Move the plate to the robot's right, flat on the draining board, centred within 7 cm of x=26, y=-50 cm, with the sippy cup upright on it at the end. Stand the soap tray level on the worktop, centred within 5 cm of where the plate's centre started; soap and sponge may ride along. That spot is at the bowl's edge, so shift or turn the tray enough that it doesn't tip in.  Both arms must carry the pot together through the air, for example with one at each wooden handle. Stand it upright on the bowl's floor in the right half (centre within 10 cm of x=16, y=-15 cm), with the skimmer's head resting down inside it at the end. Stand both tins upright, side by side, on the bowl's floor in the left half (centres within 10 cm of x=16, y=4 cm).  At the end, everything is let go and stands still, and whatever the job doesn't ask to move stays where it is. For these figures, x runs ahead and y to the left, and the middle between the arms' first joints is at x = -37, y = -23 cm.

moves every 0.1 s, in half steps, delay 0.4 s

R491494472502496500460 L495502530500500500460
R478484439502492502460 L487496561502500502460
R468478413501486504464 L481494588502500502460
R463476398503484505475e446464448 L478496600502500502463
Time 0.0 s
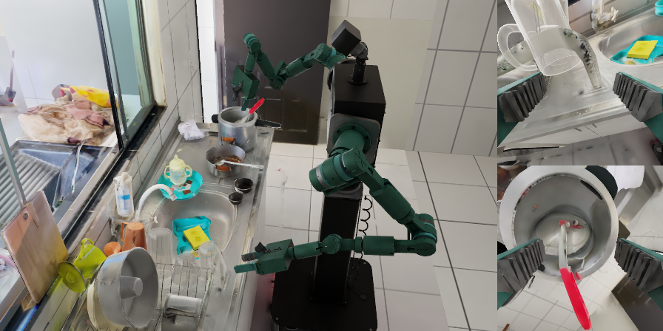C534 R490757760475597504449483585080e536739785 L494783524408538511525534590080e632744510

R462478392503484505486e448460446 L477496606504500503475e475530571
R460482390503482505495 L477496608504500503486e473528570
R461488388503482505500 L476496603500498502495
R461492386503482507500 L474498605
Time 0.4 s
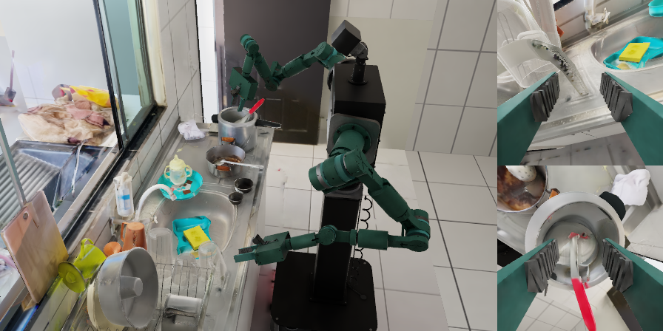C534 R486755747474597505443481580044e529736777 L491784537409539511526535590042e630749519

R461494386503482507500 L459512582504490490500e424558527
R461494386503484505500e471472422 L447524560505480483500e397570533
R463492388505484505500e475468423 L434536539508470475500
R464492390505482505500 L423548521510464467500
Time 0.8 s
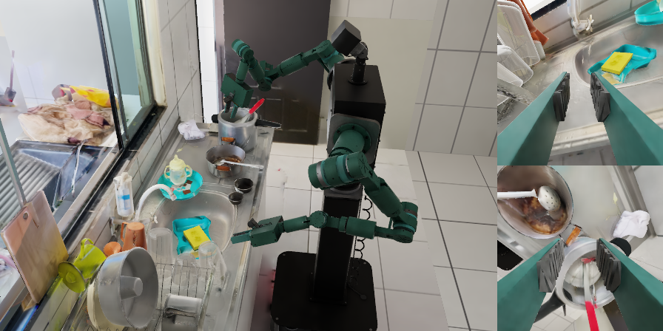C534 R478753725472596504434477571036e520730763 L487786560409539510525535590024e623756533

R464494390503482505500 L420542514510460465500e322550568
R463492388503484505500 L427540510510460465500e322526564
R466500391503484505500 L430530508510462465500
R468506393503484505500 L438528503510462463500
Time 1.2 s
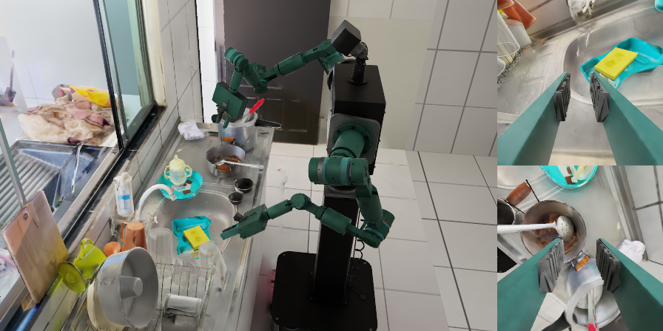C534 R471753705469595504427473563036e515727749 L478793570414551498516530594023e605767541

R471534408503486505500 L448522509509468469500e361476543
R477558423502488502500 L454514510508474477500e381476520
R481578432502490502500 L475506504504486489500
R481584434501490504500 L493496507
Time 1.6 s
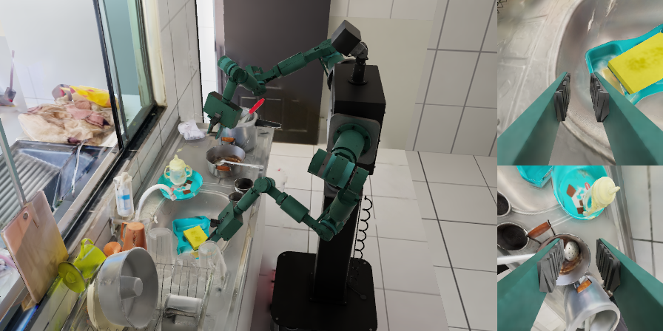C534 R463754680466594503420469551036e513721731 L462806569440576476491523597023e566773557

R482586438504490503500 L497494508
R482584438502490502500 L497496508e479506470
R485572445502492502500 L499498508e474508463
R490560454502494502500 L497498504
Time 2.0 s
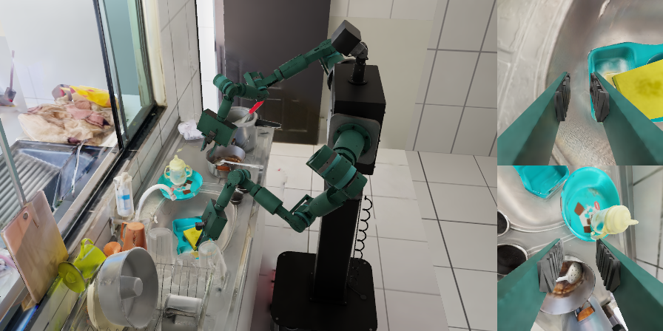C534 R457768665464593502416466543036e515723720 L455809569456585470478522595023e546769562

R493526470 L499498506
R498500486 Le487502481
R499494494 Le487504481
R499492494
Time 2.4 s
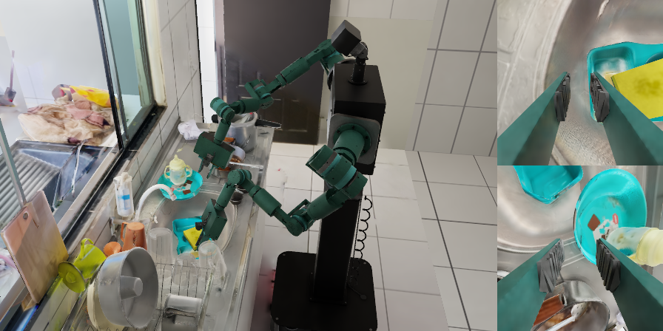C534 R454787654463593502414465538036e519726711 L455809569456585470478522595023e543770558

R499492494
R497494493
R499496496
R500496498
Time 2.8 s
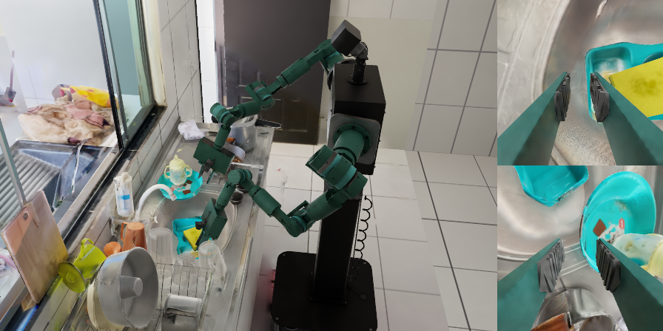C534 R454790652463593502414465536036e521727708 L455809570456585471478522595023e543770557

hold
hold
R492512497 L500514500
R485524495 L500528502
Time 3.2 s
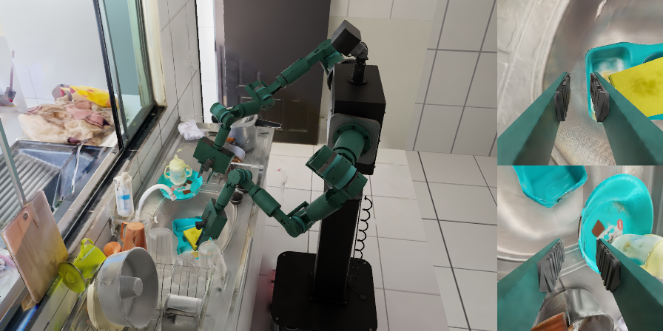C534 R454789652463593502414465536036e520726708 L455809570456585471478522595023e542770557

R483532495 L500538502500498500500
R482536497 L500542500e487506469
R486534498 L500542498e484506463
R488528498 L499538496
R490520498 L500532500
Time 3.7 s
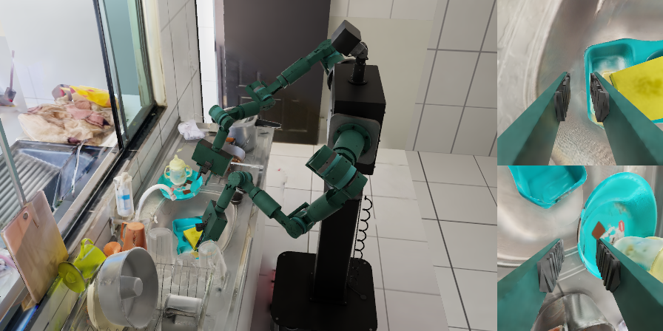C534 R452793651462593502414464536036e521726707 L455812570456585471478521595023e543771555

R494514499 L500530500
R498506500 L500522500e487502481
L500516500e483500479
L498508498
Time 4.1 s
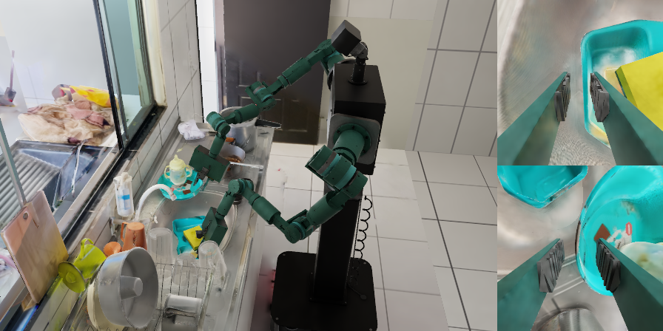C534 R448799651462593502414464536036e522724704 L455821570456585470477521595023e541772551

hold
hold
hold
R500502500500500500465 L500500498500500500476
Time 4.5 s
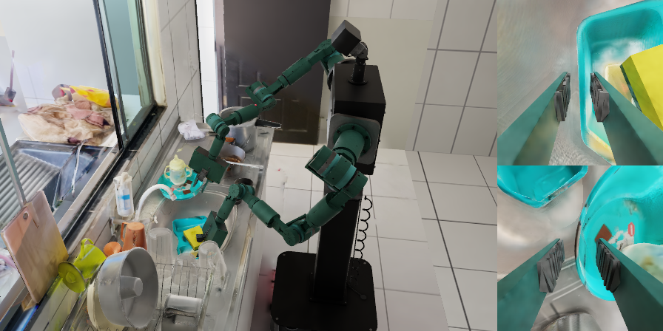C534 R448801651462593502414464537036e522724703 L455825570456585470477521595023e540772548

R500500500500500500465 L500500498500500500476
R500500500500500500474 L500500500500498500486
R500500500500500500486 L500500500498500500489
R500500500500502500494 L502500500498502500489
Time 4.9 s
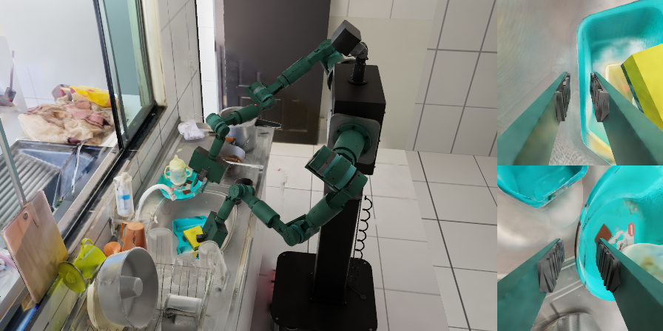C534 R448801651462593502414464536031e522724703 L455825570456585471477521595018e540772548

R500500500500500500494 L500500500500500500489
R500500500500500500494
hold
hold
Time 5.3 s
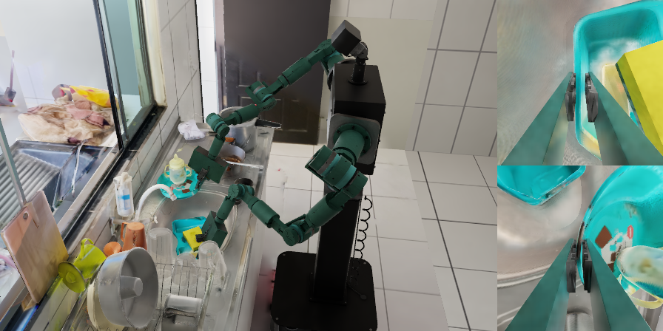C534 R447800651462592502414464536007e522724703 L454825570455584470476521595011e540772548

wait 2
R493488503 L497480504516502503490
R489476506 L496460510531502507490
R482464511500504500494 L493442515539502509490
R475454514500506500494 L491432519541502509492
R467452527500512500494 L485424526529504507495e481498478
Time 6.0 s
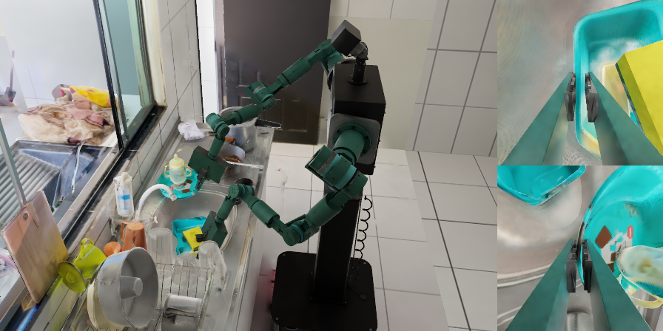C534 R447800651462592502414464536007e521723703 L454824571455585473477519596011e540772547

R463452538500516502494 L482420533518504503495e458488497
R464460557500524502494 L474418542508506501495
R468470569500530500494 L472424546504508501495
R472480580500534500494 L465440561504510503495
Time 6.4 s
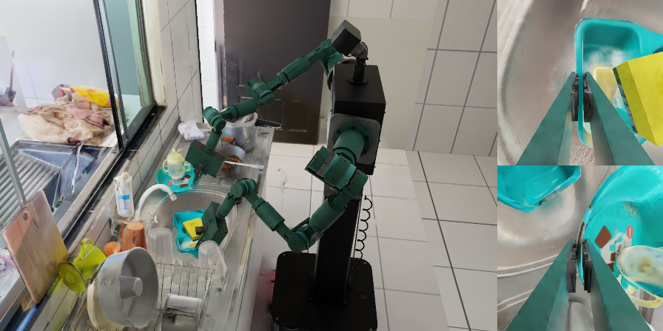C534 R444793654463593503415465540007e519718703 L453812574451587496480493598005e543774542

R477488587500538500494 L459460572502512502495
R482496592502538500494 L455474582502516500495e440462528
R486498591502538500494 L453480585502516500495e439458526
R495510586500536500494 L453486583502514500495
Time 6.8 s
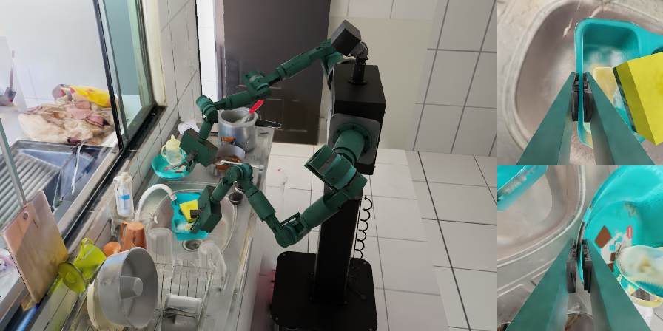C534 R438786664464593509423465553007e517712705 L449798581450587503485489598005e534771545

R501518586500536500494 L449486584502516500495
R508528570500530500494 L447496580502518500495
R516540562498524498494 L442500577502520500495
R517546542494516497494 L439508572502522500495e446442521
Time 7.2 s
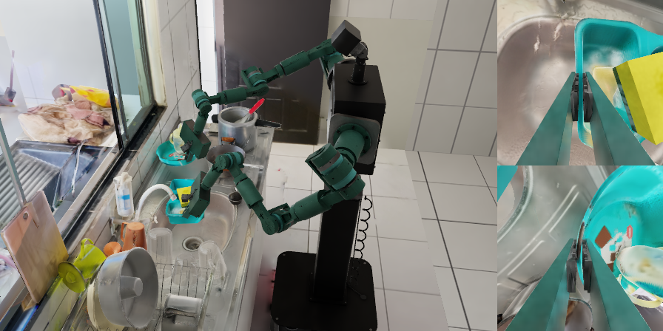C534 R434785683468593519442465573007e514711710 L440793597451587509497488599005e522763552

R516548527494510497494 L434508574502522500495e445432525
R512540512490506496494 L436506566502520500495
R508532503487502494494 L442508563502518500495
R504524503489500494494 L456506553502514500495
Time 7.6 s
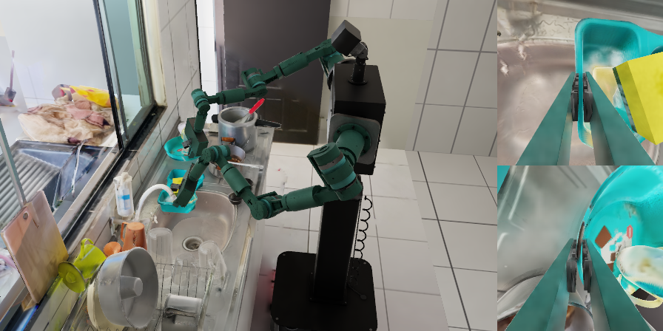C534 R435790698473593525460466585007e513716719 L429793614453587516512488599005e513753559

R502518500489500496494 L471510538502510500495
R500510500494500499493 L486512522
R500504500 L494510509
L497506504
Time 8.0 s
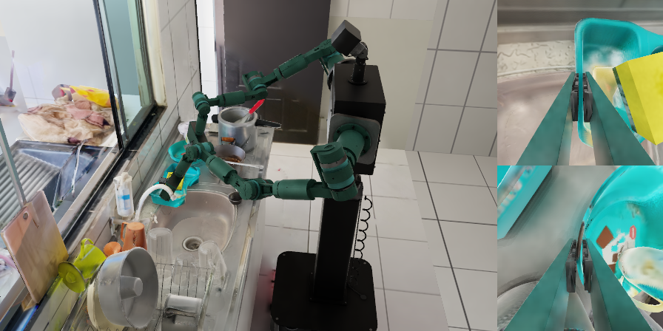C534 R437798702477595520464473589008e514722724 L414796629457587525530488595005e503737567

hold
hold
hold
R502498500500500498519 L502498500502498498540
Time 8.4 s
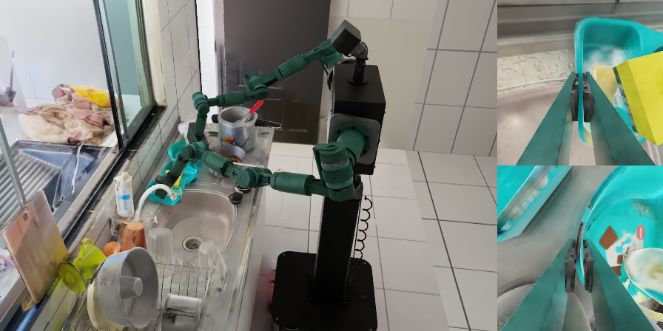C534 R437800702478596516463476590008e514723726 L411797633457586527534488593005e501730572

R502496500500500498519 L502496498500500498540
R502480498500500500513 L506486489500500500540
R507468495 L509470483502500500540
R511448496 L515458472500498500540
R515428497500502500500 L522448467498496500533
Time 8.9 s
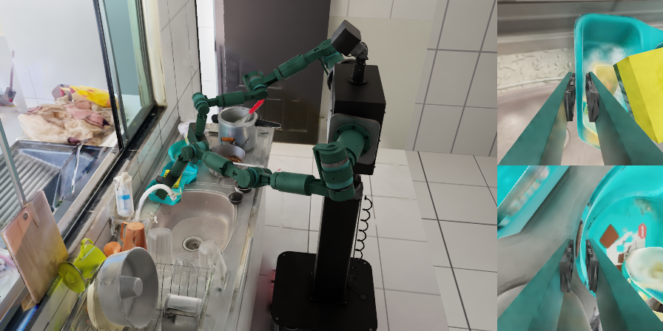C534 R438801702479596516463477590019e514723726 L411798633457586527534487593018e501731571

R516412501498504502500 L532434477498492498521
R517402505 L541424489499488494510e492498488
R521400510496504501500 L553424501499484492500e493486505
R521400510494506501500 L561428509497480491500
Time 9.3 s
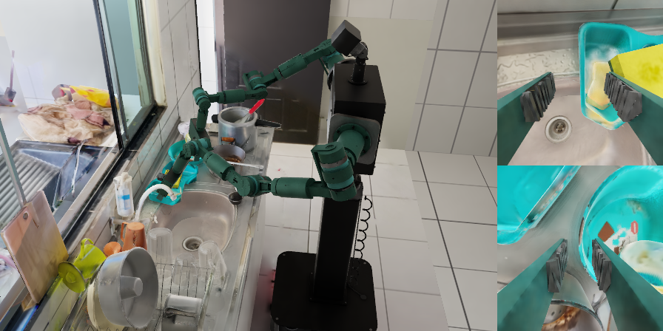C534 R440792701480597516463477590027e513723728 L414790630457586527533487593064e501735567

R537434519494510501500 L576466515498474489500
R553462523491512503500 L586500519498470489500
R573502533487516502500 L598528519496468487500
R585532537484520501500 L600540518495468485500e534514528
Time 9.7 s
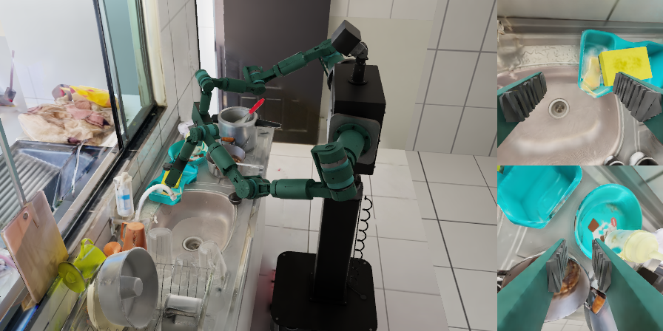C534 R445772701479597514466479592027e512721733 L424776627459589521522487597079e501736566

R592544541484520501500 L604542520495468485500e532510526
R590542540483520503500 L600542520497466485500
R575536533487518502500 L600542520497466485500
R564530529489514502500 L604542520497468485500
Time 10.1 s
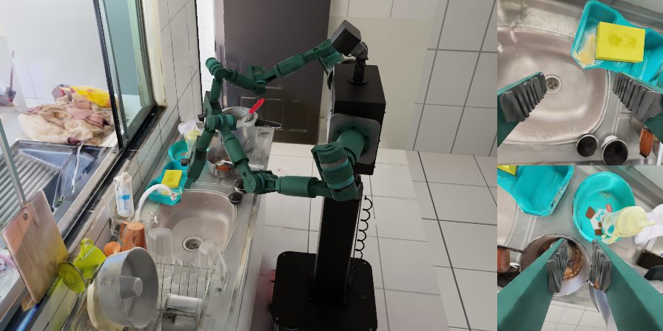C534 R457766706478597508477487597027e515727744 L443776631463592510497488599079e508737574

R534516516494508501500 L604542520497468485500
R509508508 L600542518495468485500
L585536515496472487500
L569528512498478489500
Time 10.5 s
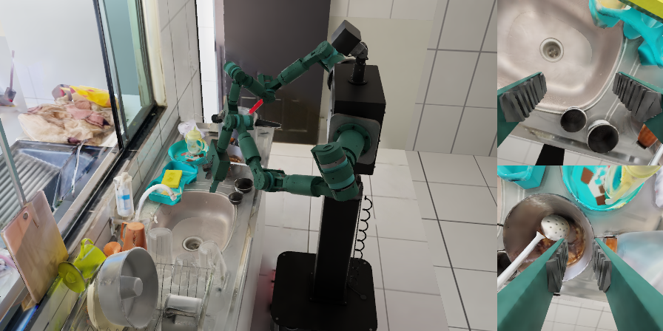C534 R473773713477597501490497599027e524742755 L462784635471596500474492596079e515739580

L537514507499488496500
L510502502
hold
hold
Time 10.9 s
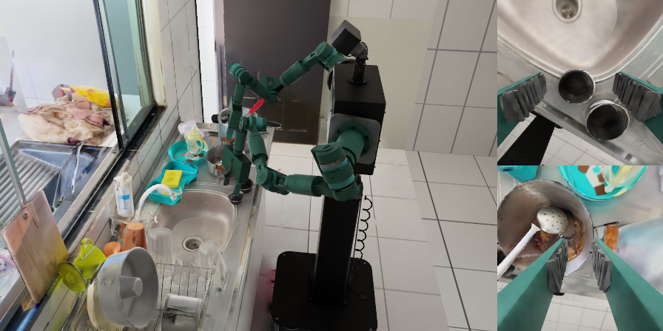C534 R478775715476597499493499600027e528746758 L485794639484598491449500586079e517738583

L502510502
L502522502
L502530500
L500532500e488500490
L498528498e482494489
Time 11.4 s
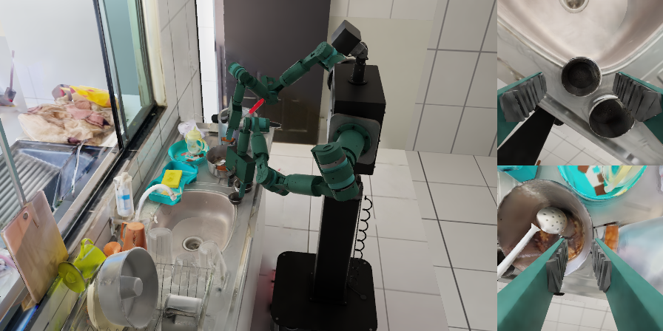C534 R478775715477597499494499600027e528746758 L488796640485598490446500584079e517738583

L497524495
L496518497
L498514498
L500506500
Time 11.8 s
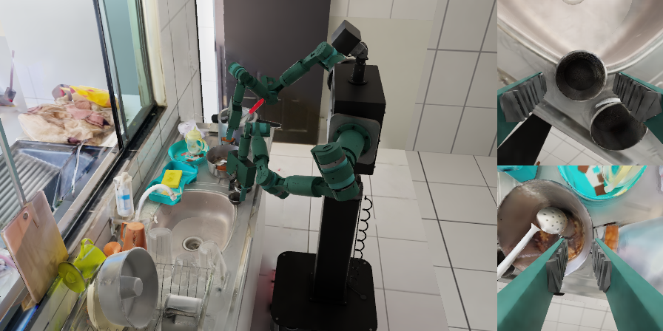C534 R478775715477597499494499600027e528745758 L488802640485598490446501584079e517738582

Le490492498
Le488492498
hold
hold
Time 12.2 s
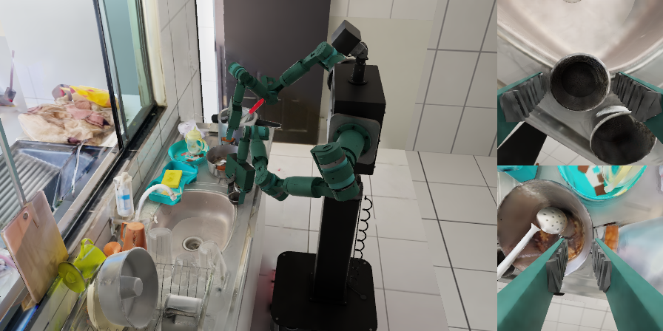C534 R478775715477597499494499600027e528745758 L487805640485598490446500584079e516739581

hold
hold
hold
L500500500500500500460
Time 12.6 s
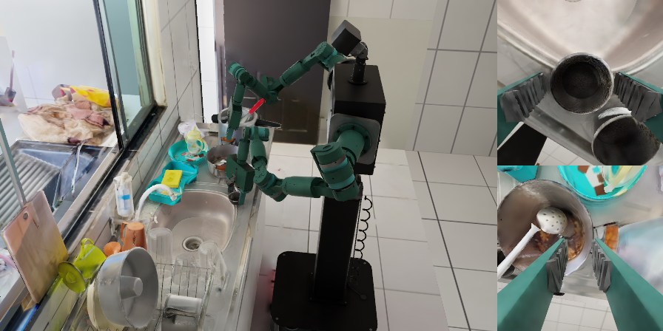C534 R478775715477597499494499600027e528745758 L487806639485598490446501584079e515738580

L500500500500500500460
L500500500500500500460
L500500500500500498460
L500500500500500500460
L500500500500500500460
hold
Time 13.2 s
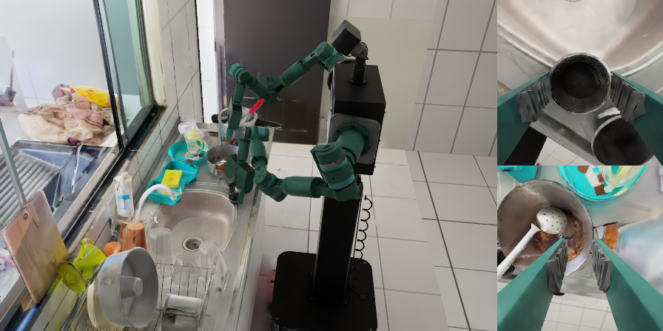C534 R478775715477597499494499600027e528745758 L487806639485598490446501584062e515738580

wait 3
L491490482
L482480466
L462478441500504500490
L449478422500506500490
L430488415498516500490
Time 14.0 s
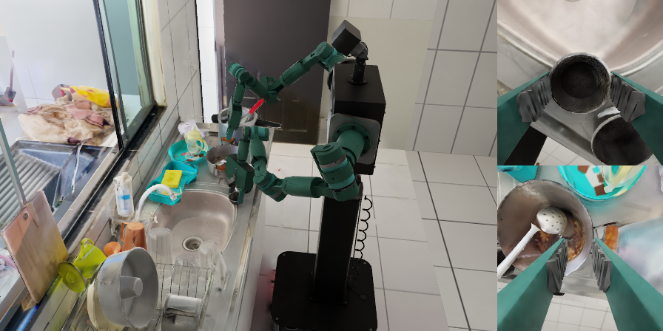C534 R478775715477597499494499600027e528745758 L487805639485598490446500584062e514738579

L419498417498528500490e446498415
L418514421500534500490e455502411
L420526423500538500490
L439544418500530502490
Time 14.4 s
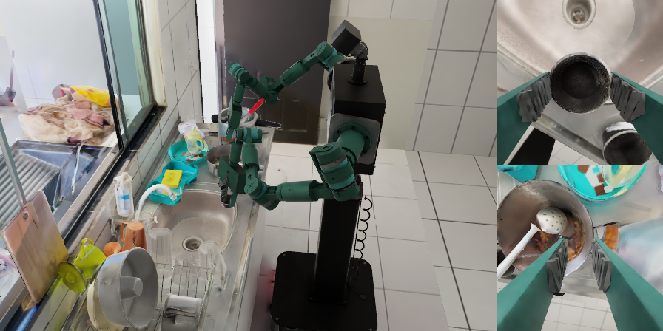C534 R478775715477597499494499600027e528745758 L480800628485598491449500586062e507740570

L459560412502522500490
L469570409500520500490
L471574408500518500490
L479572421500514500490
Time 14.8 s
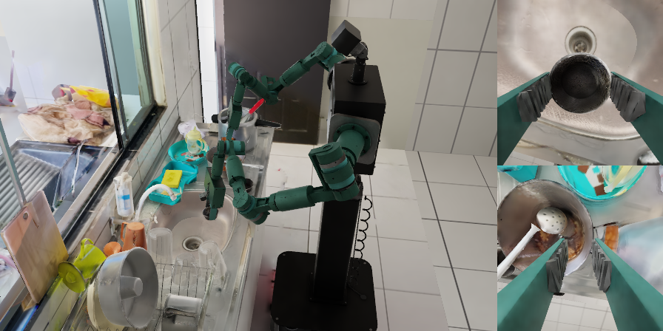C534 R478775715477597499494499600027e528745758 L462804609483598495475501597062e498741549

L483570434498510500490e525530452
L489560457498508500490e525526476
L498552477
L498536489
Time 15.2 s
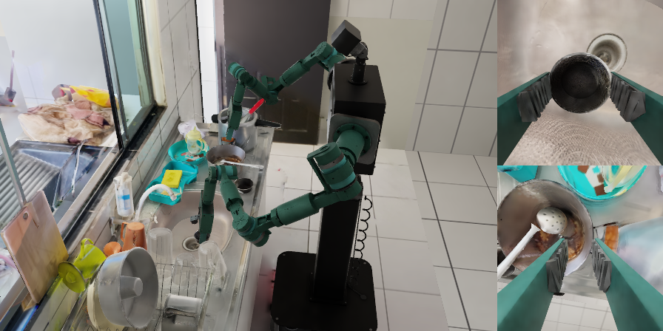C534 R478775715477597499494499600027e528745758 L455817593483598498489500599062e498747532

L499524496
L500512500
hold
hold
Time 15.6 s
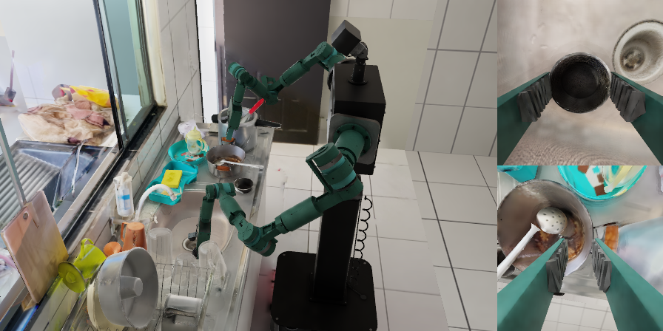C534 R478775715477597499494499600027e528745758 L453831583483599498495501600062e503752525

hold
hold
L500498500500502500518
L500496498500502500518
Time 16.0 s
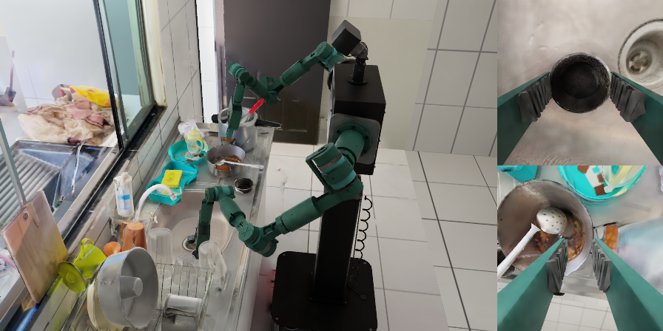C534 R478775715477597499494499600027e528745758 L453833582483598498495501600062e503752526

L504480501500500500515
L508464501
L514440511502494498500
L521422522505490497500
L530412540507486495500
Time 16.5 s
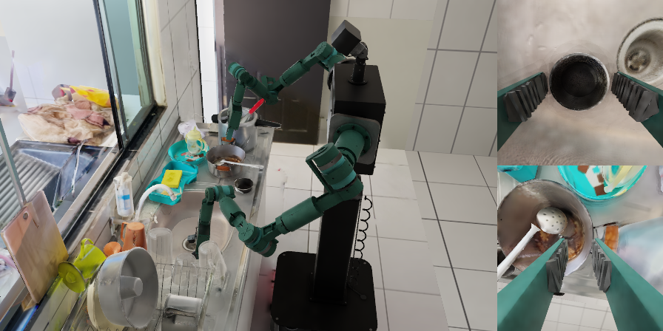C534 R478775715477597499494499600027e528745758 L453832582483598498496501600078e503752525

L536408549509482495500
L539412558509480493500e498496548
L542420562509478493500e502498557
L554448576514474492500
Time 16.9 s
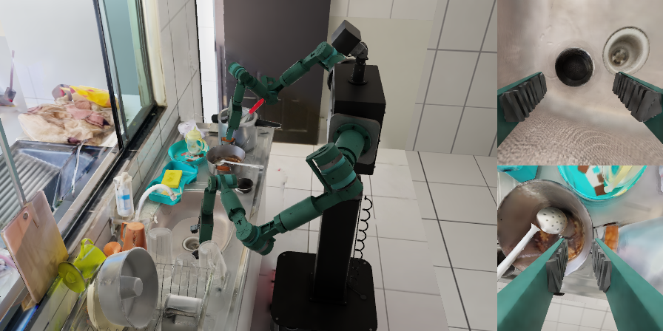C534 R478775715477597499494499600027e528745758 L457819586485599499490499599079e501750526

L558474585516470491500
L563488590514466488500
L569496595514466488500
L570500598516466489500e551524570
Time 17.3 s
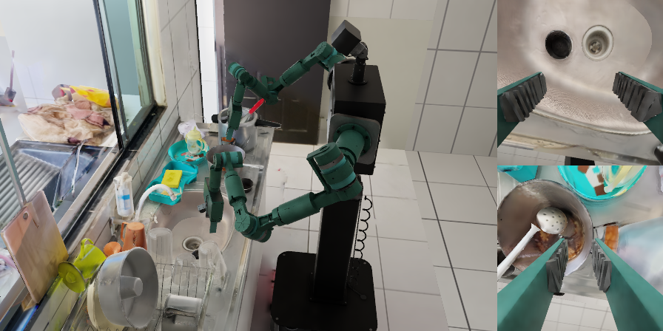C534 R478775715477597499494499600027e528745758 L466802599488599504473493596079e501749536

L568500597516464489500e555524567
L569498595516464489500
L570496598516466491500
L569490595516466491500
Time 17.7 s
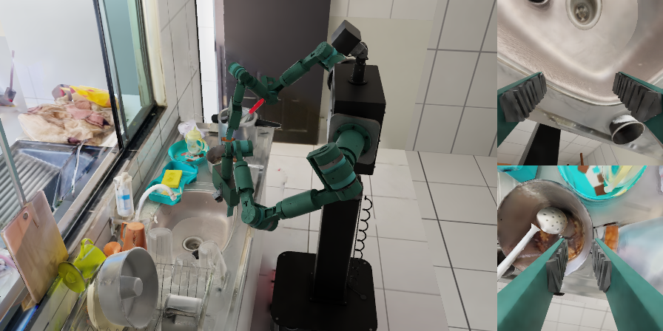C534 R478775715477597499494499600027e528745758 L479799618494599513448485584079e507751549

L565482593516466489500
L555480579512472490500e522490538
L547480565509478493500e511488528
L523488532507490497500
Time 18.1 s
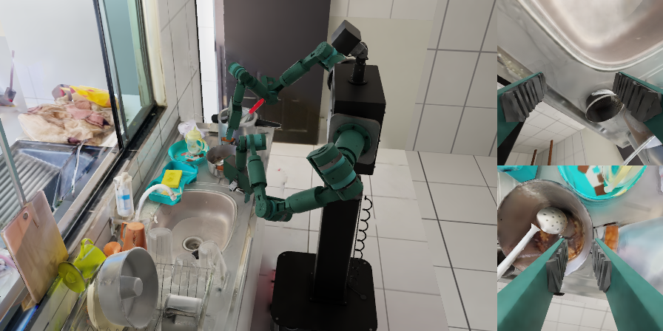C534 R478775715477597499494499600027e528745758 L492799636496597523428481567079e516755561

L507496509
hold
hold
hold
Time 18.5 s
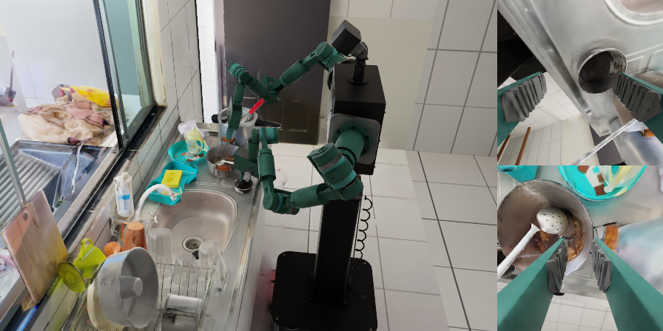C534 R478775715477597499494499600027e528745758 L504795653496595531413482546079e523754570

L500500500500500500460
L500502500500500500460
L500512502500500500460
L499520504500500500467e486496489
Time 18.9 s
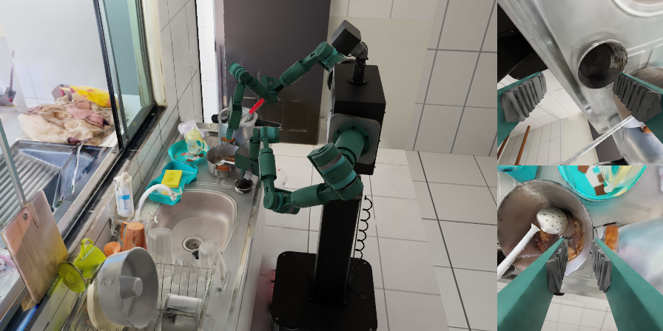C534 R478775715477597499494499600027e528745758 L505794655496594533413481546079e523754571

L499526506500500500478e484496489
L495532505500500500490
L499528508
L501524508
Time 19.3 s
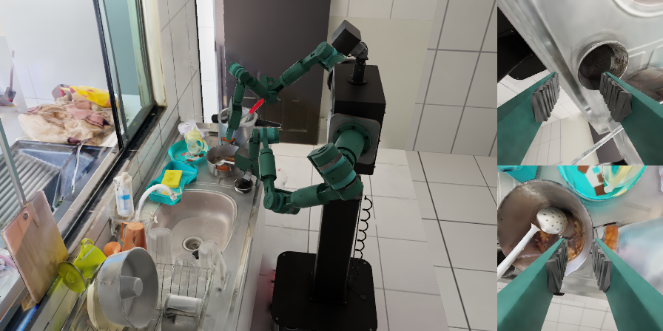C534 R478775715477597499494499600027e528745758 L505795655497594533413481546047e524754570

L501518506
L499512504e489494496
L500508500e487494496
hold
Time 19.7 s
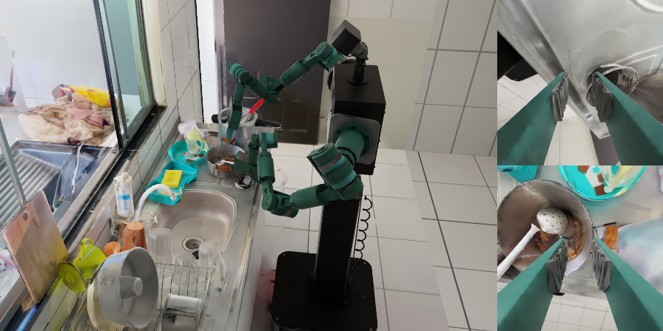C534 R478775715477597499494499600027e528745758 L504801656497594533413481545027e522754569

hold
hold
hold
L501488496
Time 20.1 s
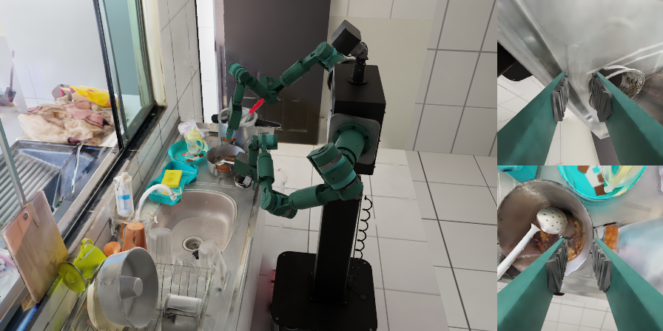C534 R478775715477597499494499600027e528745758 L504803658497594534413480546026e521753568

L501472492
L498462502505506497500
L494460511511512494500
L490470523516514493500
L488478532518516491500
L493488519511510494500e473486489
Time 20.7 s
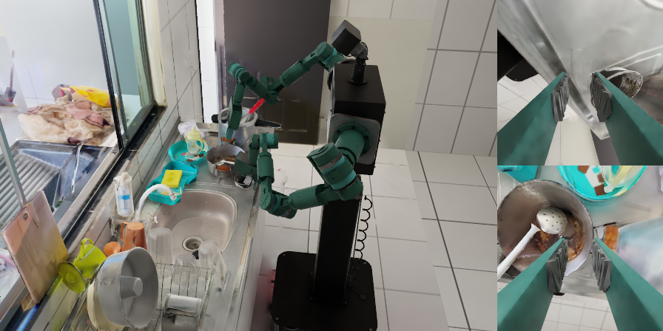C534 R478775715477597499494499600027e528745758 L505801657498594533413482546026e520753568

L499496504e481490491
hold
hold
hold
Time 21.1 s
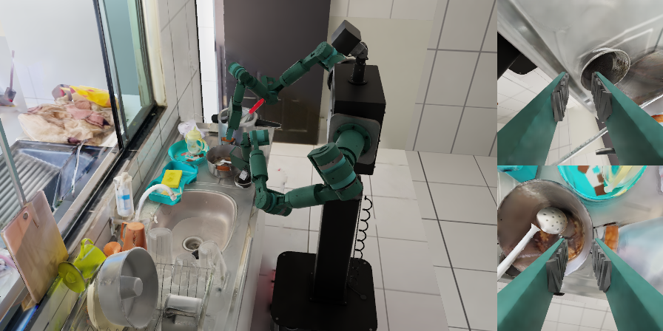C534 R478775715477597499494499600027e528745758 L503795661507590542417481553026e516751567

L496500501502514502500
L492500499503528505500
L489500496507540505500
L488500498509550506500
L488506500507546505500e468466498
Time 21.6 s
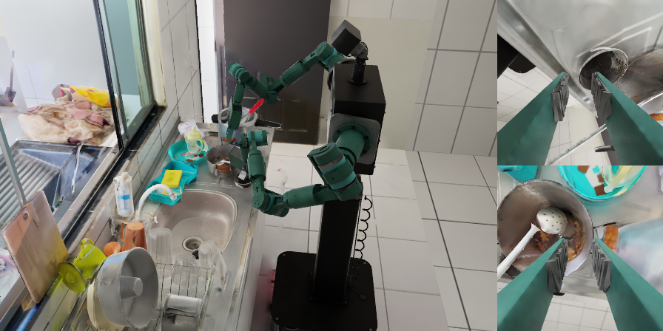C534 R478775715477597499494499600027e528745758 L502795661508590543419481555026e514750566

L489508502505540505500e473468505
L495518507504526503500
L504526513502512502500
L510528514502506500500
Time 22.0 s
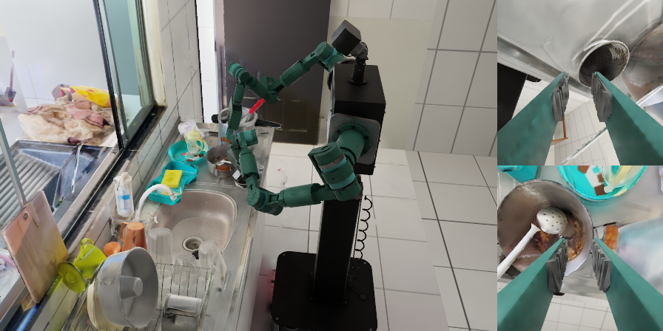C534 R478775715477597499494499600027e528745758 L501796661518588543441475577026e509746565

L510528514
L508522512
L507514509e495492503
L503506505e492490501
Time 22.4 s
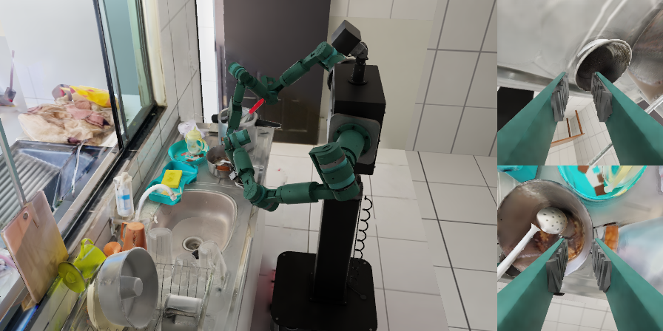C534 R478775715477597499494499600027e528745758 L499800662523588542455471585026e507742567

hold
hold
hold
L500500500500500500473
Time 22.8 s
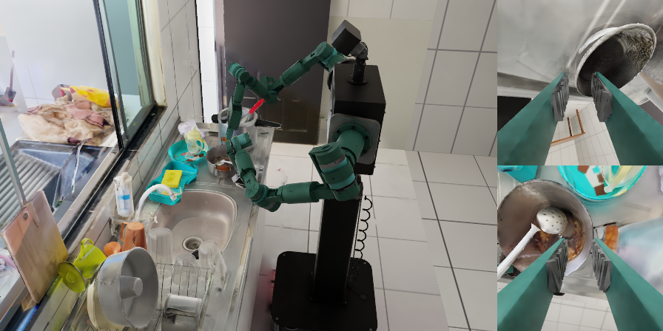C534 R478775715477597499494499600027e528745758 L502804664524587542456472585026e508742568

L500500500500500502473
L500500500500500502483
L500502500500500500491
L500500500500500500492
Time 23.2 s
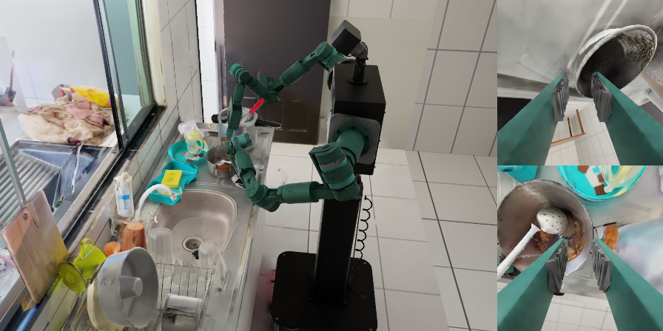C534 R478775715477597499494499600027e528745758 L502804664524588542456472585026e508742568

L500500500500500500492
hold
hold
hold
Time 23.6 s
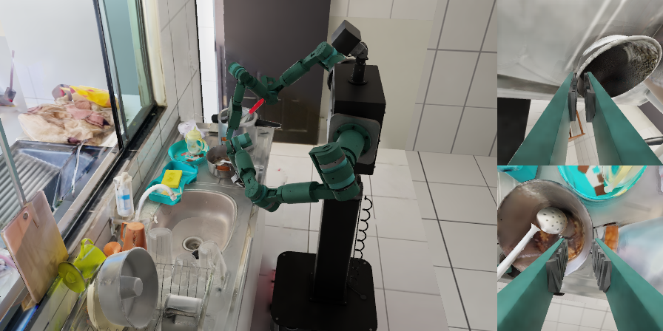C534 R478775715477597499494499600027e528745758 L501804665524588542456471585008e508742568

hold
L493490484
L483480469
L465478443496496499492
L457478423492494497492
L448490412492488499492
L444500403492484499492
L443514399492478499492
L444522401494474501492
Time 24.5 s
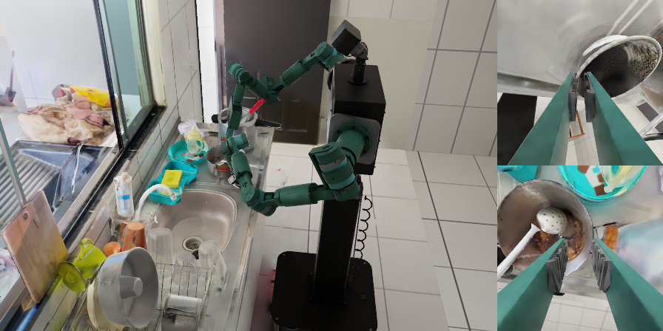C534 R478775715477597499494499600027e528745758 L497801656524588541455473585008e504743561

L446524401493474503492
L445526399494472501492
L444526403494472501492e516526434
L442528403493472503492e519524440
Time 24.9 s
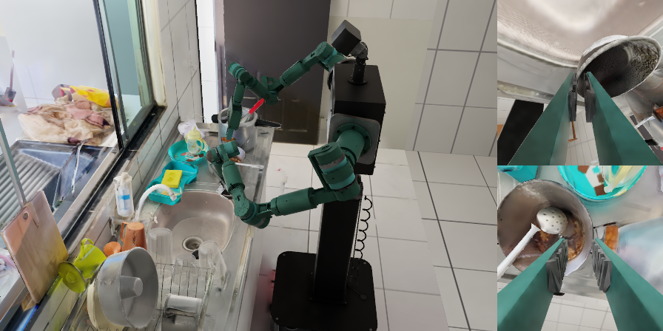C534 R478775715477597499494499600027e528745758 L486800638520590539445477580008e499744547

L436532414494474501492
L427536420494474501492
L419538431495476503492
L412540436497478504492
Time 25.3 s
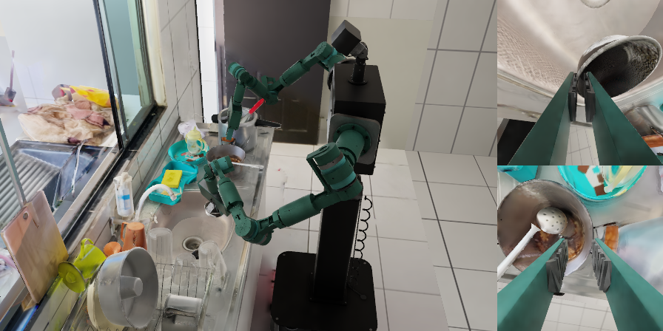C534 R478775715477597499494499600027e528745758 L473806614509592537428480567008e501750529

L413540438496478501492
L415540438496478501492
L429542453496482499492e492494521
L446548462495486495492e490492537
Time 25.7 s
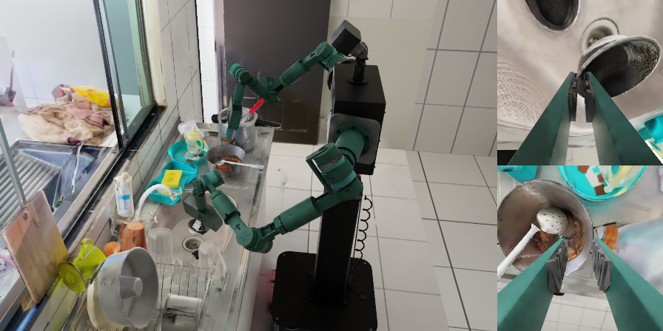C534 R478775715477597499494499600027e528745758 L459813600502594535418482555008e502751521

L469546478495492493492
L483542491497494493492
L490530496499496496492
L496520499
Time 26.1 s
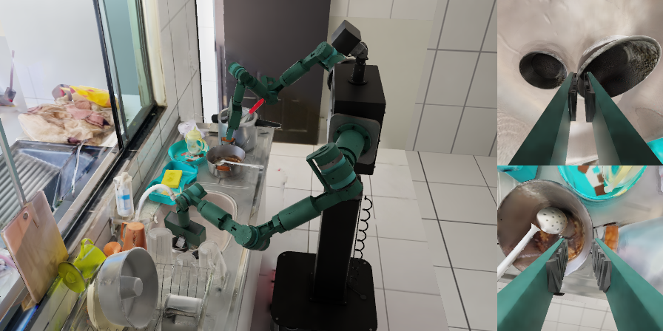C534 R478775715477597499494499600027e528745758 L441824585497595531410484541008e500749522

L500510502
hold
hold
hold
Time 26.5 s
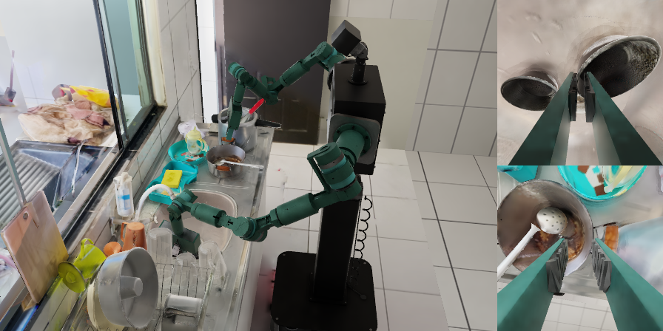C534 R478775715477597499494499600027e528745758 L437831583499596529408488538008e498747529

L500498500500500498518
L500496498500500498518
L501480496500502500512
L501468492
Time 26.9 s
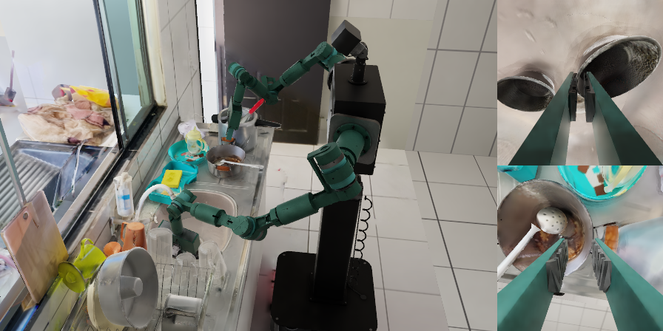C534 R478775715477597499494499600027e528745758 L436831584499595530408487538008e498746529

L511450496497510506500
L521436506496522510500
L536432525495538515500
L546432540494548521500
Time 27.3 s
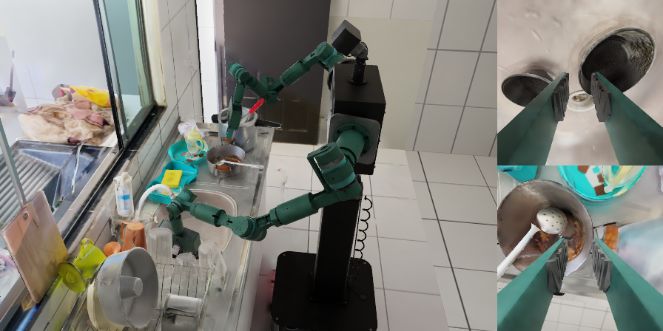C534 R478775715477597499494499600027e528745758 L438829583500596530409488539026e498746528

L548438551494546521500
L549440559495546519500
L541448576497538518500e498500544
L535454589498530514500e499498565
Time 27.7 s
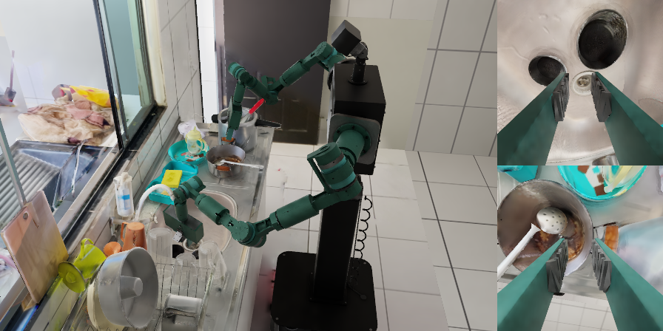C534 R478775715477597499494499600027e528745758 L443815587497596527420481557026e498746523

L535456600498528512500
L533458599498528512500
L533458601496528511500
L533458601496526511500
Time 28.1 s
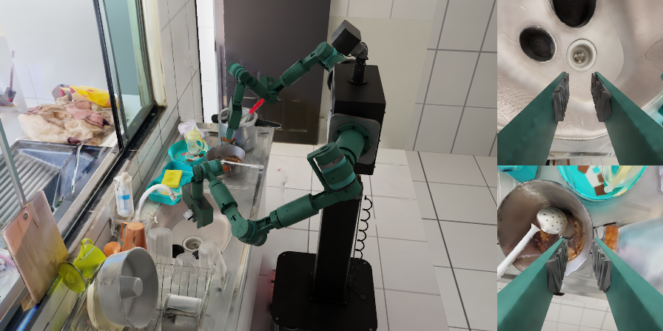C534 R478775715477597499494499600027e528745758 L453804601492597525444475579026e498746528

L533458601498526512500e509476589
L533460599498526512500e515474588
L535460600498526512500
L535458602498528512500
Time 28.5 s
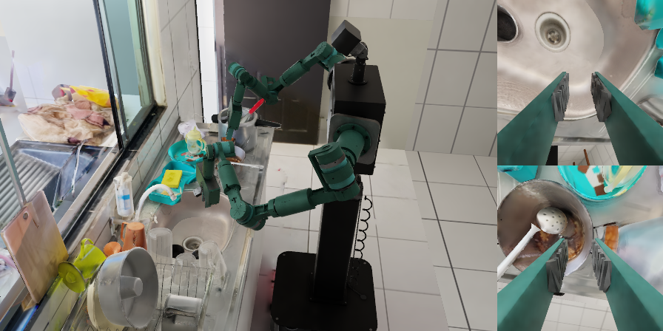C534 R478775715477597499494499600027e528745758 L460795623490596525464473589026e497742544

L533458601498528512500
L533458601498526512500
L530464586496522510500
L526470570499518508500
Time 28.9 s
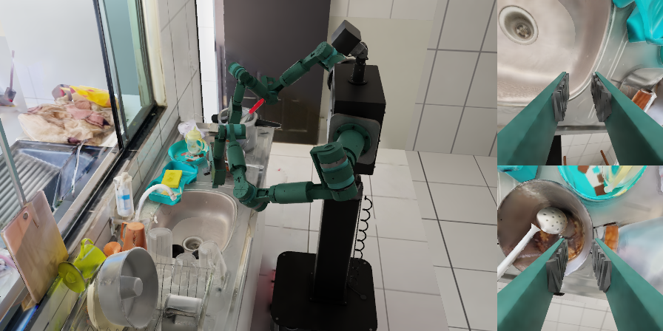C534 R478775715477597499494499600027e528745758 L467787644486596525485473595026e499735562

L513482539499510504500
L505494509e499486506
hold
hold
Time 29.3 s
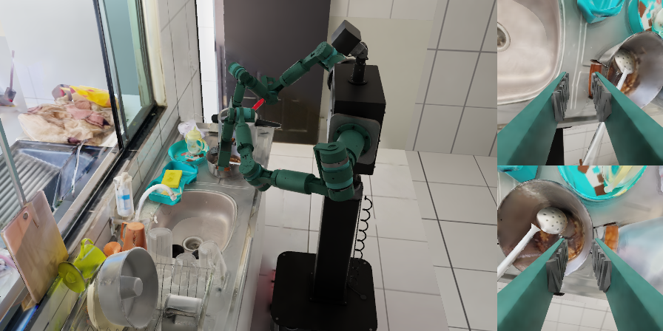C534 R478775715477597499494499600027e528745758 L473779663483595526504475597026e503725578

hold
hold
L497512508500498500507
L496522513500498500507
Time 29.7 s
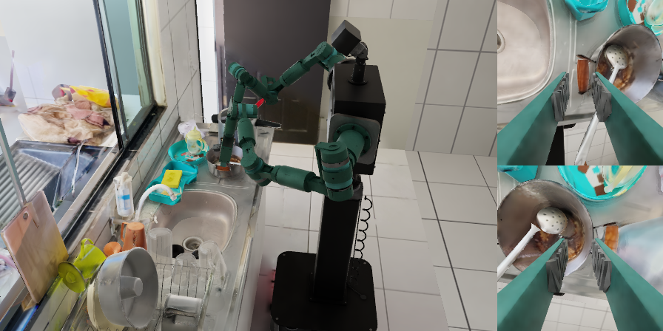C534 R478775715477597499494499600027e528745758 L474778666483595526507475597026e504721581

L497528516
L497534516
L498530512e503494505
L497526508e498492502
L493518505
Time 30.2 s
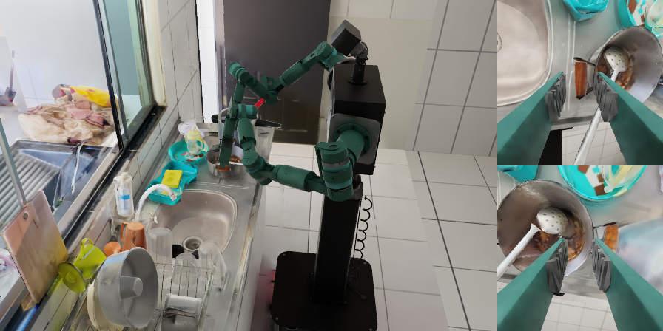C534 R478775715477597499494499600027e528745758 L473780668483595526506475597032e505721583

L497514504
L500508502
hold
hold
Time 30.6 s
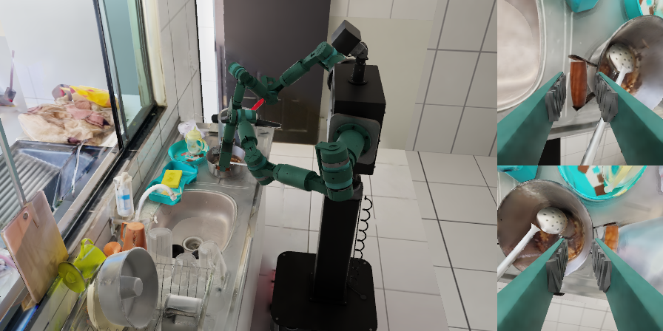C534 R478775715477597499494499600027e528745758 L472787670483595526506475597032e507721585

hold
L500500500500500500467
L500500500500500500467
L502500500500500500476
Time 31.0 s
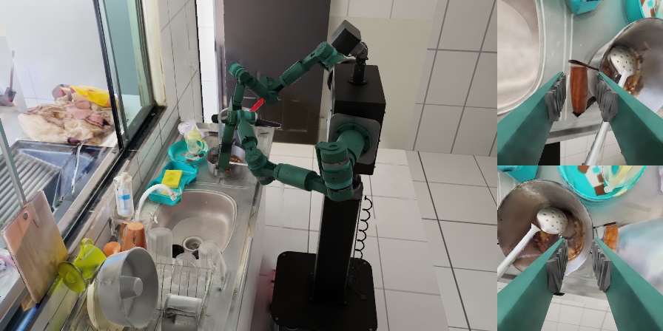C534 R478775715477597499494499600027e528745758 L472788670483595526506475597032e508721585

L500500500500500500479
L500500500500500500479
L500500500500500500479
hold
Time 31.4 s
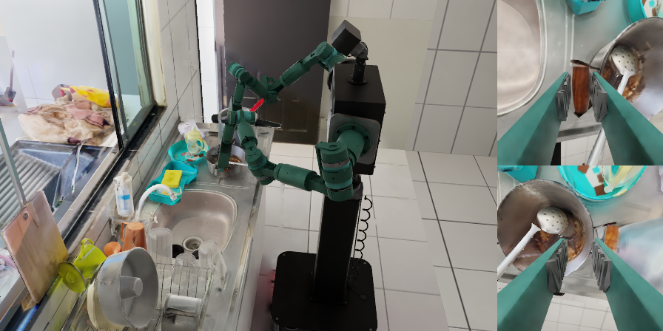C534 R478775715477597499494499600027e528745758 L471788670482595525506475597021e508721585

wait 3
R502500502 L499500492
R503500505 L499500484
R501500506 L494500475
R501500504 L493500470
L493502468
L493500468e470502462
L493502468e470498462
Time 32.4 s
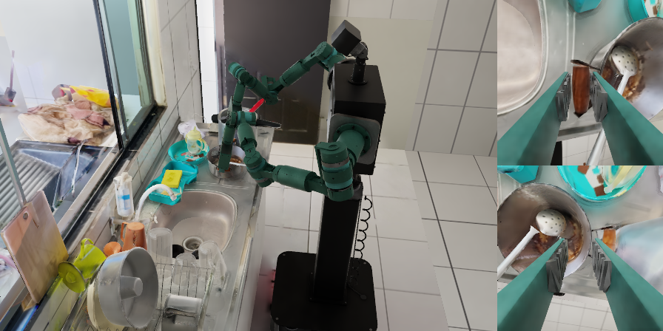C534 R478775715476597499494500600027e528745758 L472788668483595526507475597021e506722582

L493500468
L493500472
L494500477
L496502487
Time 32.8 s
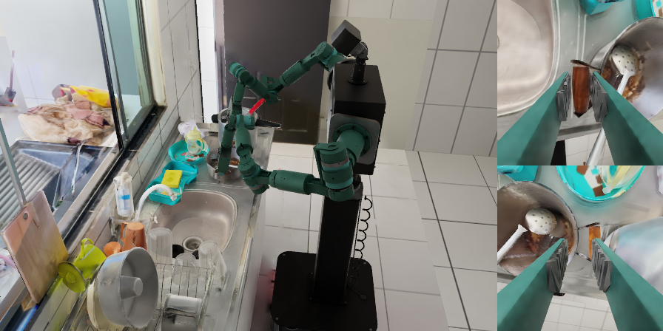C534 R478775716476597499494500600027e528745759 L472788662483595526507474596021e501724576

L499502496
L498500498
hold
R504512503500494500507
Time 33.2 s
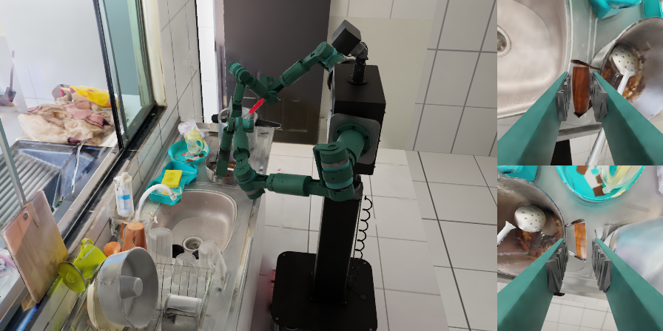C534 R478775716476597499494500600027e528745759 L471788657483595525507475597021e498725571

R506524503500488500507
R502532502500490500500
R498534500500492500500
R498530500
R496528499
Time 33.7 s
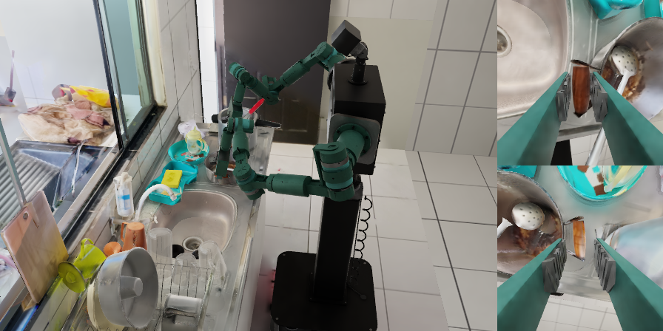C534 R478777716476597498491500600032e529746760 L470788657483595525507475597021e498725570

R496520499
R496514499
R498508500
hold
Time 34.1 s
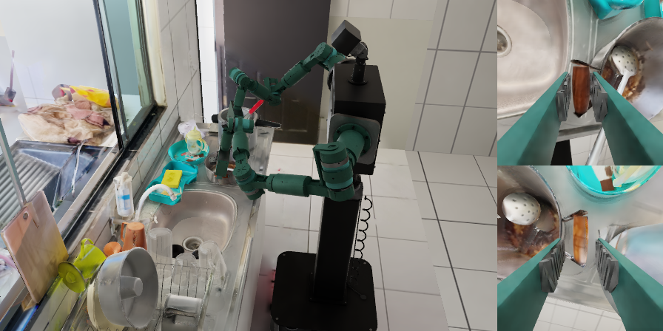C534 R478782716476597496486500599034e532749762 L470788657483595525507475597021e498725570

hold
hold
hold
R500500500500500500467
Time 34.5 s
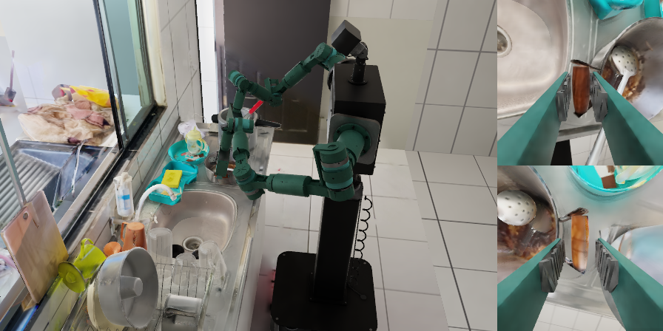C534 R477785716476597497486500599034e533750762 L470788657483595525507475597021e498725570

R500500500500500500467
R500500500500500500476
R500500500500500500480
R500500500500500500480
R500500500500500500480
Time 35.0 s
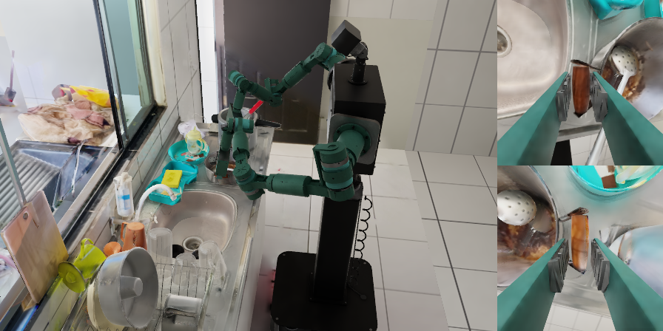C534 R477785716476597496486500599023e533750762 L470788657483595526507475597021e498725570

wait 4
R499488494 L499488494
R498476486 L498476486
R493470468498500500490 L492470466
R490468452496502499490 L488470453
R489474433494502499490 L483476434500502500490
R488480419494502499490 L480480419
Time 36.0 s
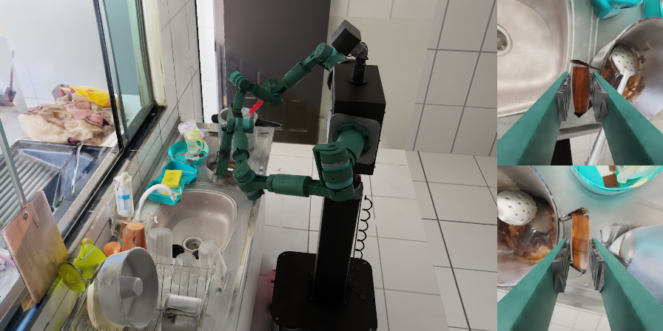C534 R478784715477597496486500599021e532749760 L471787656483595526507475597021e497725568

R487488410494504501490 L475490410500504500490
R490494407492506501490 L475498410
R490498407492506499490 L474504406500504500490
R490504407492506499490 L475506408500506500490e498528420
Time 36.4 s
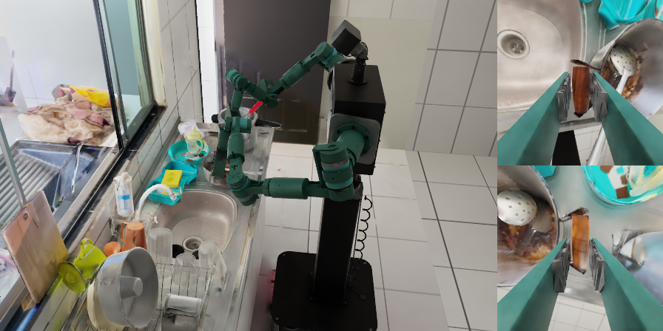C534 R476779704477597494487503599021e528747751 L468781645483595526507475596021e492725558

R490506407492508501490 L475508408500508500490e503528423
R490504407494508501490 L476510406498506500490
R489510411494506499490 L474516414498506500490
R487518414492508499490 L472522418500506500490
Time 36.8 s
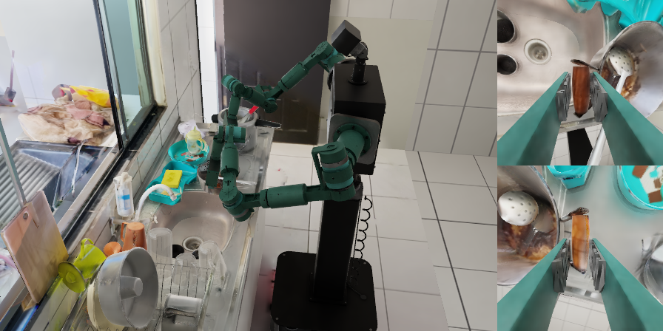C534 R473779685478597491491507599021e525745736 L463780626484595528511474596021e488728540

R481532422494508501490 L466536425500506500490
R476542429496508501490 L463546431500506500490
R474552439496506499490 L463556443500504500490
R471560446498506500490 L461564446498504500490e522528469
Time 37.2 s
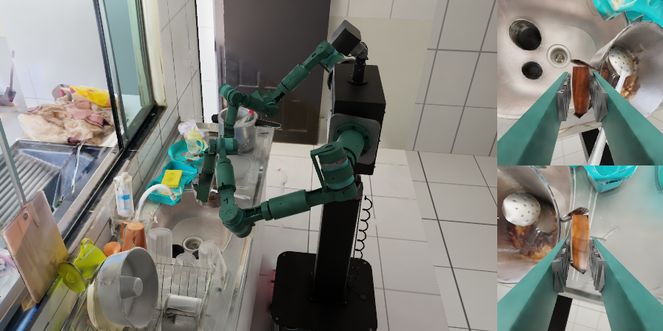C534 R471782666478597487495512599021e526743722 L458782608486595528516474595021e489732524

R474564453 L466568453e524530480
R477564459500504500490 L472568461500502500490
R483562469 L481566470
R485558479e495480485 L488564478
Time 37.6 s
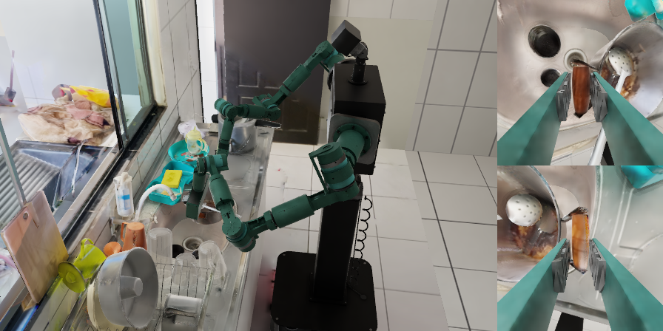C534 R466792652477596486500515599021e528741711 L450792594487595529521474594021e492736513

R492548488e493484493 L492554488
R495540495 L495544493
R497526495 L498528498
R500516498 L500518498
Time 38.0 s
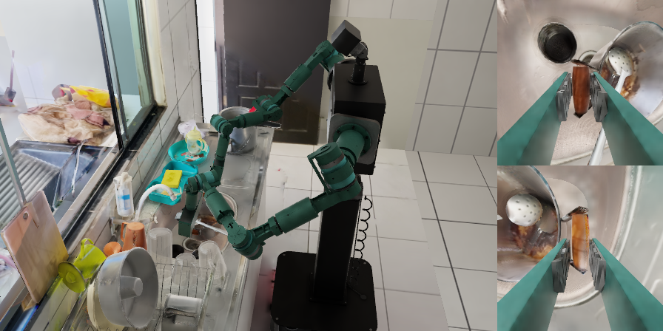C534 R461806644476596486502515599021e528737704 L445806587487595529522474594021e496741510

R500508500 L500510498
L500504498
hold
hold
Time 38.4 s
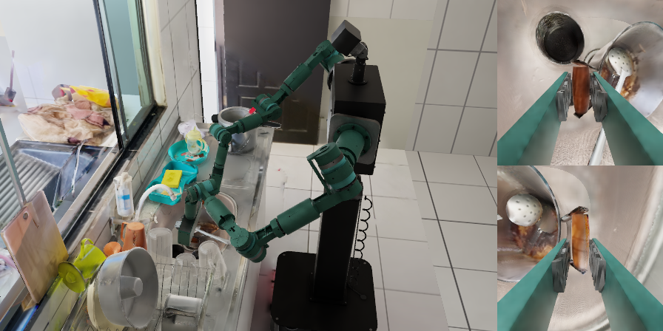C534 R460814643476596486502514599021e528735702 L444814586487595530522474594021e498743510

R500498500498502500514 L500500498500500500514
R500496500498502500512 L502498498500500500511
R504484501500500500508 L503484494500502500507
R507470505 L504468490
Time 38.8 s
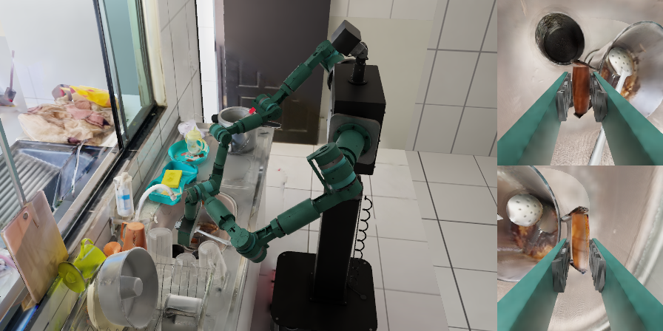C534 R460814643476596487501514599021e528735702 L443814586487595530522474594021e498743510

R515454509 L509450483
R520444512 L512438478
R529436509e491506531 L520430467
R537430509e489502529 L530426458
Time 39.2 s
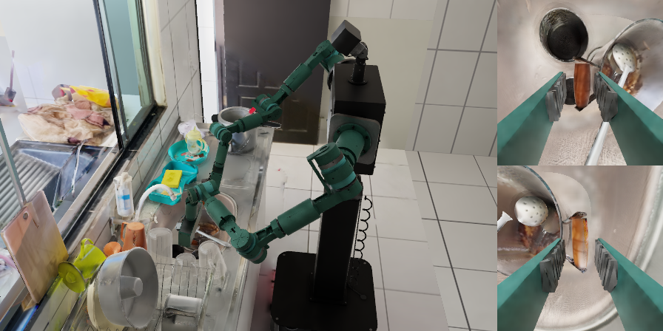C534 R460811643475596486503515599033e528736703 L445814584488595528522475594032e498743508

R541424509 L535424453
R543424508 L535424453e510488457
R540436505 L532434459e510492467
R532446504 L526446466
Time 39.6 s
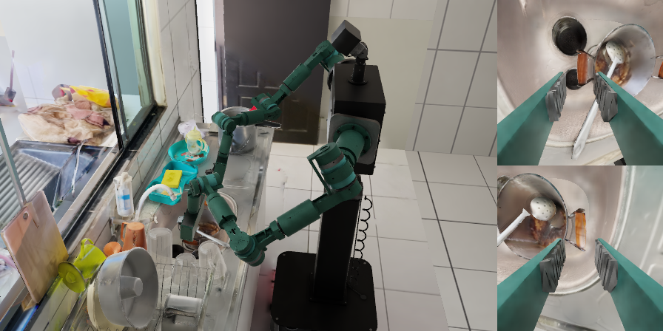C534 R465801644476596486504516599033e528738707 L448802579488595528522475594032e497740502

R516472503 L513472484
R504492501e493494507 L503492496
hold
hold
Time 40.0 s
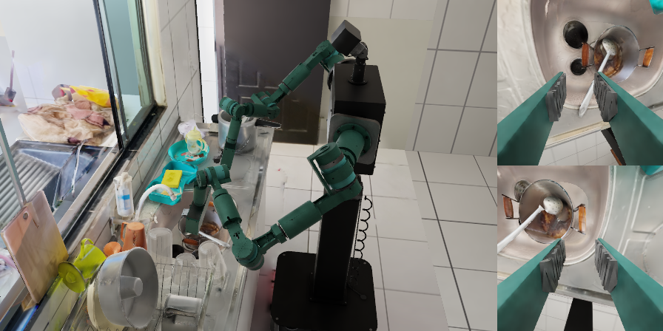C534 R473785645476596486503516599033e526738710 L454786570487595529522474594032e499737493

hold
hold
hold
hold
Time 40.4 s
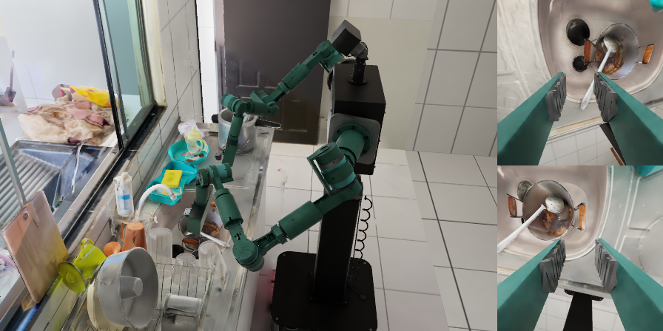C534 R475781645476596486503515599033e525737711 L457783567488595528522475594032e500736491

hold
hold
hold
hold
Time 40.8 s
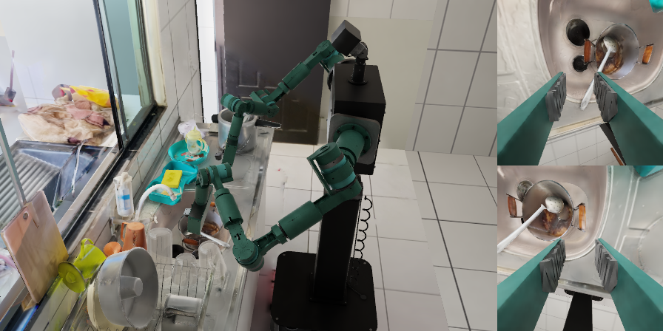C534 R475781645476596486503515599033e525737711 L457783567488595528522475594032e500736491

hold
hold
hold
hold
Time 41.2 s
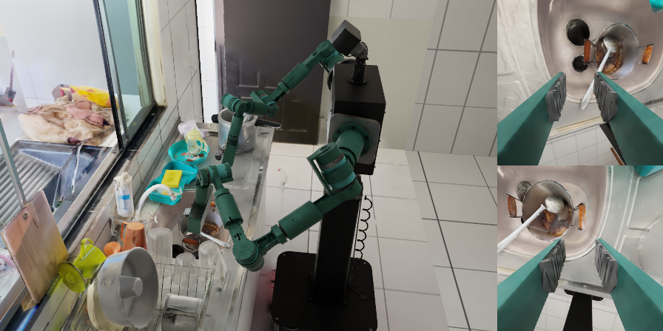C534 R475781645476596486503515599033e525737711 L457783568488595528522475594032e499736491

done
